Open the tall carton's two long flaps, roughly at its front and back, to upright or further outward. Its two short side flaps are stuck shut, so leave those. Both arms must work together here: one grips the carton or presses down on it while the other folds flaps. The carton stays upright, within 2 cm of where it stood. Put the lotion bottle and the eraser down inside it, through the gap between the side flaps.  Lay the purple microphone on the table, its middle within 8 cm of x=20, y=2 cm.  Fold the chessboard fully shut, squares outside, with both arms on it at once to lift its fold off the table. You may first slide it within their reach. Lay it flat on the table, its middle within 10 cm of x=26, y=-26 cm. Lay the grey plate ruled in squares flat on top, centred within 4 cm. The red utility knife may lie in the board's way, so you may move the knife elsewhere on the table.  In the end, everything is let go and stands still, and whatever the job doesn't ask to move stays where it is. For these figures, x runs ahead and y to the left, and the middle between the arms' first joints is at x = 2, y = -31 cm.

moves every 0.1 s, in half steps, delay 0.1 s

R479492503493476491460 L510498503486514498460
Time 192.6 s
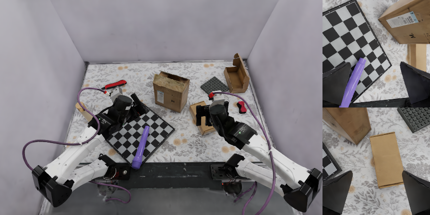C559 R553692357483552584598501519092 L467690357514563576584451525092

R459484505488452484460 L519496506472528496460
R436458528484424480460 L524472545459538487460
R423430553488408480460 L532440579457548476460
R420418575493396489460 L534422613459552457460
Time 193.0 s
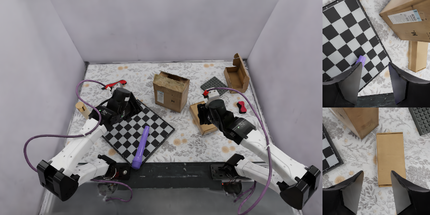C559 R548691359472560575593497536043 L467689362520573566584453527042

R419422581497388496465 L535420621461556441465
R425428583503388508485 L536416617471560426485
R429426584508390519495 L540416616480562417495
R442432577513408528500 L558430602491568414500
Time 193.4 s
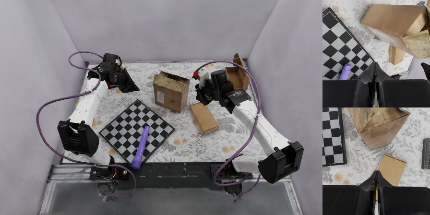C559 R539682376447565554570498572000 L468681388548575546574438525000

R457440569512426530500 L573440592497572413500
R471458541511448524500 L584464569504568422500
R481466520508464517500 L586482555507562430500
R486470502508476513500 L570490523505548448500
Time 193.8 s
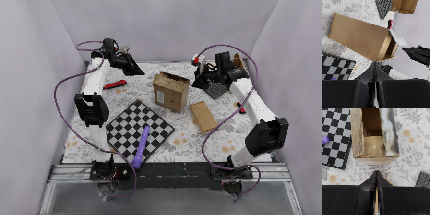C559 R535677389427557537546502589000 L475679409580554527553416511000

R488472497507484511500 L553482509507536461500
R492476499505490509500 L536472488507526475500
R494480499503492506500 L523464481506518481500
R496480501503494506500 L512464481506512485500
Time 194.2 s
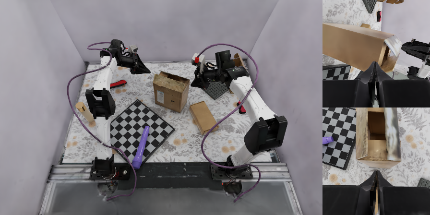C559 R533676389423555533541502591000 L482682414590541515541409504000

R496480501503494506500 L508472483503510488500
R498482502503496504500 L508476483503510488500
R498490502 L508476485503510490500
L508478487503508490500
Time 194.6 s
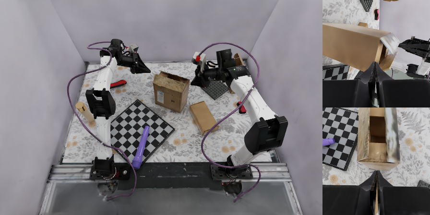C559 R533673389421552533539501592000 L482681413591539514539408503000

L505484491503506494500
L505496495
L502500496
hold
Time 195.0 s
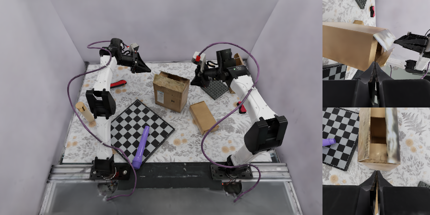C559 R533673389421552532538502592000 L483678412593535512535406500000

L500504502
L499506504
L499506504
L499504504
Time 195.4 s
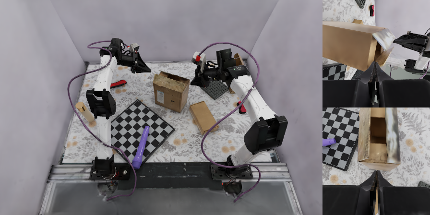C559 R533673389421552532538502592000 L483678412593535511535406500000

hold
hold
hold
hold
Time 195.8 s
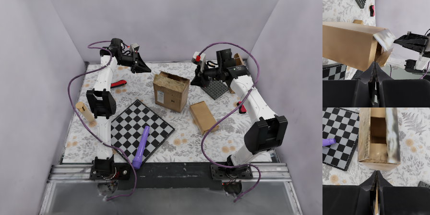C559 R533673389421552532538502592000 L483678412593535511535406500000

hold
R493500509 L514504498500502500500
R484500516502502500500 L529508494498504500500
R473504521 L545512496500506500500
R465510522 L555516499500506500500
R457512521 L547518496
R455510521502500500500 L537522497494500501500
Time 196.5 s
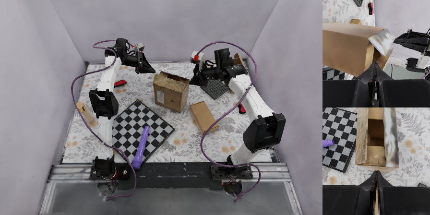C559 R530674391421553532538502592000 L490678411594534507535406497000

R461506521 L520520499494498501500
R467504522 L508492503
R471504519 L503494504506494503500
R472504515502502502500 L502508500503494506500
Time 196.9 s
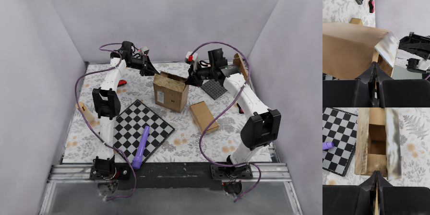C559 R526677392421553530537502593000 L494683410594534505534406500000

R476500513 L500524500501492510500
R481500510 L496532501500492516500
R487498510 L494546503495490522500
R489496507 L491560507493490525500
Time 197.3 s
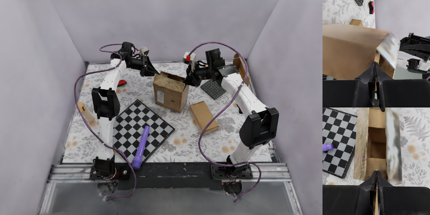C559 R524677393421553530537502593000 L494684411594534505534406500000

R489496507 L491562505493490525500
R489496507 L491566505491490525500
R489498505 L491566505491490525500
R493498505 L491566505491490525500
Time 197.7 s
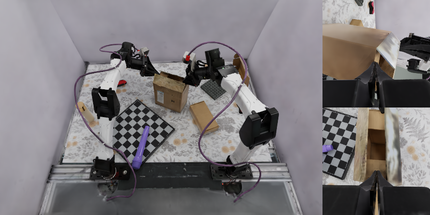C559 R523677394421553531537502593000 L494684411594534506534406500000

R498500504 L491566505491490525500
L491566505491490525500
L491566505491490525500
L491566505491490525500
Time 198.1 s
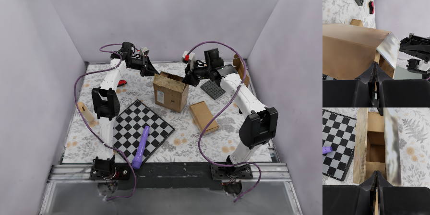C559 R522677394421552532538501593000 L494684411594534506534406500000

L491566505491490525500
L491566505491490525500
L491566505491490525500
L491566505491490525500
R500500498500500500540 L493566505491490525500
R500500498500500500540 L493568505491490525500
R498498498500500500540 L495570505491490525500
R498498498500500498540 L496570503491490525500
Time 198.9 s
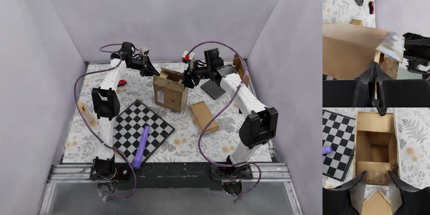C559 R522677394421552532538501593039 L495684411594534506534406500000

R498498498500500500540 L496570503491490525500
R498496498500498500538 L495570505491490525500
R498496498500498500516 L495570505491490525500
R498496498500498500509 L495570505491490525500
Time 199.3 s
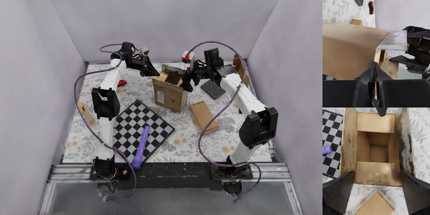C559 R522677394421552532538501593087 L495684411594534506534406500000

L493570505491490525500
R501502496498500500500 L495570505493490525500
R497502490 L495570505491490525500
R494500481496502498500 L495570505491490525500
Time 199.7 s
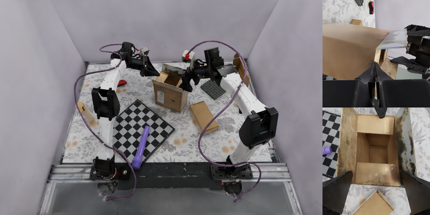C559 R522676395421551532538500593091 L495684411594534506534406500000

R490494470 L495570505491490525500
R487490460496500499500 L495570505491490525500
R495488457 L496568503491492523500
R506486456496498499500 L496568503491492523500
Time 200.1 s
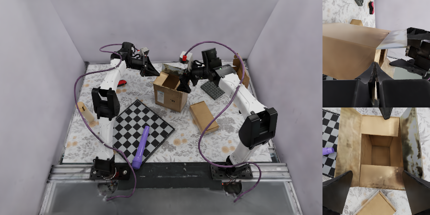C559 R519676393421552531537501593091 L495684411594534506534406500000

R532488458 L498554502492494517500
R552490458492496497500 L502540498494494513500
R571484465494498499500 L501520490493498509500
R584474470498500500500 L502502482493500505500
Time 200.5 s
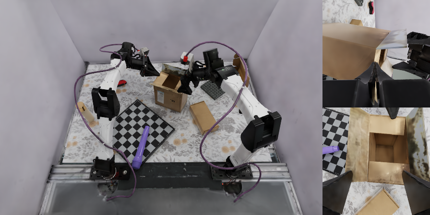C559 R522673388421553530536502593091 L495684410594533506533406500000

R569468479 L491488479493500505500
R547466482506500503500 L481472477495502505500
R522470483505496505500 L461458491510502503500
R512476483505496505500 L442448509526500501500
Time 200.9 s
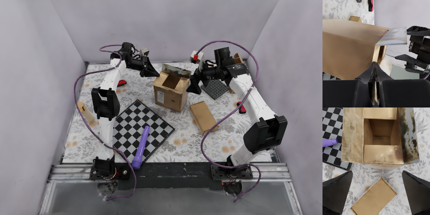C559 R531672388422555531539503592091 L494684409594534504534406503000

R510480485505496505500 L440468511524498501500
R510482487505496505500 L438486510514494500500
R509482489505496505500 L459500503506496501500
R509482489504498502500 L480500497
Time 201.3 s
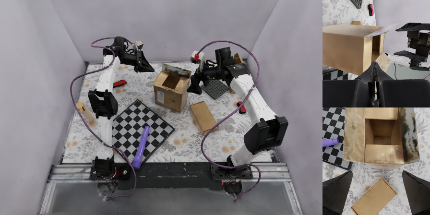C559 R532671387422554531538503592091 L488676411594534509534407490000

R507486489 L491494493
R503492490 L493492491
R501498496 L495490491
L495490491
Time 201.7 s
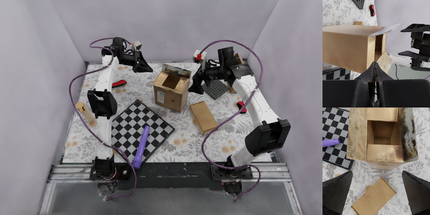C559 R533668386421552531537501593091 L486677411594534510535407489000

R502506502 L495490491
R502506502 L497490494
R500506502 L497486494
R500504502 L497480496
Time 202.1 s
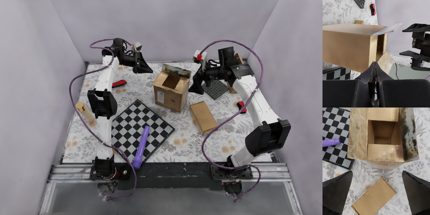C559 R533668385421552531537501593091 L486678411593534509535407490000

R500504502 L497482496
R500504502 L496486498
R500504502 L498492500
R500504502
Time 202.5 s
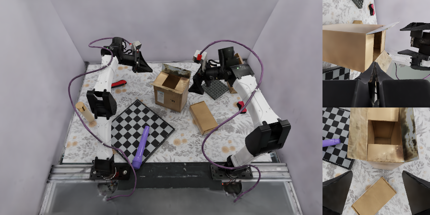C559 R533668385421552531537501593091 L485676410594534510535407489000

R500504502 L500504502
R500504502 L500504502
R500504502 L500504502
R500504502 L500504502
R500504502 L500504502
R500504502 L500504502
L500504502
L500504502
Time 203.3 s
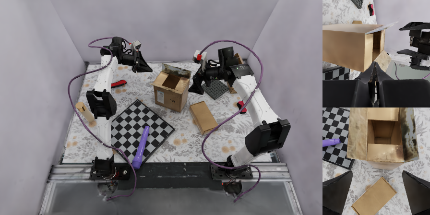C559 R533668385421553531537502593091 L485675410594533510534407489000

L500504502
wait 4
R520514503496508498500 L476510501503494510500
R540528505492516497500 L450516500508490519500
R580554508485528494500 L403520484510478535500
R612574508481540492500 L365520467512470550500
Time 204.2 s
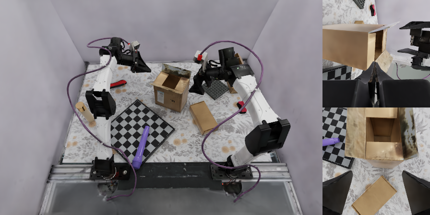C559 R535671386422554532540504592091 L482677411593535512537408489000

R638576507483550492500 L338510441512462562500
R646574506487554494500 L327498430517458571500
R652570511495558495466 L327510420513454576540
R655570518501560494466 L327522420506450579540
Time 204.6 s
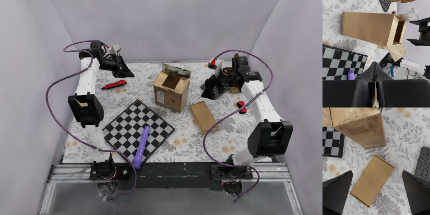C559 R556686387433562541561513578087 L458677402578555529559419495003

R657574520507562493475 L322532425504446579540
R658572522513564490500 L317536431502442581525
R663568521520566486500 L311536432502442583521
R665564521524568485500 L309532432503444585511
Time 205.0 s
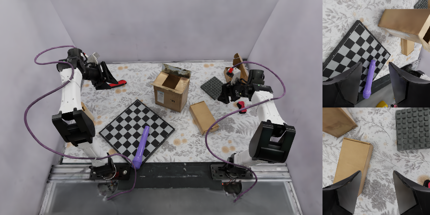C559 R581701386451565557582514555058 L434678387547575547580442513056

R666558513528568483500 L307528433503448587500
R664554507531570482500 L305526431501450587500
R642548494526562483500 L323520435498456578500
R623540485522554485500 L340516439495460572500
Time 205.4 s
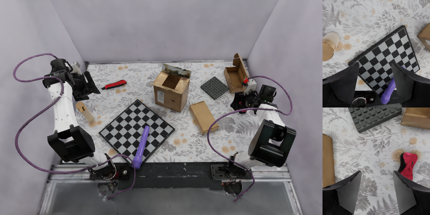C559 R604716384476565572597508525058 L410681375506584554590472533062

R586520491518536488500 L383512455495470554500
R557508495513524492500 L415508467495478540500
R532496504511514493500 L443504485496484528500
R518496504509508495500 L460502495497488520500
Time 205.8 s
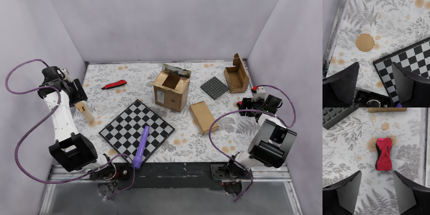C559 R616722380492562578600503508058 L395683367482584551589491545062

R512498502504508497500 L470502498500492516500
R510500501504506499500 L476502499500492514500
R508500499502506498500 L478502499500492512500
R508500499502506498500 L478500499500492512500
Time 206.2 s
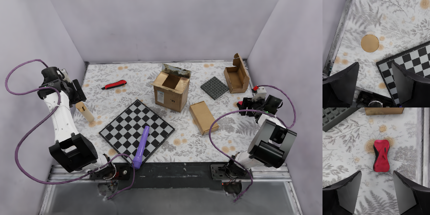C559 R617721381493560579600502507058 L394683366479584551589494546062

R506500499502506498500 L480500499501494510500
R506500499 L486500500499496508500
R504498501 L492500501
R504494502
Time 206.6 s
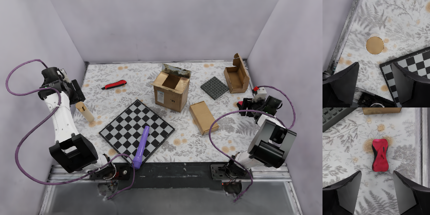C559 R618722381495560580600501505058 L391683366474583550588498548062

R502494502
R500496500
hold
R500496500
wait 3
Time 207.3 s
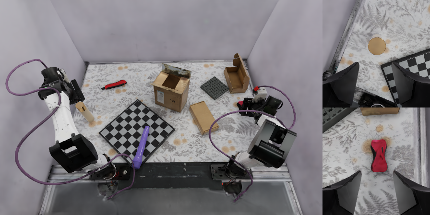C559 R618722381496560580600501504058 L391683366473582550587499549062

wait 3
L496512514504500501500
L488524529508500503500
L488546533506500501500
L490564531
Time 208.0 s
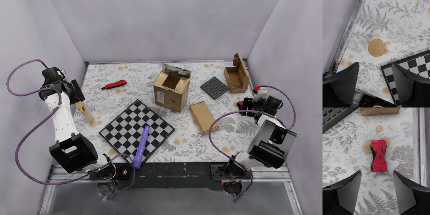C559 R618721381496560580600501504058 L390685367472582551587500549062

L491564527500500498500
L491558523
L493542521
L496534516502498498500
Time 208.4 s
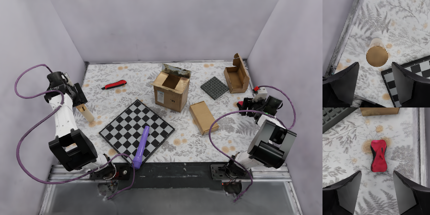C559 R618721381496560580600501504058 L389694369473582550587500549062

L499522510
L499516510
L499512508
L501512506
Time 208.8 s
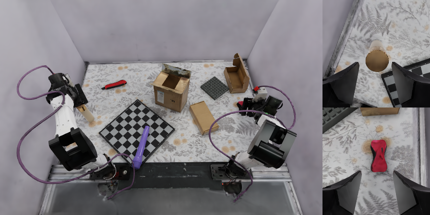C559 R618721381496560580600501504058 L389696370472582550587500549062

L501514504
L502514502
L502512502
L502508502
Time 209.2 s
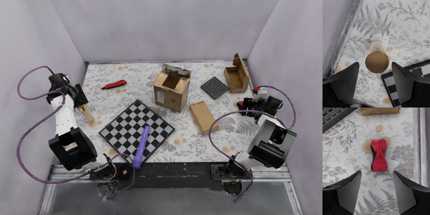C559 R618722381496560580600501504058 L388697371473582550587500549062

hold
hold
hold
hold
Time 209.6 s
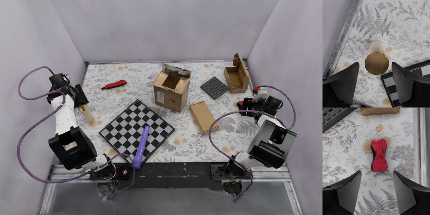C559 R618722381496560580600501504058 L388697371473582550587499549062

hold
L500500500498502500468
L500500500498502500468
L500500500498502500477
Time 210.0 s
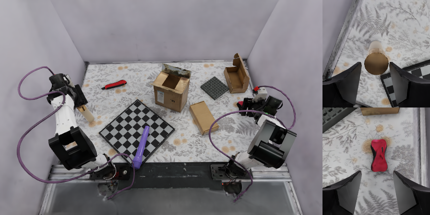C559 R618722381496560580600501504058 L389697371473582550587498549047

L500498498498500502489
L500498498498500500489
L500498500498500500489
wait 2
L501500496
L503500494
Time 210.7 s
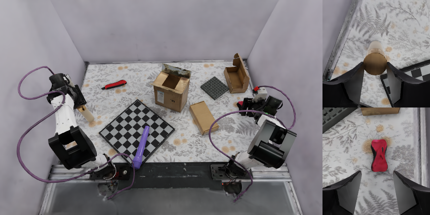C559 R618722381496560580600501504058 L389697371473582550587498549041

L508492487494500497490
L510482481490500497490
L515452490494504499490
L518422504499506504490
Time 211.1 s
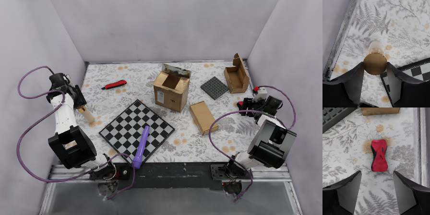C559 R618722381496560580600501504058 L389697370475584547587498549041

L547396526513520512490
L575382546522532517490
L611382550528544516490
L631378545532548516490
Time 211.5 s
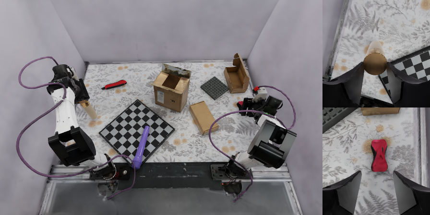C559 R618722381496560580600501504058 L396689373478584549591499541041

L636368539541550513490
L639358536549548512490
L637352531554546507490
L637350529556544503490
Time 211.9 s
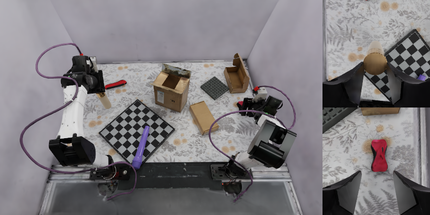C559 R618722381496560580600501504058 L423676381493578562599500511041

L638346526557542499490
L636342525559542495490
L636336523560540491490
L636332523560538487490
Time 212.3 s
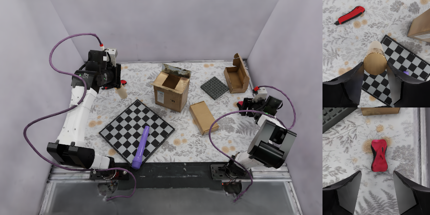C559 R618722381496560580600501504058 L446663383512568572599499485041

L644342524554538487490
L652358529546538486490
L659388534536538486490
L661412534528536487490
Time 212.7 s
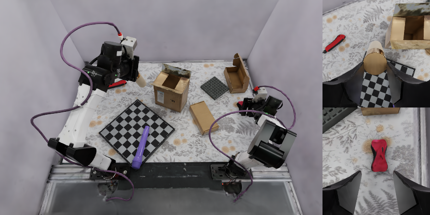C559 R618722381496560580600501504058 L471647384532556577592499462041

L650436529521532491490
L640452522517530490490
L599456515517522490490
L565456508515514490490
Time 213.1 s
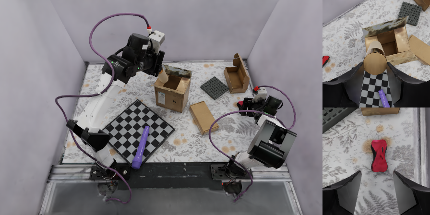C559 R618721381496560580600501504058 L495645389546554570584499445041

L532454504515508490490
L515452506515504490490
L505446507518502488490
L503436506520502486490
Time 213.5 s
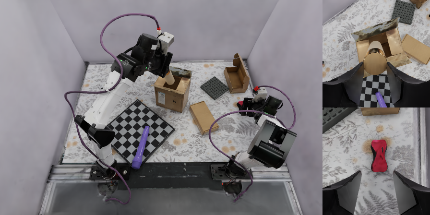C559 R618721381496560580600501504058 L501648389549556567581499442041

L505434507522502487490
L505434507522502487490
L503438508520502486490
L503444508520500488490
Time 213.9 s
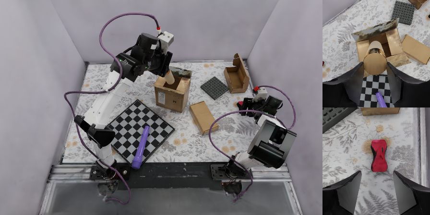C559 R618721381496560580600501504058 L501646389549555568581499441041

L503454506515500490490
L502464502513500492490
L496472499509500495490
L494480497506500497490
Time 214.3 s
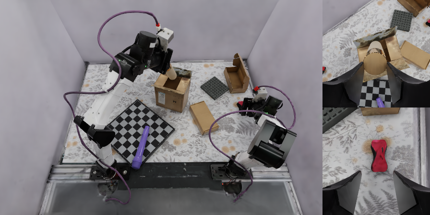C559 R618721381496560580600501504058 L502642390552549570581500441041

L495492495
hold
L500510500
L502516502
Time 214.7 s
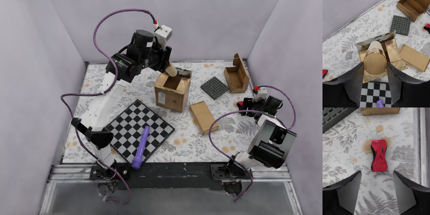C559 R618721381496560580600501504058 L502638389553545572580500441041

L502518502496498503490
L502518502496498503490
L499516504496498503490
L499516504
L499514504
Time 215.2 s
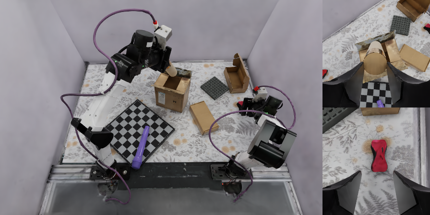C559 R618721381496560580600501504058 L502638389553545572580500441041

L500514502
L500514502
L502514502
L502512502
L502510500
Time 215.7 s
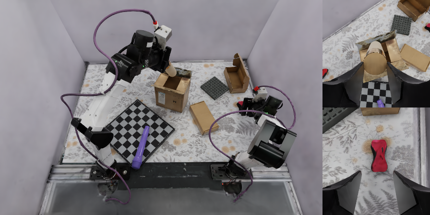C559 R618721381496560580600501504058 L501638389552546572581501441041

L504508502
L504506502
L504504501
hold
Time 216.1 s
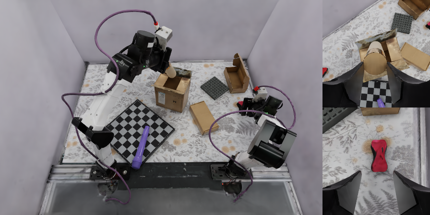C559 R618721381496560580600501504058 L502640390551547572581501441041

L500494498
L500494498
L498494500
L498494500
L505510495492498503490
L509528491481498510490
L517540496481498510490
L522550503481498510490
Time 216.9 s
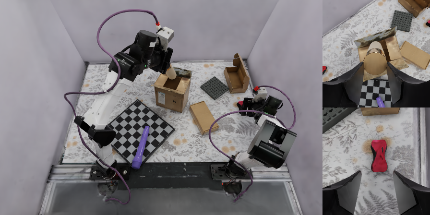C559 R618721381496560580600501504058 L503641390551550570581500441042

L514564502480498512490
L512564503482498512490
L509562507485498510490
L509560509485498510490
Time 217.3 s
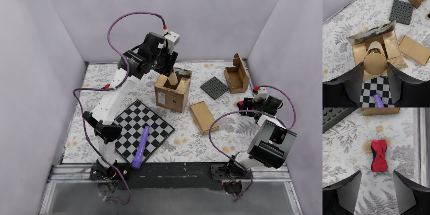C559 R618721381496560580600501504058 L506649390549558566581499441041

L509566509485498510490
L511570511485498510490
L509572509482500512490
L511566509485500510490
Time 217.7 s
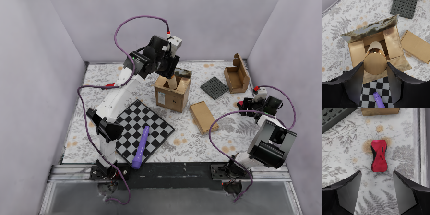C559 R618721381496560580600501504058 L507656392546563562581499441041

L511562509485500510490
L509560507487498510490
L507558505487498510490
L506556503485498510490
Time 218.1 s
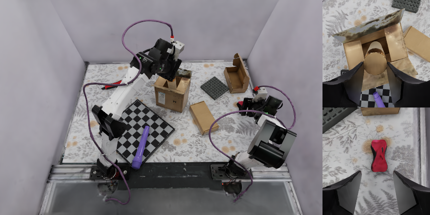C559 R618721381496560580600501504058 L509665394543569558581500441042

L504558502485498510490
L504560502482498512490
L502554500482498512490
L500550498485498510490
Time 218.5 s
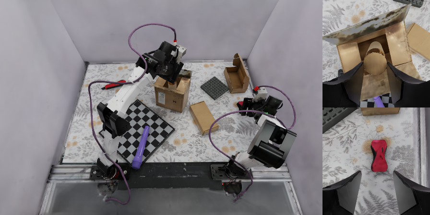C559 R618721381496560580600501504058 L511673395540574554581500441042

L499544496485498510490
L497542494485500510490
L497542496483500510490
L498546498483500510490
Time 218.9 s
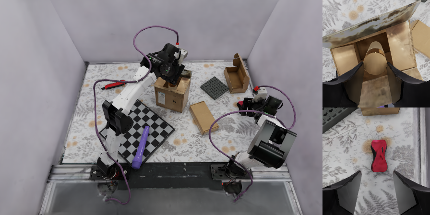C559 R618721381496560580600501504058 L512679397537578551581500442041

L497536496485500508490
L495526493487500506490
L493514489491500505490
L492506487492500503490
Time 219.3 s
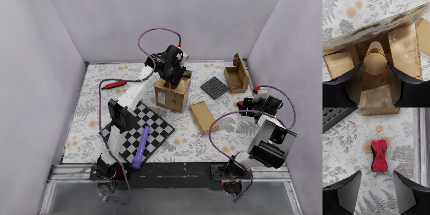C559 R618721381496560580600501504058 L513685399535581548581500442042

L490504487494500503490
L492504487494500503490
L490504487494500503490
L490504487494500503490
L492504487494500503514
L493502489494500503508
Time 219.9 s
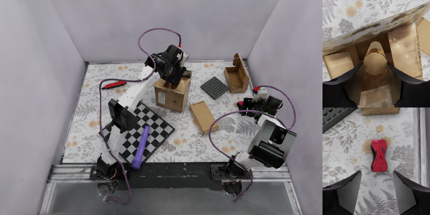C559 R618721381496560580600501504058 L513685398534581547581500442042

L495500491496500501506
L495506493
L495524491491500505500
L495526491491500505500
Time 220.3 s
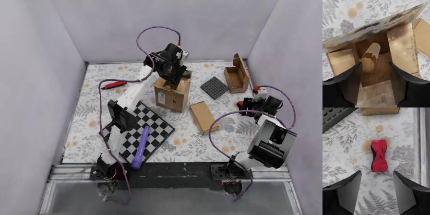C559 R618721381496560580600501504058 L513682398535580548581500442049

L497522494493500505500
L498518498496500503500
L500510500
L502508502
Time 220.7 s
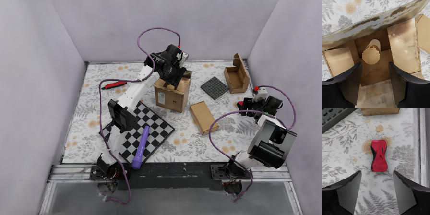C559 R618721381496560580600501504058 L512684397534582546581499442049

L502506502
L502500502
L501500504
L503500504
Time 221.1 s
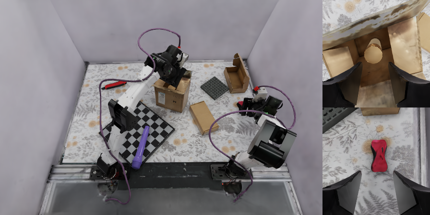C559 R618721381496560580600501504058 L512685396533583545581499442049

L503496504
L503496504
L503496504
L501494504
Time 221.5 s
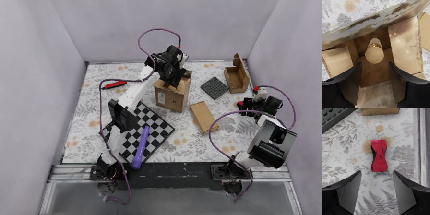C559 R618721381496560580600501504058 L512686396533583545581499442049

L502492502
L502492502
L502492500
L500494500
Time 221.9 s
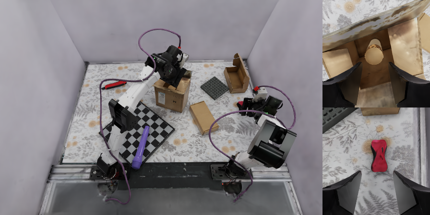C559 R618721381496560580600501504058 L512686397533583545581499442049

L498494500
L498494500
L498494500
L500494500
L500494498
L500494500
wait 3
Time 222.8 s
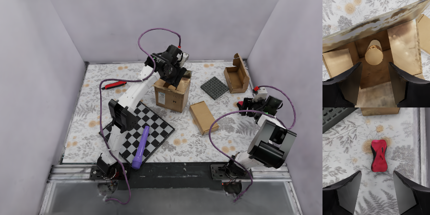C559 R618721381496560580600501504058 L513685397534582546581499442049

L498504498
L498506498
L498506498
R508508519502500498500 L498482500504500497500
R515516538507500495500 L498460500513500492500
R516536550504498497500 L487428488518492484500
R511550554 L475398475523486479500
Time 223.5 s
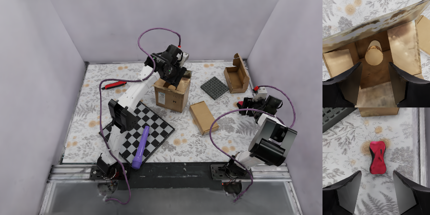C559 R619723383496560580600501504058 L512685397534582546581499442049

R504544545502498498500 L455366444526472473500
R497532540 L441356422524462471500
R498514530502500498500 L432404387515460478500
R499504524 L432452368504462484500
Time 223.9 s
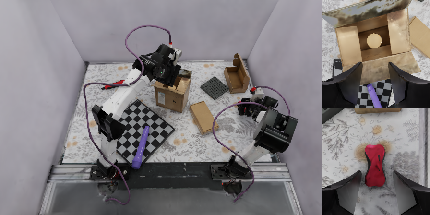C559 R620732387494561579600502506058 L505669387536575555587495450049

R500500516 L435522363492468497509
R499502510 L440560371487470504509
R497504508 L441592380485474508507
R495506507 L438604383485474510500
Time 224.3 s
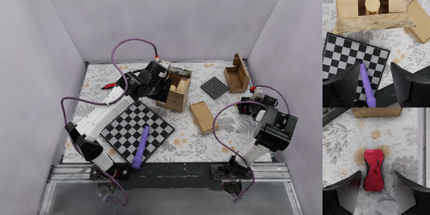C559 R620731389494560580600501506058 L496670363530577556592492461057

R495506505 L436608387487474508500
R495506505 L435604391489474505500
R497506506 L435610395488472502500
R499504504 L434616397488472500500
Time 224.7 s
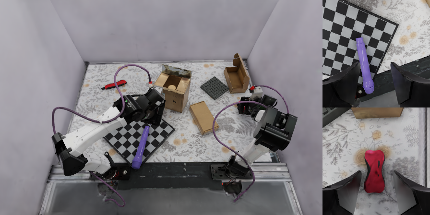C559 R620732389495560580600501506058 L486688342521585549595495469057

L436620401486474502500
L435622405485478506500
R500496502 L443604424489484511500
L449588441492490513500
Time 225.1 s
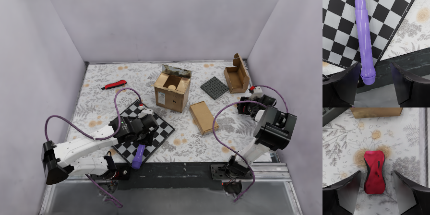C559 R620732390495560580600501505058 L477704326515589542597494476057

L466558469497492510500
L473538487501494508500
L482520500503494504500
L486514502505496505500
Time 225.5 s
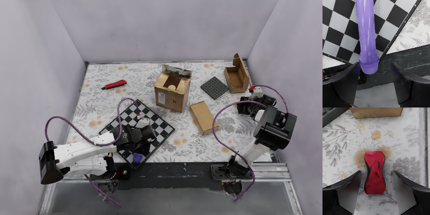C559 R620732390495560580600501505058 L472714318511592537598497479057

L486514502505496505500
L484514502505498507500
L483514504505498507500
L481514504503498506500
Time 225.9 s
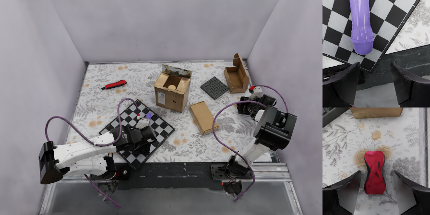C559 R620732390495560580600501505058 L472714318511592538598497480057

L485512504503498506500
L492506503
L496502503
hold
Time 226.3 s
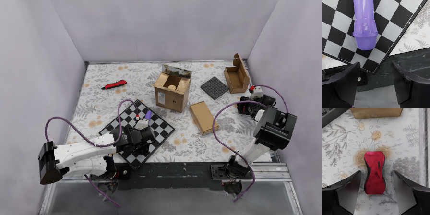C559 R620732390495560580600501505058 L470715318509592539598499480057

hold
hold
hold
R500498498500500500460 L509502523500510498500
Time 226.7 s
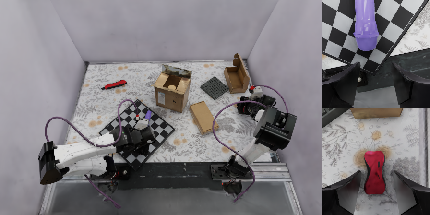C559 R620732390495560580600501505058 L470715319508591540598500481057

R500498498500500500460 L518502547501518496500
R500498500500500500465 L520502581501518496500
R500498498500500500487 L521502605500516498500
R498500498500500500487 L526502616502514496500
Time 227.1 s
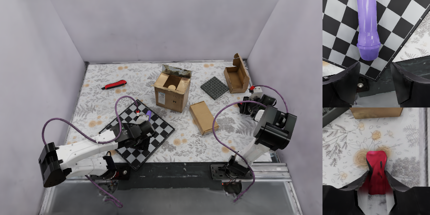C559 R620732390495560580600501505026 L470716326508591540598500481057

R499502496498500502487 L537494624505512491500
R493498489494500503490 L542506600508512487500
R488492482489500507490 L539524577508510487500
R486462482487508506490 L531538544505510489500
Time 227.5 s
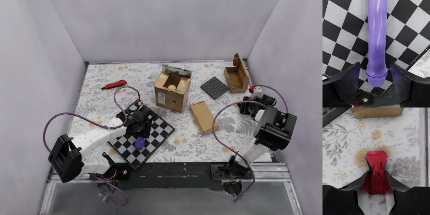C559 R620732389495561579600502505026 L470720341505592539598502482057

R486436486487516508490 L519546525501510492500
R459412487489522509490 L511542511499508496500
R434404484487528510490 L509532507498506498500
R402406476485526510490 L511516507499506496500
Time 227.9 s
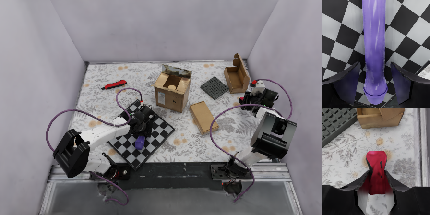C559 R616719390498561579600502501026 L471727344507592539598501480057

R391408472485524510490 L509508507499506496500
R393410468485520506490 L509502505499506496500
R397414467486516500490 L508502503499506496500
R399416467485514494490 L506502503499506496500
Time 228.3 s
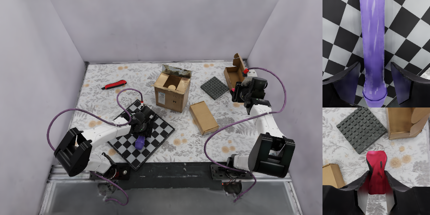C559 R596698390498559580600504500026 L472728345507591540598501480057

R401418469485512488490 L506502501499506496500
R407416470486514482490 L506502501
R413414471489516476490 L506500501
R416412475493522473490
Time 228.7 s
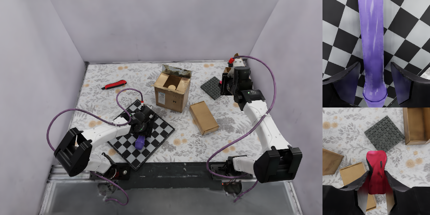C559 R575678388497558581600499504026 L472728345509591540598500478057

R415418483498528471490
R408430494501536474490
R401436504509542479490
R388458524514548488490
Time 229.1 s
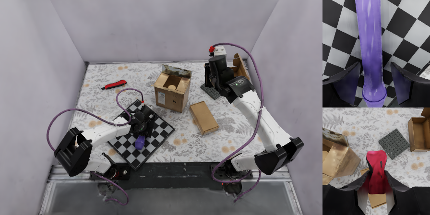C559 R552659386502554584600491503026 L472728345510591539597499477057

R378478537519550496490
R377518551518550502490
R378546557517548506490
R405562552514540504490
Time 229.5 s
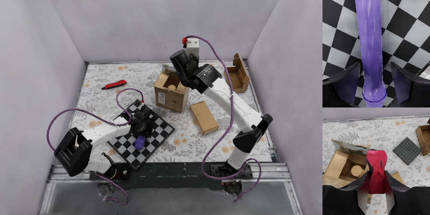C559 R526653392512546588599494489026 L472728345510592539597499477057

R428562543512534502490
R470546527508526497490
R496524516509520495490
R513512508507516493490
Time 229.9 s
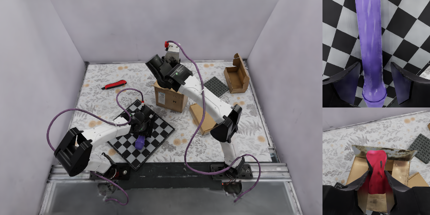C559 R511661397519544588598499479026 L472728345510592539597499477057

R517508506505514491490
R515510506503512490490
R513510506503510490490
R513514506501510490490
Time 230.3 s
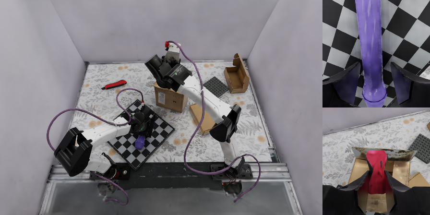C559 R512660398520542588597501477026 L472728345510592539597499477057

R513520506502510488490
R511520505499508490490
R508518503499506492490
R506512501499504494490
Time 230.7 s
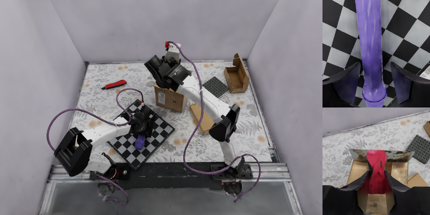C559 R513661398524541588597499474026 L472728345510592539597499477057

R504506501
hold
hold
hold
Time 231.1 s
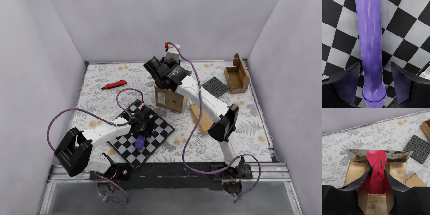C559 R514662398526541588596496473026 L472728345510592539597499477057

hold
R501518496500506502490 L500500500500500500460
R505534493501516506490 L500500500500500500460
R503560488491516505490 L500500500500500500468
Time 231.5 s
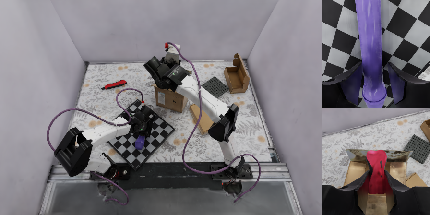C559 R514662398527540587596498472026 L472728345510592539597499477040

R500582484480512501490 L500500500500500502482
R495584491473504505490 L498500498498500502482
R490570499470496510490 L495500495498500502482
R492550501470492516490 L491490491495500505490
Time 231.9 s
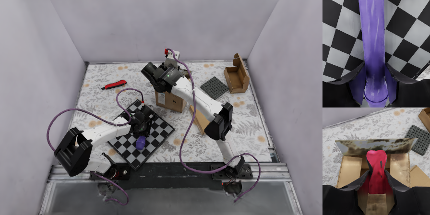C559 R513673397532546583594495466026 L472728345510592539597499477034

R496540501469492518490 L486478486491502507490
R501540504472496517490 L469458488489506507490
R503544504470496514490 L458442495492510501490
R500544502472498513490 L417440504495502495490
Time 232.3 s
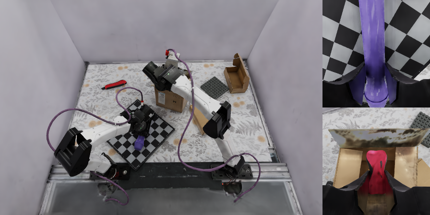C559 R513679397528557577595496469026 L470727344507593535598501478034

R498540502474498513490 L385442504497496492490
R498528504480500512490 L353456502499480490490
R499520506485500510490 L340474494499472492490
R501510506491502509490 L335498479497466496490
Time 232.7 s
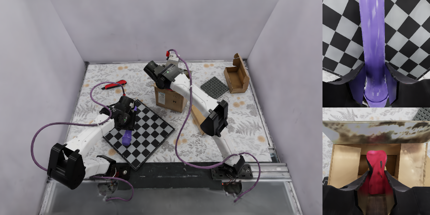C559 R512684398526564572595495469026 L450718348506593537600496492034

R503504504493500509490 L337510469494464497490
R504502502493500507490 L341516464496470499490
R504500502495500507490 L341514466500474502490
R504500502495500507514 L343518464505484507490
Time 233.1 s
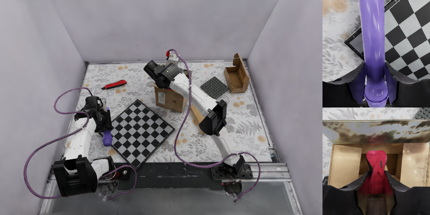C559 R512685398526566571595495469026 L421718345496593536597496523034

R504500502495500507513 L343522466509492509490
R504498502495500505511 L357532468511498511490
R502496502 L369536469513498512490
R498496500 L411542483513504510490
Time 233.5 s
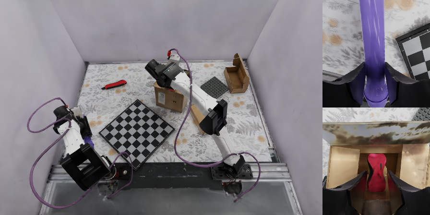C559 R513686398525568569595497469037 L395721336486593534591498541034

L446544493511506507490
R498508498 L481546508509512505490
R500508498 L498544514508512503490
R500506500 L502536512508510501490
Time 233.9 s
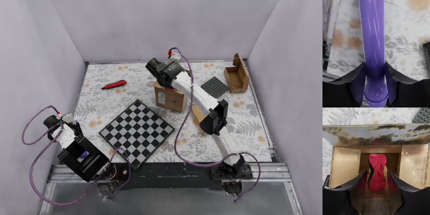C559 R512685398524568569595498469037 L387729332484592534590500543034

R500504500 L505530511506508501490
R500504500 L505518511506508501490
L505510511506508501490
L505506509506508501490
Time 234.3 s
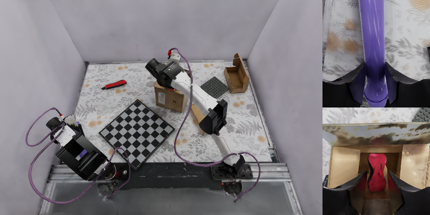C559 R512686398524569569595497469037 L387733332484592535591500542034

L507506509506508499490
L507506507504508499527
L507506507504506499527
L507504507504506499524
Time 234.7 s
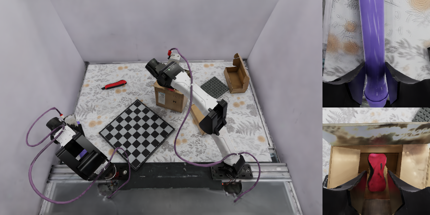C559 R512686398524569569595497469037 L387733333484592536591500541046

L505504505
L504502502
hold
hold
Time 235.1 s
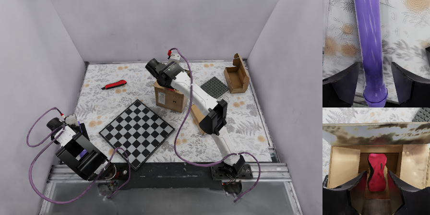C559 R512686398524569569595497469037 L387733333486591538592498539059

hold
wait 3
R507474505517504496500 L514484486493498495500
R513448510532506490500 L526466473487496488500
R514422500542506487500 L510432485480492496500
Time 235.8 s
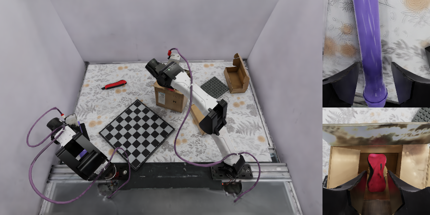C559 R513686399526568569595496468037 L388733333487592537592497539059

R506388487550504490500 L483396508477488507500
R488360450542490501500 L468388579484482518500
R479350425533478510500 L474402630490476519500
R478372388517460510500 L501444655499462510528
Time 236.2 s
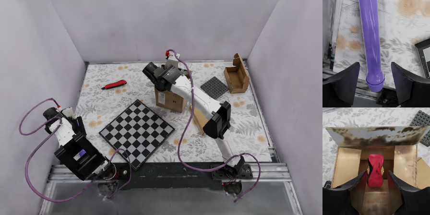C559 R512676395527555579595497470037 L386720340484594532592502539059

R479398364503448506500 L512468661507450507528
R475460350488436497540 L520478658517444508520
R461510348477428489540 L519474668527444511500
R452574357468428482540 L516472679534452514500
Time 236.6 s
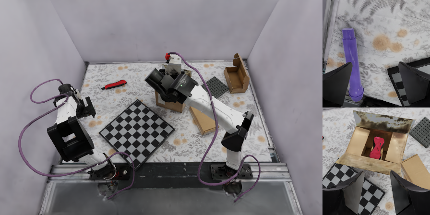C559 R511661377510552585599500489048 L391718361481594528588504547087

R444606366465428477513 L511472687536458517500
R439624375466434480508 L504476692538468519500
R438628381468438486500 L501482696540476521500
R434624387470442494500 L501492686535482523500
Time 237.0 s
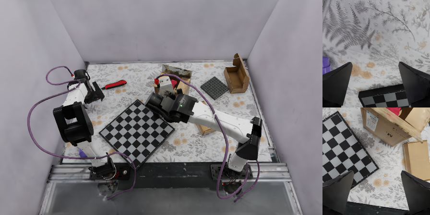C559 R505678354491568573595485526087 L397719390473589537581500558087

R429622390471444502500 L502498676533488522500
R421620391472446511500 L498496641528490520500
R413620392472446517500 L497492606524492515500
R417618393471448519500 L489478567519490512500
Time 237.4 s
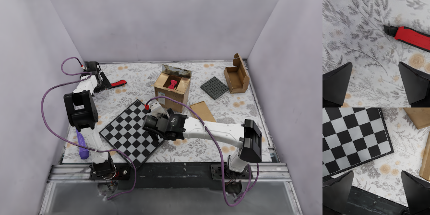C559 R499701337481579558584484551087 L400725413468584545581500559087

R421616395471450521500 L486468547517490510500
R439604408476458515500 L486464534515490510500
R457596422479464509500 L489466527513490508500
R469562446485474506500 L489468525513490508500
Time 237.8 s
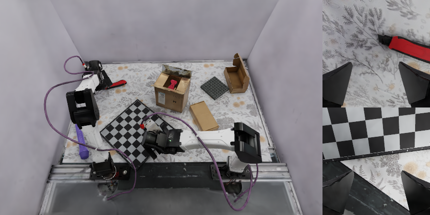C559 R493719323468585542573493568087 L400726417466582546581500559087

R476536465491482507500 L491468525513492508500
R476514479493488507500 L491468525513492508500
R484510484495492505500 L491470521511492505500
R488510486496492503500 L492478515507494505500
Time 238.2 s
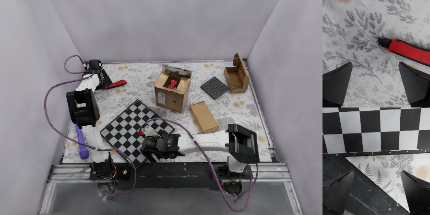C559 R491724320465586537569497573087 L400724418464580548580500560087

R490510487496492503500 L495488507
R490510487496492503500 L498498500
R492510487496492501500
R493510489496494501500 L502502496
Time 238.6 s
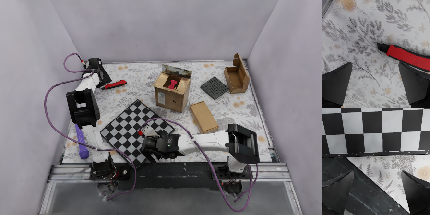C559 R491724319464586536568498573087 L399722420461578549578499562087

R495508491 L501502496
R497506496 L502504496
L501504496
L501504496
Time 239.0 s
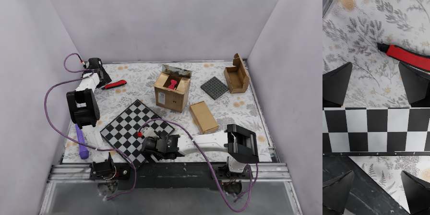C559 R490725318462586534566499575087 L399722420461578549578499563087

L500502498
L502504498
L500502498
L500502498
L500502498
L502502498
L502502498
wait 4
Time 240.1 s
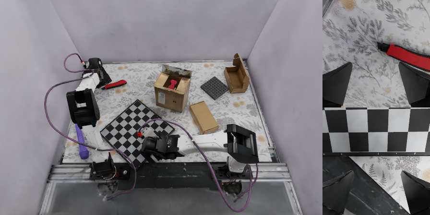C559 R490726318462586534566500575087 L399722420461578549578500562087

hold
R492512501502500502500
R482526500501500504500
R482542498
R490552497500500500500
R496540499
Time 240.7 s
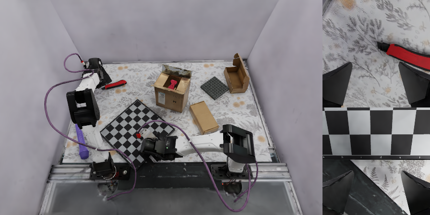C559 R488728318462586534566500576087 L399722420461578549578500562087

R493522505
R482506514
R475500521
R466500532
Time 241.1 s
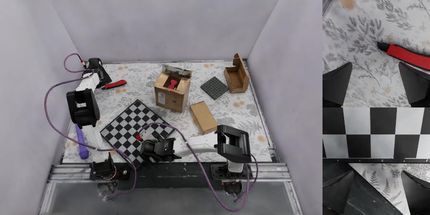C559 R488734317463587533565499576087 L399722420461578549578500562087

R450494542502500502500
R434486558501504504500
R431490568502508502500
R423490569501514504500
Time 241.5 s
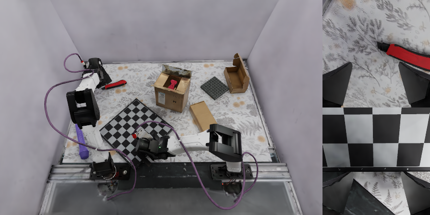C559 R482735321464587533565498576087 L399722420461578549578500562087

R421490569502518502500
R422492563502522502500
R426492559502524502500
R439490555503524504500
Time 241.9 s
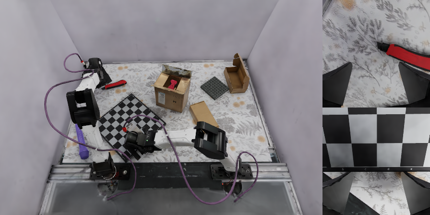C559 R469735328465587535569498572087 L399722420461578549578499562087

R451492552504524502500
R461490550503522504500
R465488550503520504500
R478490546503518504500
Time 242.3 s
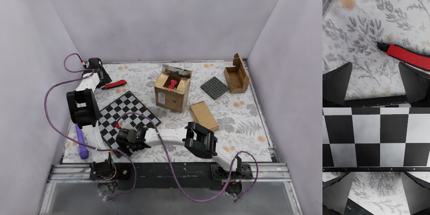C559 R460735331467587536573499569087 L399722420461578549578500562087

R487488541505516505500
R493488535505514505500
R498488534505514505500
R498488534505514505500
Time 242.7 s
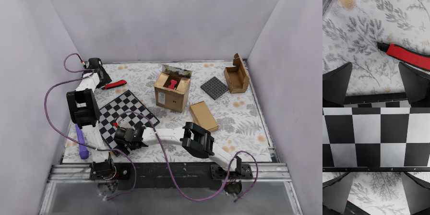C559 R458735333467587537574499567087 L399722420461578549578500562087

R498488534505514505500
R498488534505514505500
R498488532505512505500
R498490528504510502500
R500492518504506502500
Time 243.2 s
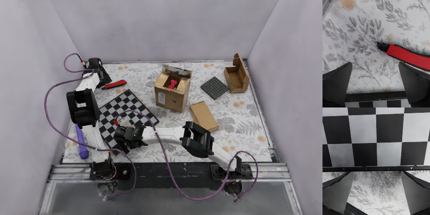C559 R458735335468586539577500564087 L399722420461578549578500562087

R497494508
hold
R499500494
R499500494
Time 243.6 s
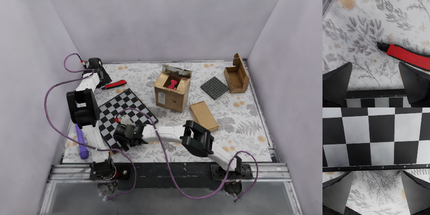C559 R458734337468586541578499562087 L399722420461578549578500562087

R499500494
R499500494
R499500494
R499500496
R499500496
R499500496
R499500496
R499500496
R499500496
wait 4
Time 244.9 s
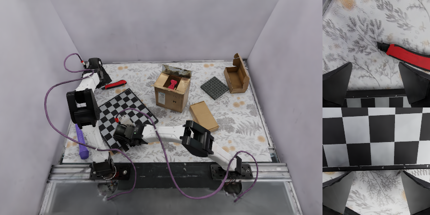C559 R458734338468585541578500562087 L399722420461578549578500562087

R518490488497500494500 L516504500502496500500
R533480480495500489500 L534508502502492500500
R518446486498500502500 L568514507502490500500
R499410492500500516500 L592520508502488500500
R506390513503502537500 L606526505502490500500
R520386533506506551500 L608526504502490502500
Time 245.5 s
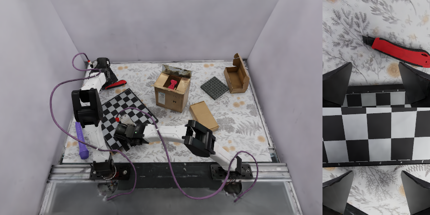C559 R459730337466584542578501562087 L410723422462577550578498562087

R555398555506508561500 L587528501504490502500
R564402581507510569500 L566534502504492502500
R560432602508512567500 L529540496502492502500
R545458608510510562500 L503546490499492504500
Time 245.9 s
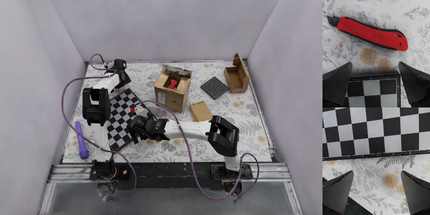C559 R472719345452573548581516556087 L428727424463577552580498560087

R517492587508506545500 L488544484498490504500
R506520561505500527500 L487542478494490503500
R490510529502494516500 L496538471492494501500
R482504512500490512500 L502534466490496501500
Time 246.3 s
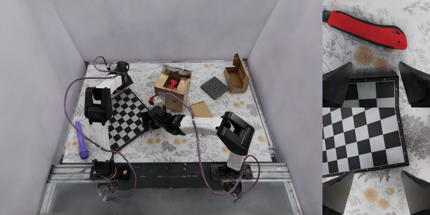C559 R481719358445563556583528549087 L429731424462577551579498561087

R486508502497490506500 L513530461490502501500
R490514499496492501500 L523524463490508499500
R494516497496492499500 L539518463492514497500
R494516497496492499500 L553510460490520497500
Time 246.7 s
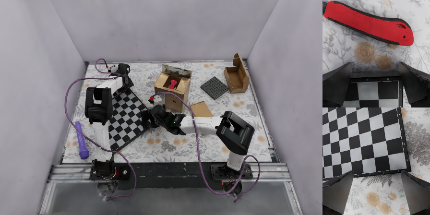C559 R479717360442558557580532550087 L430735422462578550579499561087

R494516497496492499500 L567508450486528496500
R496516498496494498500 L576506441484532496500
R498512498 L579506431482536496500
R498504498 L582504428483538494500
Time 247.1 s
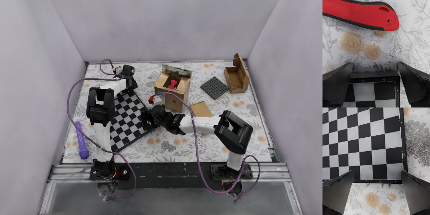C559 R479720360441559554579532552087 L438735420467579553585500553087

L580504423483538494500
R500496500 L578504423483536492500
R500496502 L570502424483534494500
R502496502 L564502427485532494500
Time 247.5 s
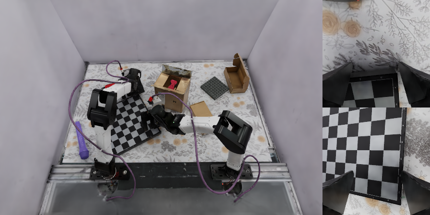C559 R478720360440560553579532552087 L450735413477581554592500538087

R500496502 L553502428485528494500
R500496502 L545502429484526496500
R500496500 L541502433486524496500
R500496500 L537502434486522496500
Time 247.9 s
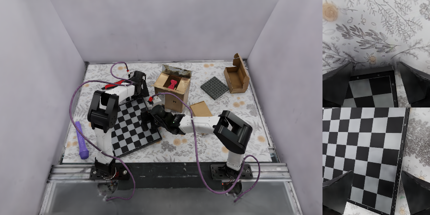C559 R478720360440560553579532552087 L458735408485583554596500527087

L528502437488518497500
L521502444488514497500
L512504451490510499500
L507504459490508499500
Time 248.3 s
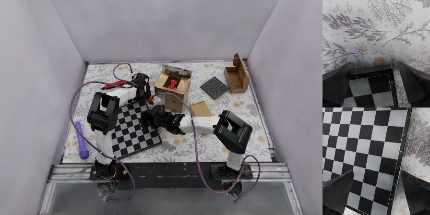C559 R478720360440560553579532552087 L462735404489584553598500520087

R500496500 L503504460490506499500
R500496502 L503504462490504499500
R500494502 L501504462490504499500
R498494502 L501504462490504497500
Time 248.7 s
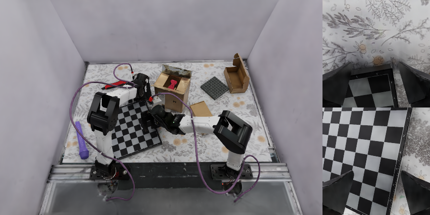C559 R479720359440560553579532552087 L462735403490584553598500519087

R498494502 L500504466490504499500
R498494502 L499504476492502499500
R498494502 L496506485494500501500
R498494502 L496508487
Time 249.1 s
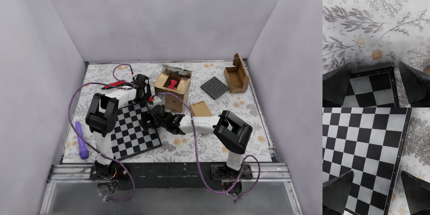C559 R479720359441560553579532552087 L463734401492585552599499517087

R498494502 L496508487
R498494502 L496506487
R498496500 L496508487
L497508490
L497508490
L497508490
L497508490
R494502501500482500500 L493498493494500503500
R489508505500464500500 L488488497491500505500
R493512521500462500500 L489462493488504502500
R497516536500466502500 L491438493486510500500
R495522528500474502500 L473426470481520492500
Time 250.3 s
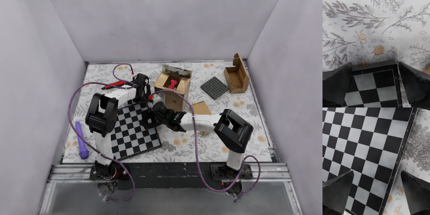C559 R479719363436560549575532559087 L463733398492587548599501515087

R493528511498480500500 L458416448476528483500
R488524497498484500500 L425416422477528477500
R487516492498486502500 L409420420484524470500
R489514495498488502500 L400442411490516466500
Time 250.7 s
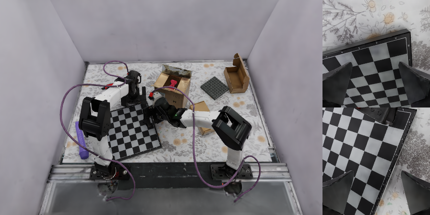C559 R480721366434560545571532562087 L456724385502595530600496507087

R490514497498490502500 L400460411492510465500
R492514499500492502500 L398470416501504462500
R494514499500494500500 L395470424509500461500
R496510499 L394470432525498459500
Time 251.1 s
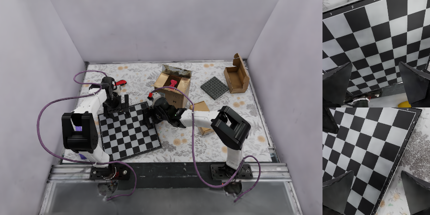C559 R479722365432560543569533564087 L438719364519597517597479511087

R500504500 L393468438540498459500
L406486446545494465500
L419502453546492474500
L446510479538496485500
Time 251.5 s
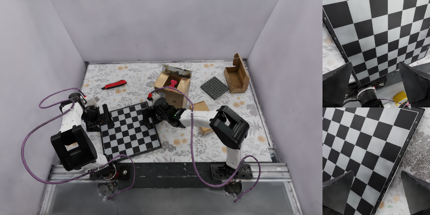C559 R478722365431560542568533566087 L422717347536589526588458523087

L460508499531500494500
L469498524528506504500
L471496535525506507500
L471496537523504509500
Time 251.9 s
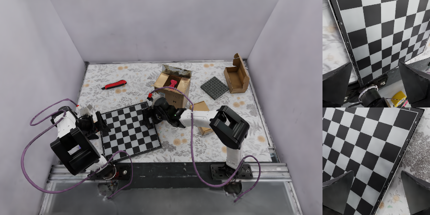C559 R478722365431560542568533566087 L420720340543584532583449524087

L469496534521502511500
L467496534521502511500
L467496534521502511500
L469496534519502510500
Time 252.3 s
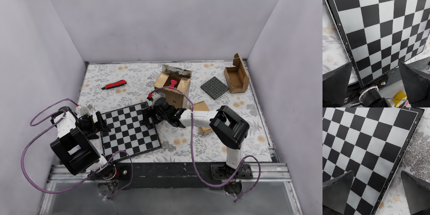C559 R478722365431560542568533566087 L420719341544583533582448522087

L474496533517502510500
L478496528513500510500
L483496520509500507500
L488496515505498505500
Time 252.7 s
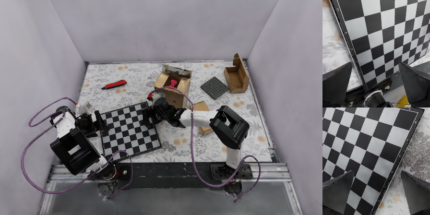C559 R478722365431560542568533566087 L418719343542583538584449518087

L493496507
L498498502
hold
hold
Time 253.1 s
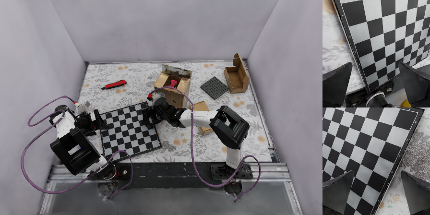C559 R478722365431560542568533566087 L416719345540582540585450517087

hold
R502496496500504502500 L496508503500502500500
R507492495501508504500 L491516511502504502500
R503506494501508504500 L488532515
R499518494501508504500 L488544519
R493532491501506504500 L501552510
R489546489500504502500 L518556498498504500500
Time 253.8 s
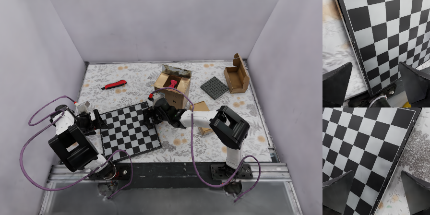C559 R479723366432559543569533564087 L414722347540582541586451516087

R492552483 L526548487494504497500
R494552481495502495500 L526536485493504495500
R498536484 L517524490494502497500
R497522490 L515522490495502495500
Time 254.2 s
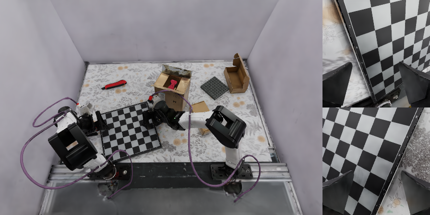C559 R478727365432559543569533564087 L415726347539582541586451514087

R497518490 L518520486493502495500
R497518490 L518518486493502495500
R497518490 L518518486493502495500
R497518490 L518518486493502495500
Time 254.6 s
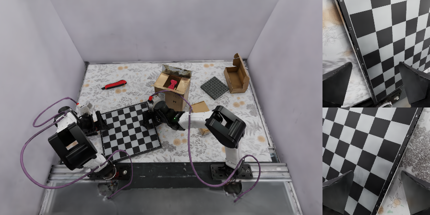C559 R478727365432559544570533564087 L415727348539582541586452514087

R499518490 L516516486493500495500
R501514494 L509510491494500497500
R504510499 L502504496
R504504501
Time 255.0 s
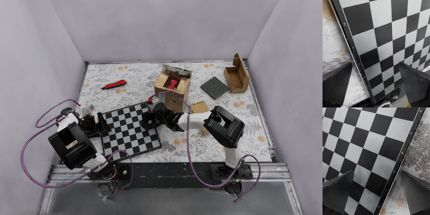C559 R477729364433560543570533563087 L417729346542582538585450515087

hold
R491496495499496504500 L510496501501500496500
R479488489499494508500 L520494501501500492500
R466478482500488512500 L530490502502500486500
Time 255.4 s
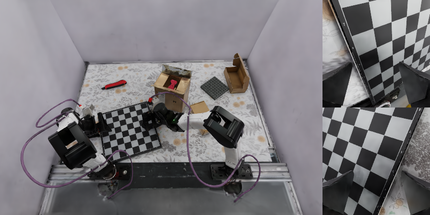C559 R477730364433560544570533563087 L418729346542582538585450515087

R455470472498484516500 L538484501503500480500
R442458462497478522500 L546478502503498474500
R427444453496472528500 L560472502504500468500
R416436443498468532500 L570468501503500462500
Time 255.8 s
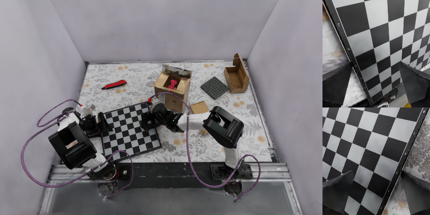C559 R476729363432558544569534563088 L419729346543582538584448515087

R404426433497464538500 L581464498503502458500
R402420433497464538500 L581464498503502458500
R400416433499464540495 L583462496504502456500
R395404434499468542495 L581458496504504456495
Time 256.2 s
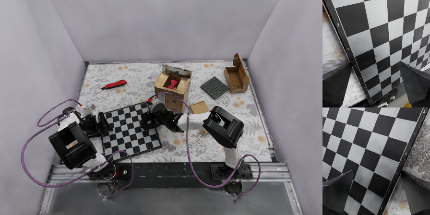C559 R476729363432558544570534563089 L420729347543582538584448516089

R393390436500470544495 L581452494502508456495
R385370435500474548500 L579444498502512456500
R380350432501476553500 L574434501500514456500
R374330430503478557500 L570426505500516454500
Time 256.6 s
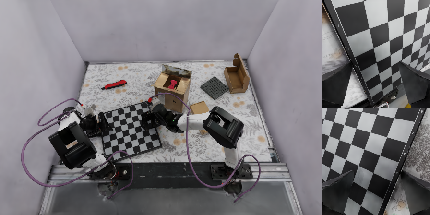C559 R476729364433558546572533562087 L420729347543582538585449514087

R370308427504476561507 L568422507500516456500
R370292425504478563500 L570418501498516453500
R373276423504478567500 L575414497496516453500
R379256420503476569500 L579398498494516453500
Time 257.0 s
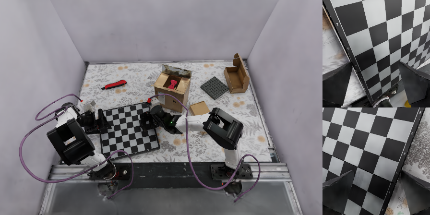C559 R476727363438559552577532555087 L418725349546582534585448509087

R383244419503474569500 L583386496494516455500
R395234420505468569500 L593372496495514457500
R405230421507464569500 L600366490497510459500
R420234427507462569500 L613364482497506459500
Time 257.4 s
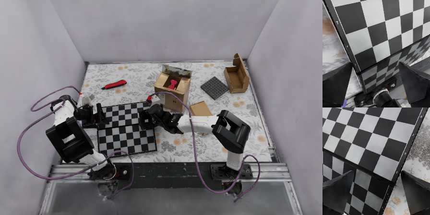C559 R476717360440558554579534551087 L417716353547583531586450502086

R430236431509460570500 L620360473495504459500
R439238438509460570500 L627360470495502459500
R445236445511462570500 L629364466493502457500
R450238447511466572500 L631370466491506457500
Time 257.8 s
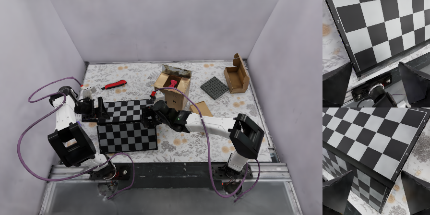C559 R481704358439557555579536550087 L422703355545583532588453496086

R452242446511468572500 L632374464489508456500
R447248441511466572500 L625384469489512456500
R439250440515466574500 L616394474491512457500
R426268444515464574500 L604412473493510457500
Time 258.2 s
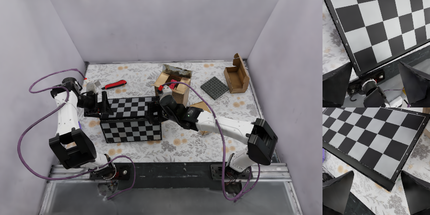C559 R488693357439556557579537548087 L429693356546584530589454492086

R416286447515464572500 L594428472491506457500
R410300450515464572500 L588440471490504454500
R407306454515464570500 L586444471490504454500
R405306454515464570500 L584444470492504455500
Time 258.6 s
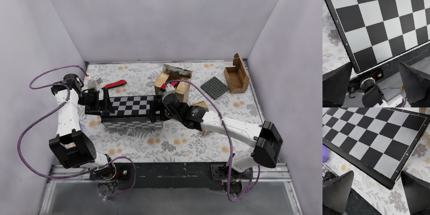C559 R490689356439555557579538547087 L431690356546584530589455490086

R405306454515464570500 L584444472492504455500
R405306454517464571500 L584442474494504455500
R405306454517464571500 L584442474494504455500
R405306456517464573500 L584442474494504455500
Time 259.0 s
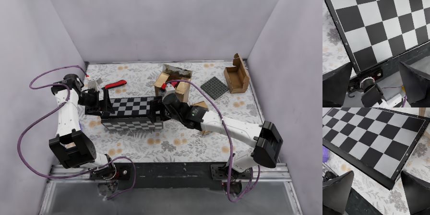C559 R491689356439555557579538547087 L431690356546584529589455491086

R405306456517464573500 L584442474494504455500
R405306456517464573500 L584442474494504455500
R404318444515464572500 L581454468493504459500
R402328433513464574500 L578466459493504461500
R405350419511464572500 L576480443491502463500
R407374404507464569500 L576492429491502463500
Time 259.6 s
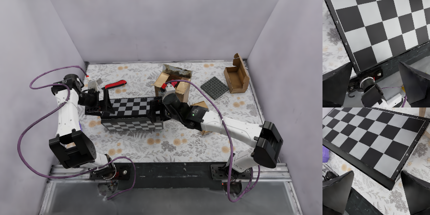C559 R491689355439555557579539547087 L431691355546584528589455491086

R411388394506468567500 L578492411491502463500
R409390390504472567500 L575494401489500462500
R408382386503474569500 L572496394486500464500
R408380384501476569500 L573494388487502462500
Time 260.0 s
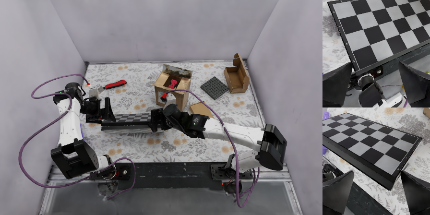C559 R492695345439557555579539547087 L432695346544586527590456493086

R408374386499480570500 L575492386489502462500
R407370387499482572500 L575490385489502460500
R407372389496482576500 L576494391491498461500
R409378388494482578500 L580502391487496458500
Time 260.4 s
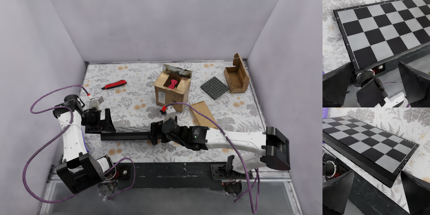C559 R492700332439558554579538549086 L432700334541587528591459493086

R418388399492482578500 L589512415487490456500
R427396410492480576500 L597520436489486456500
R443402438493480574500 L609524465493490457500
R454404462493478572500 L620524493498492455500
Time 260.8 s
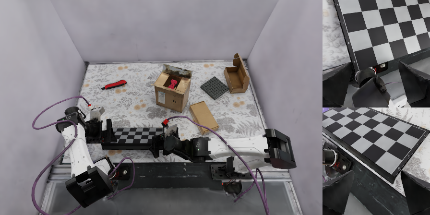C559 R493706321436556552576539551086 L434707325538588530592462495086

R464402483495480572500 L627516512500498456500
R466400496497478570500 L630510521500498456500
R461398503499476568500 L626504522498498455500
R455398502502472567500 L620500523496500455500
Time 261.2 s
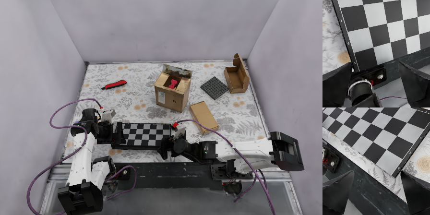C559 R503714323437556554577540549086 L444715328539587531592463489086

R444394497502470565500 L610496522496500455500
R437394492504468565500 L602492525499502458500
R427392487504468563500 L592488524501502458500
R422392482504466563500 L584484525505504460500
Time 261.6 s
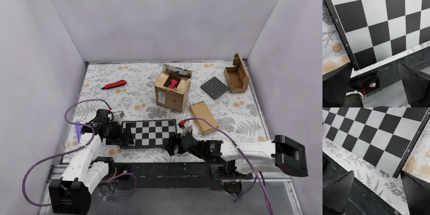C559 R511720328439557555579539547086 L452721328540588526591460491086

R412390479502466561500 L575478526509504461500
R410394477502468561500 L569476527511506463500
R414400477503470555500 L561474524510506465500
R420412476502472549500 L554478521510508467500
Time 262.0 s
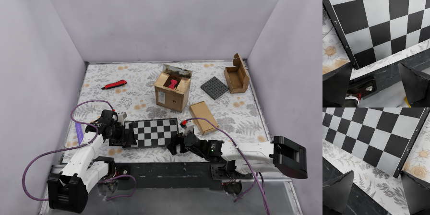C559 R513723330439557555579539547086 L454724328540588524591460494086

R438430482499478538500 L542482519511508473500
R455448486498484528500 L530488520513506479500
R477470493500488518500 L516494518512504487500
R498490498501494506500 L502500516511502493500
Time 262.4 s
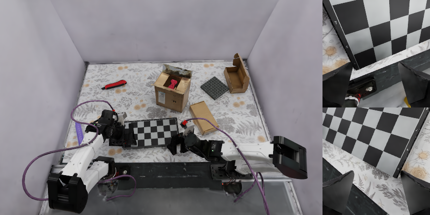C559 R513723330438556556579539548086 L454724328540589524592460495085

R512498498500494500500 L492500513509504495500
R525506497499496494500 L485498510508504497500
R526502499499496496500 L482494512508502499500
R526500503501498496514 L480492512508502501500
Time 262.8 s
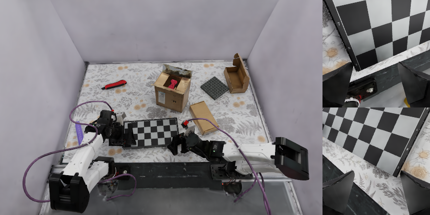C559 R514722330437554555577541548085 L453725329541588525591459495084

R522502503501498494500 L487492508506502501500
R516506500499496492496 L491492507506502501500
R512508498499496492493 L495492505504504501500
R512510498499496492494 L495492505504504501500
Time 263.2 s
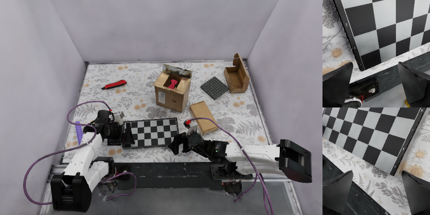C559 R516721330436553556577542548087 L452725330541587527591459496084

R510508499499496492500 L495492505504504501500
R510506499501496492500 L495492505506504501500
R510506499501496494500 L497492506506502501500
R506502499 L499492506
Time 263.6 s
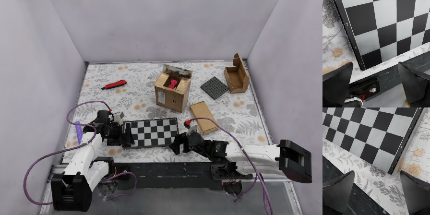C559 R516722330437555555578541548084 L451725329541587526591459495084

R502500500 L499492506
L499492506
L499494506
L499496506
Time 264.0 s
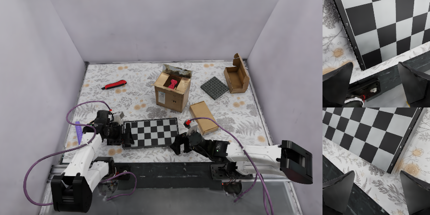C559 R517722330437555555577539550084 L451724330541587527591459494084

L499498504
L500498502
hold
hold
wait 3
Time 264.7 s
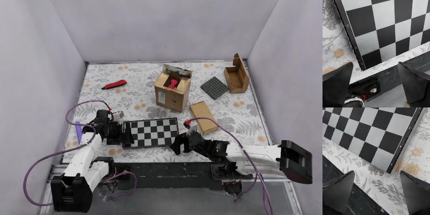C559 R517722330437556555578539550084 L451724330541587528591459493084

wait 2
R517496494495500491500 L496482487494502501500
R536492488492498481500 L489464474490506501500
R548462502489502476500 L462444495499496506500
R546424518487506478500 L437438516507484511500
R557404558483516474500 L386458526513470526500
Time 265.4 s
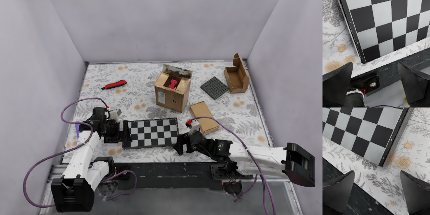C559 R522721330442562554581535547084 L448717331540587530591460495084

R579414580478522467500 L347478527515460540500
R601436595473520460500 L318496517515464554474
R609456592469510456500 L311500512516472567474
R610470590471492458474 L308496506514480568481
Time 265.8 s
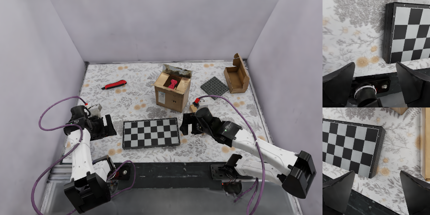C559 R531706345456568559590531531084 L430712336522587544595470513077

R605472594476476463474 L304492505513480570500
R600480605484462470481 L318514491500474548500
R592482614487450474500 L337538481486470529500
R579492627492444481500 L382556479479474507500
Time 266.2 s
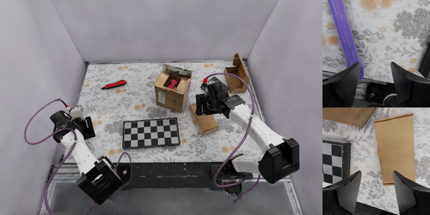C559 R552703368475583549596515524058 L400712334488586549595496531058

R570496634496442485500 L418562482478480497500
R552500644501444492500 L453540490486490500500
R541500650507448495500 L466514496493494505500
R527508657510454499500 L478504497497498508500
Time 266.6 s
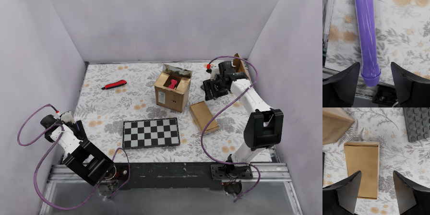C559 R565705392474588540591509541058 L390721331488592539591495540058

R518514658514460502500 L482502498497498508500
R506526658516466504500 L484504496497498508500
R498534659517472506500 L486504496497498506500
R489546650519476508500 L488504497495498505500
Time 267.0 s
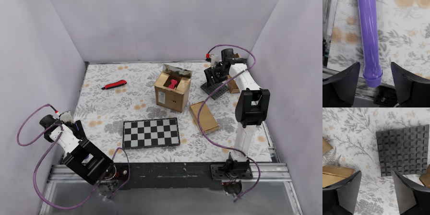C559 R571712419469586541584505554058 L389721332487591539591495541058

R482554643519480508500 L490504497495498505500
R480550612517484508500 L494504497
R480540594517486508500 L498504498
R481514556513490508500
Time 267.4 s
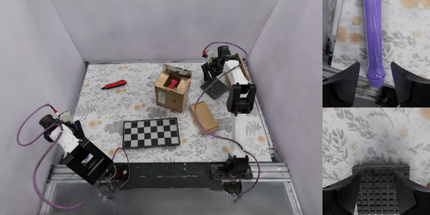C559 R570725441465582544580502560058 L387721331484591537591499542058

R483488538513492508500 L502504498
R485472520509492505500 L504504501
R486466516509492505500 L504504501
R486470512507494505500 L504502501
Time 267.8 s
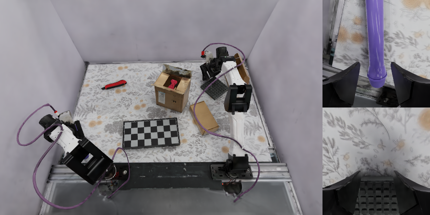C559 R570728446463581546579501561058 L387721331484592537591499542058

R486484500503494506500 L504502499
R486488498501494506500 L504502499
R486488498501494506500 L504502499
R488488498501496504500
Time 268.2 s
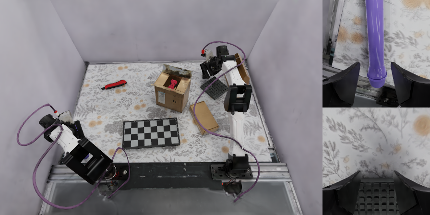C559 R569727447463580547579500562058 L387721331484592537591499542058

R492488499 L504502499
R494490499 L504502499
R496490499
R498492500
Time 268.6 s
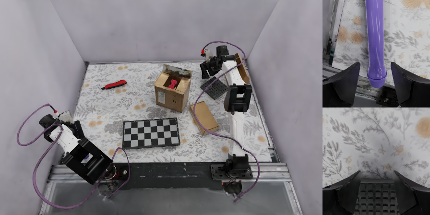C559 R568726447460579547578502563058 L387721331484592537591499542058

R498492500
R498492500
R498492500
R498492500
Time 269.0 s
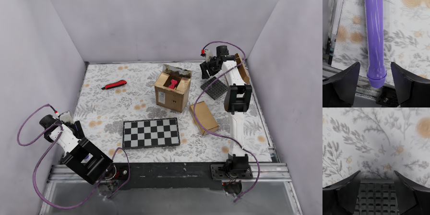C559 R568726447460579547578502563058 L387722331484592536591499542058

R500492500
R500492500
R500492500
R500492500
R500492500
R500492500
R500492500
R502492502
R500494502
R502494502
R500494502
R502494502
R505508509504500501500 L491514511504500502500
R508526515506500501500 L479528520507498507500
R509544511 L483548520505498505500
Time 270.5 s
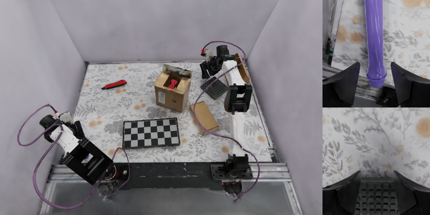C559 R568726447460579547578502563058 L387722331484592537591499542058

R509558505500500500500 L485560520
R514552498498502500500 L490556517502500500500
R520534501500504498500 L490544515
R535532490497516496500 L488526515502500502500
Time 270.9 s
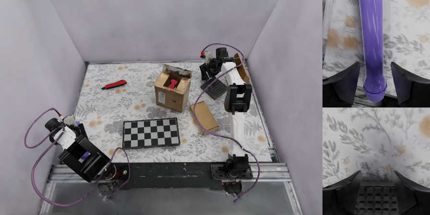C559 R568730447460579547577501563058 L388731331485592536591498542058

R551526482491526493500 L490516513
R568516476487538490500 L493510511
R578510476485548490500 L493508507
R581516464481556490500 L493506507
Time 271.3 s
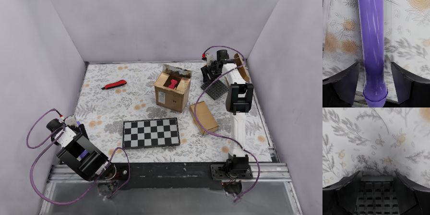C559 R573732444466582547582501557058 L387733332484592537591498542058

R580524454477560489500 L493504507
R575530449475558491500 L495504505
R569530448475556493500 L495504505
R561530449476548495500 L495504505
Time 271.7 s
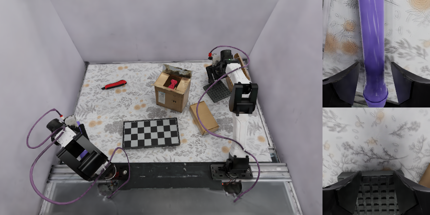C559 R581731439480586547592500538058 L387734332484591537591498542058

R553532448476544495500 L496502503
R542530455480534497500 L496500501
R533530460484526498500
R524530469486520498500
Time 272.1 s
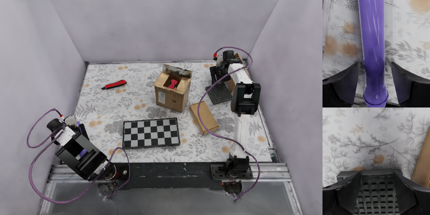C559 R587731435488589545597501524058 L387734333484591537591498542058

R521530474488516498500
R519528480490514499500
R518528482490512499500
R518528482490510499500
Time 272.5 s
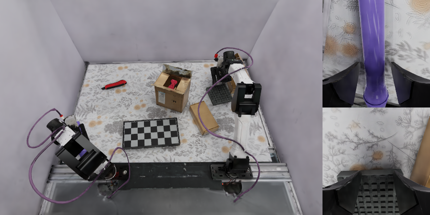C559 R587731433490589544598501521058 L387734333484591537591498542058

R516528482490510499500
R516528482490510499500
R512526485492508499500
R510524485492504499500
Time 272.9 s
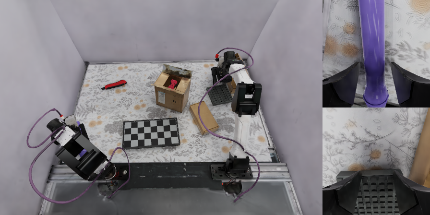C559 R589731433491590543598501518058 L387734333484591537591498542058

R506524487492502499500
R505524489492502499500
R503524488494502499500
R499516490490500501500 L500498500498500500460
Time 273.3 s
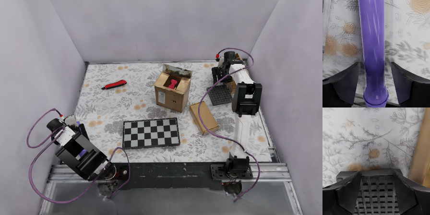C559 R589731432492590543599500517058 L387734333484591537591498542058

R495506491488498500500 L500498500498500500460
R479504507490494501500 L500498500498500500468
R462504529496488499500 L500498500500500500482
R455508537502488500500 L502500498498500498482
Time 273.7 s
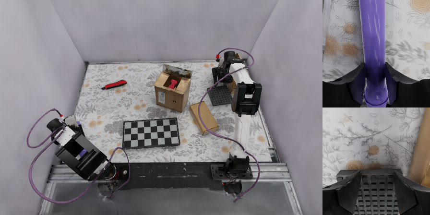C559 R590731431493592539599501516058 L387734333484591537591499542034

R453512534504488501500 L504500497498500498482
R454508526506488501500 L511490491495498493490
R460498527510488501500 L516478486493498491490
R471490525514490502500 L530458488493494495490
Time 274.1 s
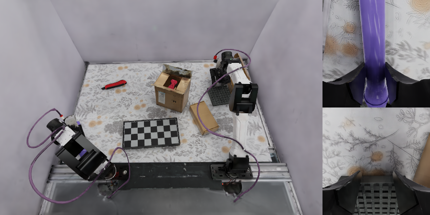C559 R587735432492593536598501518058 L387734332485592537591498542034

R477488521516490502500 L539440495494492499490
R481486504516490502500 L582442508499500504490
R483478490516490500500 L617452517502508502490
R488478468512490500500 L633476513506518501490
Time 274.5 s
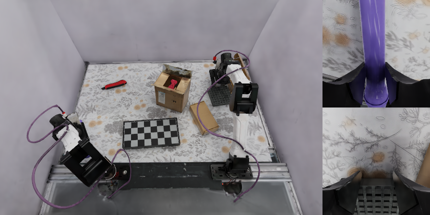C559 R587736431492592538598501518058 L395727334485592535592499540034

R491478457512492502500 L633502499504524499490
R501478444512494502500 L593530485501516496490
R511476433512496502500 L554544489500510498490
R518478422512500502500 L519550490
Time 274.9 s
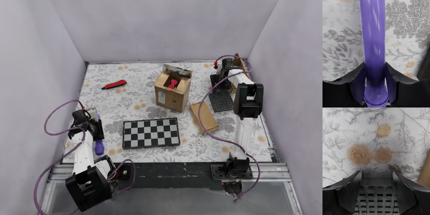C559 R587736421493592537598501518058 L413724337490590542597499525034

R520478418512502502500 L505550495500496500490
R518476418514504500500 L500538500502496502490
R518478418514506500500 L498530504502498502490
R516478419514508500500 L498522504
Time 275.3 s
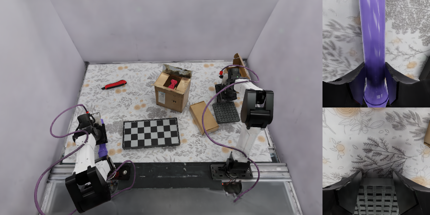C559 R592736400494593536599501513058 L416731333492592539597498524034

R518478422514508502500 L498516504
R516476423514510500500 L498510504
R514478419514510500500 L498508504
R508478420514508500500 L498508504502498500527
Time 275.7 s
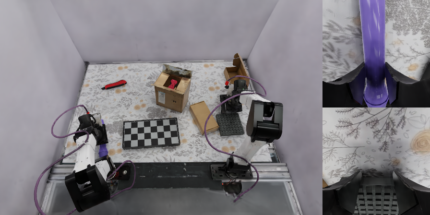C559 R595736380496594534600501507058 L416733334492592538597499525034

R506478422514504500500 L498508502502498500527
R503478430514500500500 L500508502502498500524
R500482436512496500500 L500506500
R497484447510490499500
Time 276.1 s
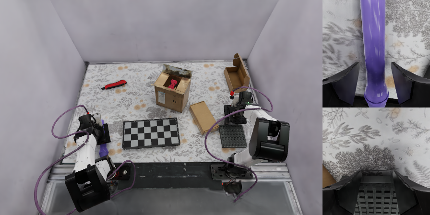C559 R597735362499593536600501500058 L416734334491591539597499525059

R494488455508486499500
R492490465506484501500
R490492470506484503500
R490490483506484503500
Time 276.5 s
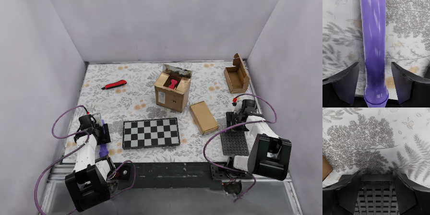C559 R598734353501592538600500499058 L416734334491591540597499525059

R489490491506484503500
R488490502506484503500
R489492509506486503500
R488492513506486503500
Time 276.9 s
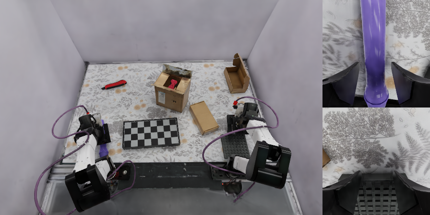C559 R598734349500592538600499501058 L416734334491591540597499525059

R490492515506488503500
R490492517508488503500
R490492517508488503500
R490492517506490503500
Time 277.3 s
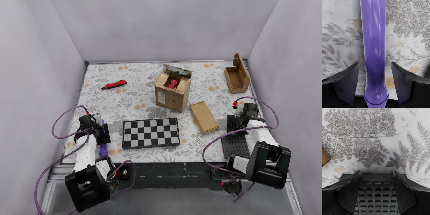C559 R597734349499592538600500502058 L416734334491591540597499525059

R494492515506492501500
R496492516506494501500
R498492514506496501500
R500492512
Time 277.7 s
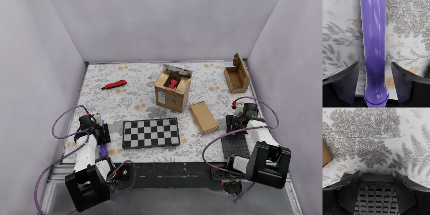C559 R596734349497592539600501506058 L416734334491591540597499525059

R502492512
R503492510
R503494508
R503494508
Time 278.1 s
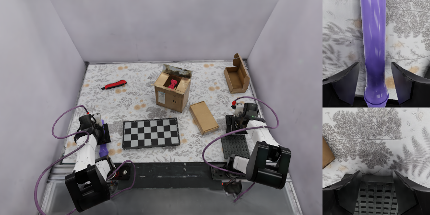C559 R596734350496592540600502507058 L416734334491591540597499525059

R503494506
R503496504
R502496502
hold
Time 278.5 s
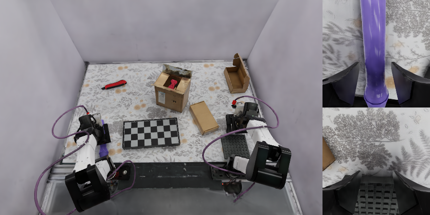C559 R596733351496591541600501507058 L416734334491591540597499525059

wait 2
R497488494492500501500 L506482483492500497500
R492476487486500502500 L512466467485500494500
R492452471479486505500 L519428478490500497500
R490444448470474510500 L522394503
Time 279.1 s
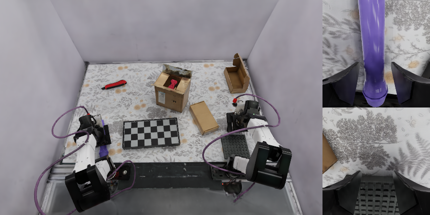C559 R597729352496591542600501507058 L417733331493594535597498526059

R509448410460468527500 L559382526508518501500
R529456381452466542500 L596388534510532499500
R543484366453478556500 L639412530511542493500
R533506365459484567500 L658426524512542487500
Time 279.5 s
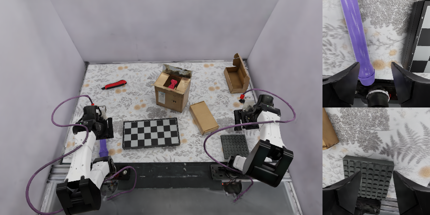C559 R604719346487594532599509514058 L427716336498592540600498510059

R506518388472490563500 L669450515511536479500
R490512416485494555500 L676464512509532475500
R474502450493492537500 L681480505506524470500
R472496470496494528500 L689484506506518469500
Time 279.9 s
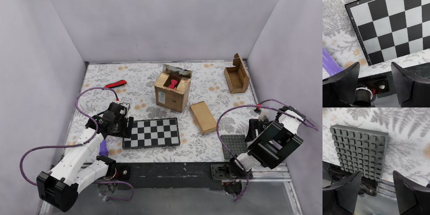C559 R612722332465592519594534509058 L454711336517591539597491480059

R470496480497496520500 L695484506507512465500
R472496484496498518500 L701482507507506461500
R472496484496498518500 L704480510507502459500
R472496484494500517500 L707478508506498456500
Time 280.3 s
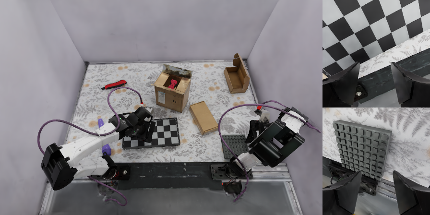C559 R611722331462590520592536512058 L481714332530590531592481467059

R472496484494500517500 L710476510506496454500
R475498487494500513500 L712472511506496452500
R483498490497500510500 L714472511504494450500
R489498493497500506500 L716470511504494450500
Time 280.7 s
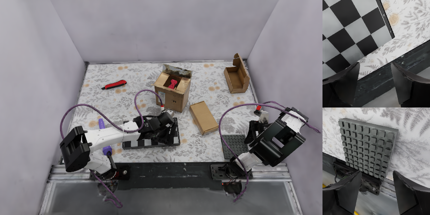C559 R609722330457588518590541512058 L508717329542586528588469465059

R495500495 L716468511505494448500
R496502498 L719464509503494446500
L717464509503494442500
L717462507504494440500
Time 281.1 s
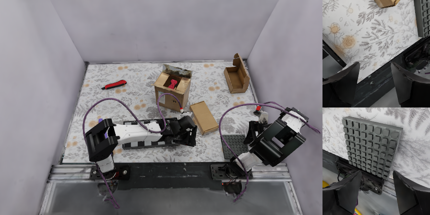C559 R608721329455588517589544512058 L536720328555579527582454466059

L709466504502496440500
L704468500501496442500
L672472498502498450500
L642474496501498458500
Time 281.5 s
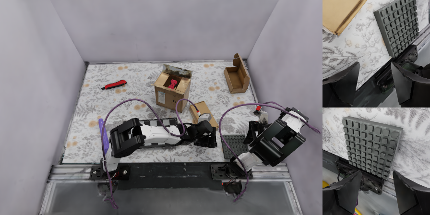C559 R608721329455588517589544512058 L563724327569568526572439467059

L595468498502500468500
L566460504503498474500
L544456506505498478500
L537454507504498480500
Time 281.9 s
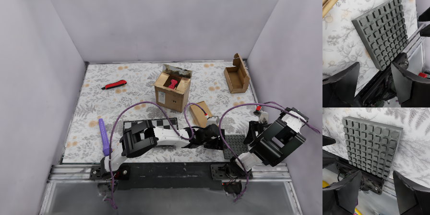C559 R608721329455588517589544512058 L574726326574562526567433468059

L533458506504500482500
L530462504504500484500
L530462504504500484500
L530464504504500484500
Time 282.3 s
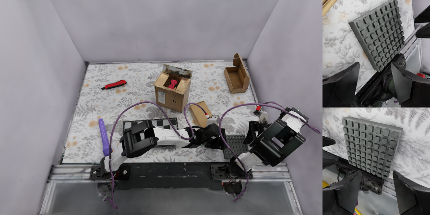C559 R608721329455588517589543512058 L575725326575561526566432468059

L526466503504500486500
L518478502503500490500
L508492501
hold
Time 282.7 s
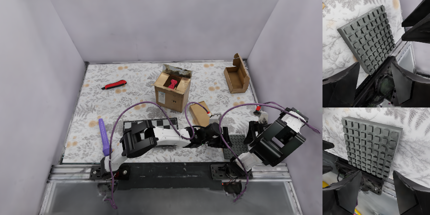C559 R608721329455588517589543512058 L579721327579555527561428467059

L498504500
L498504500
L498502500
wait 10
R504520502502502496500 L504512497500500498500
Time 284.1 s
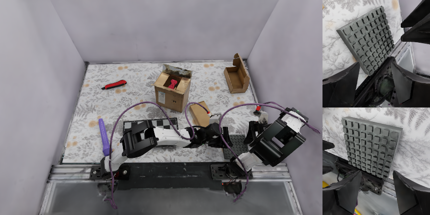C559 R608721329455588517589543512058 L579721327579555527561428467059

R509540505505502495500 L513522496501502496500
R500554502502504496500 L517538494
R492556501 L519550492500502500500
R490544501500502500500 L517540496
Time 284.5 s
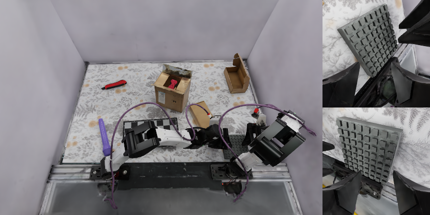C559 R607727328455588518589543512058 L580725326578556527562429467059

R490530501 L516522498
R499514508 L516498502503500494500
R499508506 L514488502503500492500
R501502506 L510490501503500494500
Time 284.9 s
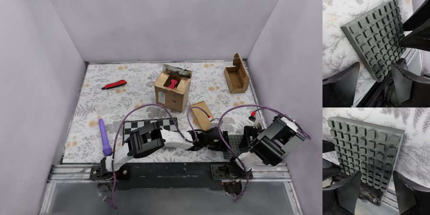C559 R605731327455588518589544510058 L581731326577558526563430467059

R501500506 L508492501
R499500506 L506494501
R499500506 L506494503
R499500504 L506494503
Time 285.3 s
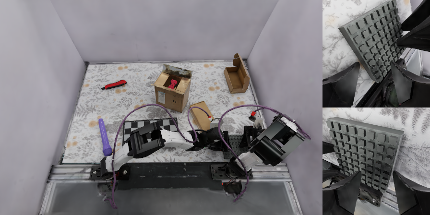C559 R605732328456588518590543510058 L581730326578557527563429467059

L504496501
hold
hold
hold
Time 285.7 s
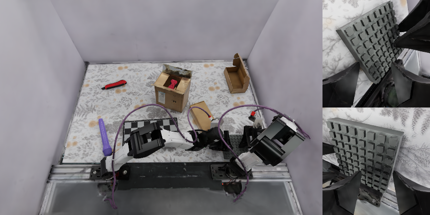C559 R605732328456588518590543511058 L582729326579555527561429467059

R488496500499500506500 L508494499501500496500
R474494497497502512500 L516486498499502492500
R459488493496504518500 L527472495500502486500
R445482485493506525500 L533458494500504482500
R428476479490508535500 L543440491501504474500
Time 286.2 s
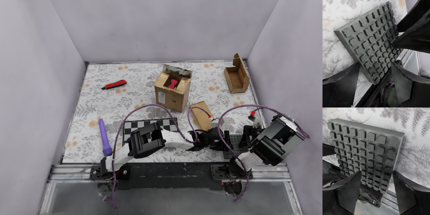C559 R605732328456588518590543511058 L583729326579554527561428466059

R409468472487508543500 L554422489500506468500
R403466470484508544500 L556414487501506464500
R397464467484508548500 L560408485503506462500
R396462465482510550500 L561400483503508460500
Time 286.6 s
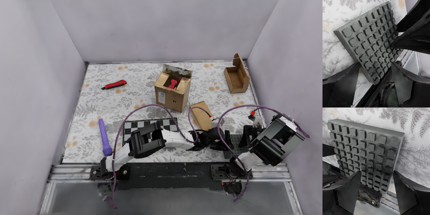C559 R605732329457588518590542511059 L583729326579554528561428466060

R394460460481510552500 L561392483501508460500
R394452462482510550500 L563374484504508456500
R396446463482510550500 L563356484504508454500
R396440463482510550500 L563340484504508452500
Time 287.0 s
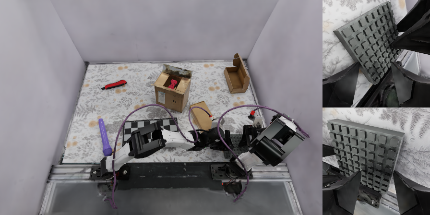C559 R605732329457588519590541512059 L583729327579555528561429467060

R396434461479510552500 L565322484504508450500
R392418458477510556500 L563306482504508450500
R389402456477510558500 L559292481504510450500
R387384453477510558500 L555270479505510448500
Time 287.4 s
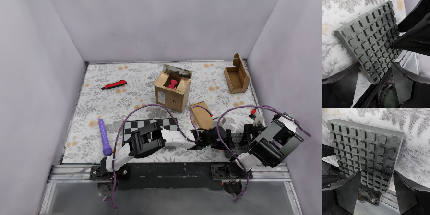C559 R606729330458589520591540512059 L584727327578556529562429467060

R387370453477510556500 L549252478505510448500
R392376458479510554500 L551242478505510444500
R398386463482510550500 L551240478506510440500
R398414463482510550500 L549266476506510440500
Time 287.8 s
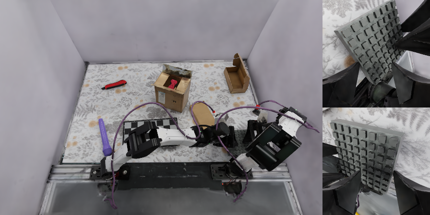C559 R607719330459589520591539512059 L585719327578556529563430467060

R396432463481510552500 L549286476505510442500
R396446463481510552500 L549302476505510442500
R398450463481510552500 L549310476505510442500
R398450463481510552500 L551312478505510442500
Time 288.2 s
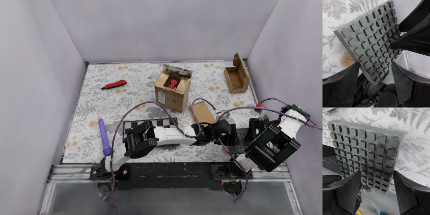C559 R607714330459589520591539513059 L585713327578556529563429467060

R398450463481510552500 L551312478505510442500
R398450465481510552500 L551312476505510442500
R398450465481510552500 L551312478506510440500
R398450465481510552500 L551312478506510440500
R398450465481510552500 L551312478506510440500
R378450464479514552500 L533314476506512440500
R359448464477518554500 L515316478506512440500
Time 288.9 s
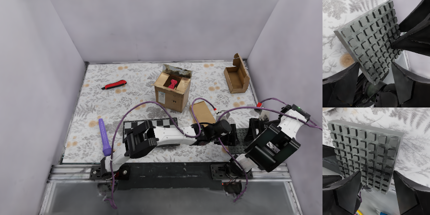C559 R607714330459589520591539512060 L585713327578556529563430467061

R334450459477520554500 L487328476505512444500
R321454449477520556500 L467342474505512446500
R319462447477522556500 L457358474505514448500
R327466452477526554500 L452370478505514448500
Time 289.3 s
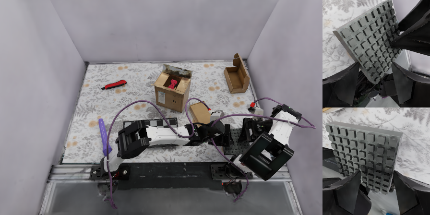C559 R597713329460590519592538511060 L575711326577557529563430467061

R329470462478526550500 L448376483505514448500
R334474473482526546500 L445380485506514450500
R341476486489522541500 L441382487508514453500
R348478493493522539500 L441386485508514453500
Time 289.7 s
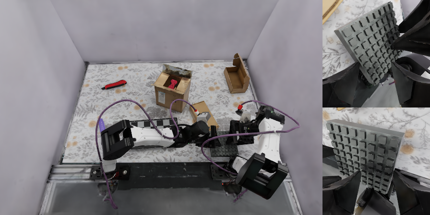C559 R581713326460590517591540508060 L560711324578557527563429467061

R352476504497520536500 L439388486508516455500
R357474514500518534500 L439390486508516455500
R358468520502516532500 L443396487508518457500
R358466524504514533500 L445404487508518457500
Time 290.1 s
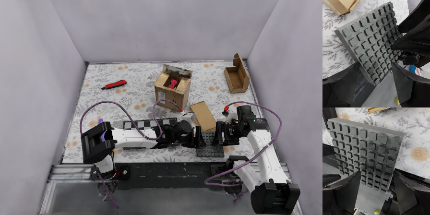C559 R566713325458589519591541510060 L545711323578557526563430466061

R361458533508514533500 L451406490509518459500
R358448542512514536500 L453410492509518459500
R355440550515514538500 L455414492511518461500
R348434555517512540500 L453424490508520465500
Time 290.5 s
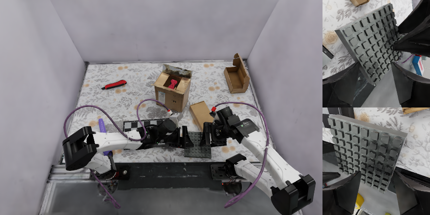C559 R550713323457588517590543509060 L528710324579556525561429465061

R341426565521512541500 L449430490508522467500
R331416573525512543500 L441440487508524471500
R324408581530512546500 L432456481505528476500
R318406582532510550500 L427472473502532482500
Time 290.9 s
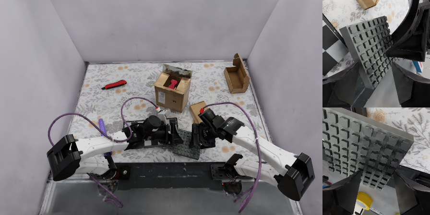C559 R537715322459590512591541506060 L516706327582551527557427463061

R316406586534510551500 L423484468500536488500
R316406588532510550500 L422490466497538490500
R311406591532510550500 L419492468497538490500
R311406591532508550500 L418494465495540489500
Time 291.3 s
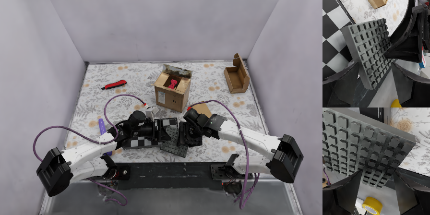C559 R523715325459590512591541504060 L502706331582550527557428460061

R311408593532508548500 L421494470494540487500
R313410595530508548500 L423494472492540487500
R318412598530508548500 L432492481490536485500
R324414601530506548500 L439486488488534482500
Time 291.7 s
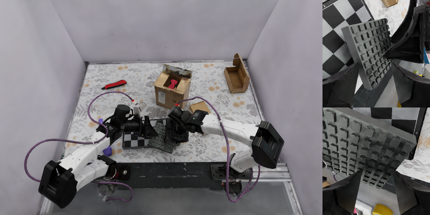C559 R507716330459590513591541503060 L486707337582551526557429459061

R336414600530506548500 L455480492489530478500
R342416599530506546500 L463480491487528476500
R360422589530506546500 L478484485487524474500
R373426583531506544500 L488484482485520472500
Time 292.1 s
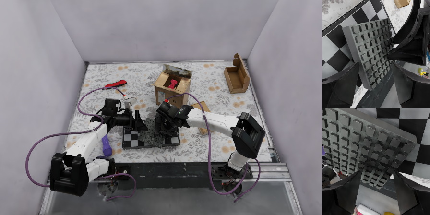C559 R495717338459590514591541502060 L474710345581554525559430459061

R395438567529504542500 L505490462483518472500
R410446557527504540500 L516494452481518471500
R421450550527504540500 L523498444481518471500
R427458547525504537500 L526504441479516471500
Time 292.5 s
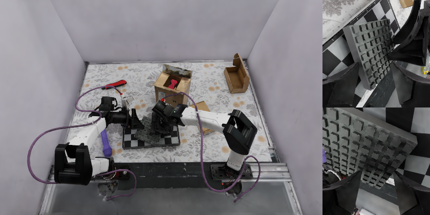C559 R491720340458590515591542502060 L470712348581554524559431458061

R430464546526504536500 L526508437477516473500
R432466544524504533500 L526510435477514473500
R442470543523504529500 L522506438477514477500
R450476542523504525500 L520506440476512479500
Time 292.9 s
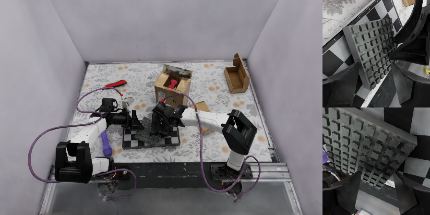C559 R491722340458589515591542501060 L470715348581553524558431457061

R473482541520504515500 L510506451478510485500
R495490540520504504500 L503510460481506492500
R509490537518504500500 L495508463481506494500
R524492535517506496500 L488504468482504496500
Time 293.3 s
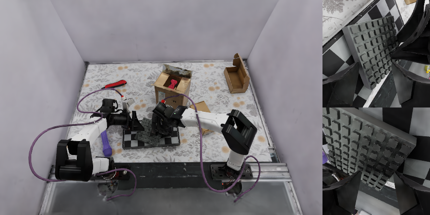C559 R491723340458589516590543501059 L470717347581554522558431457061

R526490534516504498500 L487496474487504494500
R524484533516504498500 L488488484491502493500
R520478535518504500500 L494484487493502491500
R516476534518504502500 L500486482493502491500
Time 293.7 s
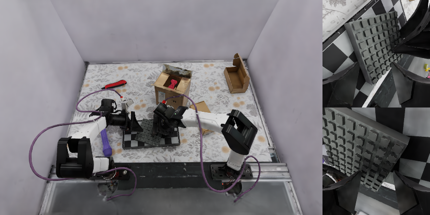C559 R492724340459590516591541501059 L468718347580556521559430459060

R514478532516504502500 L503488478491504491500
R512478532516504502500 L505488478491504491500
R510478532516504502500 L505488478491504491500
R508478531516504502500 L504488480493502491500
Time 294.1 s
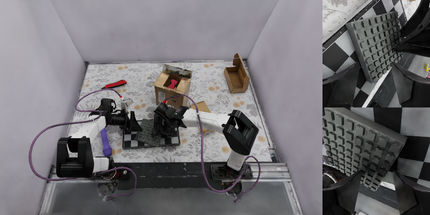C559 R493724340459590516591541501059 L467718347580556521559430459060

R508480529514502502500 L504490482493502491500
R503486521512502502500 L504492486495502491500
R500496512506500501500 L505494491499502494500
R498500504 L503496494
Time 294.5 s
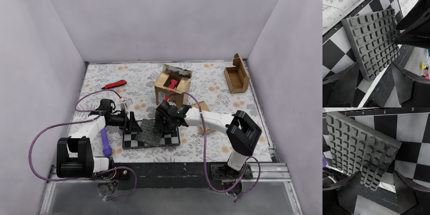C559 R495721344459589523591541502059 L468717345582554518557427461060

R496502499 L502498496
R496502499
R496502498
R498502498
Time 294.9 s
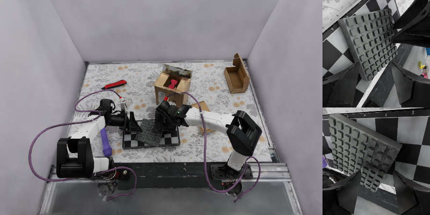C559 R494720345459588524591542503059 L468716344583553518555427461060

R498504498 L500504498
R498504498 L500506498
R498504498 L500506498
R498504498 L500506498
R498504498 L500504498
R500504498
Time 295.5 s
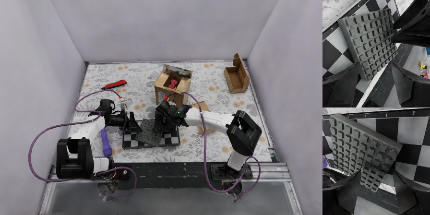C559 R494720345459588524591542503059 L468716344583553518555427461060

R498504498
R498504498
hold
hold
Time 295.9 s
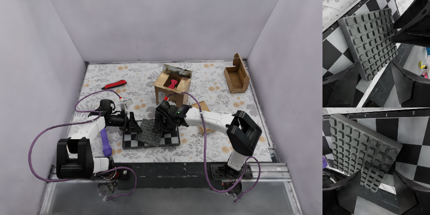C559 R494721345459588524591542503059 L468716344583553518555427460060

hold
hold
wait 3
R516486484499502496500 L492486487492500503500
R532474470495504491500 L483468474483502504500
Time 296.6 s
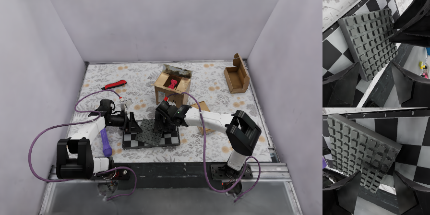C559 R494721345459588523591541503059 L468716344583553518555427461060

R551442448501494490500 L460442485484488518500
R563408431507486489500 L435420506492478533500
R582376424521470491500 L403406518505460553500
R600366424534458490500 L381404513510446566500
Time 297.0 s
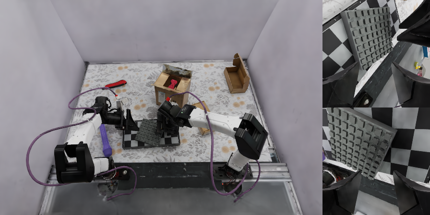C559 R499714339460589522592540505059 L463708344577559522563430468060

R625368437542452485500 L360408506511434574500
R642372445546450484500 L346410503510426578500
R658388460547452478500 L336408503508422578500
R665396472549456478500 L330408503508420578500
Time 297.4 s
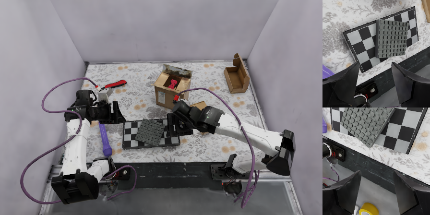C559 R513692329453584529587538531059 L445691348544574550589458483060

R670414497547472478500 L347410497509428570500
R675432520547488480500 L366412493512436562500
R673456554537516478500 L402430492508452545500
R664470573529534479500 L428444493508466531500
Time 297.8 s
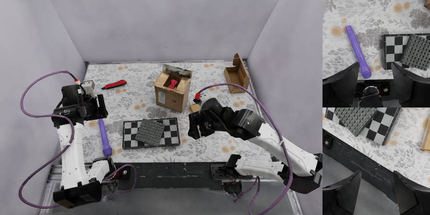C559 R536678329452577542584526547059 L426677348503577564599488510060

R663478581519548478500 L454466496503476521500
R660478577513552479500 L468478498502484512500
R663466563513550477500 L478482501501490508500
R662456555513548473500 L482482502503492506500
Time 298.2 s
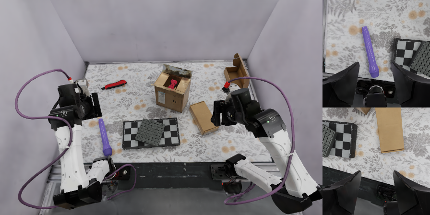C559 R564675343477576561597514519059 L420674347490576564598496519060

R644464542507540475500 L485480504503494506500
R624476536499534476500 L485482504503494506500
R584486523496520483500 L487484504503494504500
R551488512498510488500 L492492503
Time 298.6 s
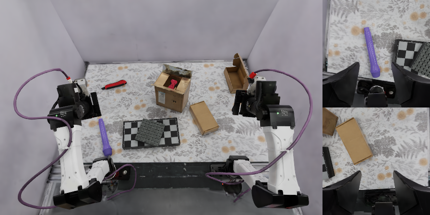C559 R587671350503576565599504491059 L419672347488575565598498521060

R524486503501500492500 L494500503
R510482497505498495500
R506480497504498497500
R502480496504498497500
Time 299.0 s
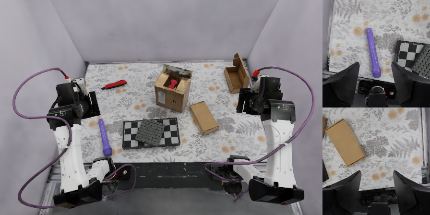C559 R591672351507577563599501488059 L418672347486575565597499522060

R502480496504498497500
R502482496
R502486496
R502492496
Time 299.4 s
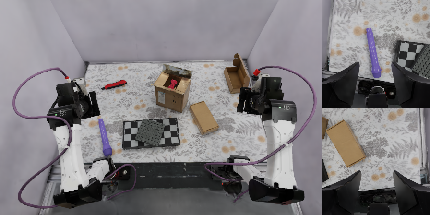C559 R591670351507576564599500489059 L418672347486575564597499522060

R502496496
hold
hold
hold
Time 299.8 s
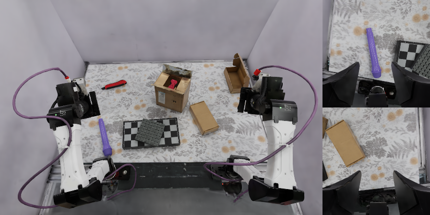C559 R591670351508576564599500489059 L418672347486575564597499522060

hold
hold
hold
hold
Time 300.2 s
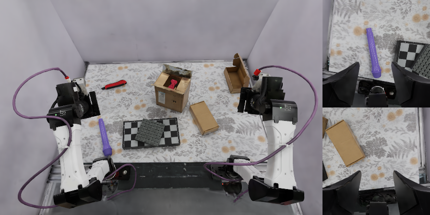C559 R591670351508576564599499489059 L418672347486575564597499522060

hold
hold
hold
hold
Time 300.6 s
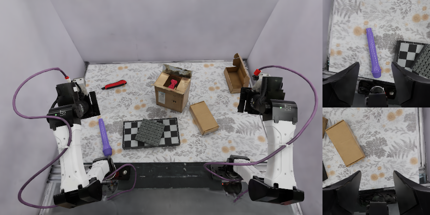C559 R592670351508576564599499489059 L418672347486575564597499522060

hold
hold
hold
hold
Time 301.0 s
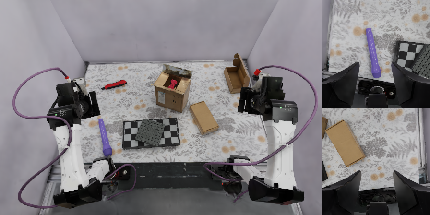C559 R592670351508576564599499489059 L418672347486575565597499522060

done
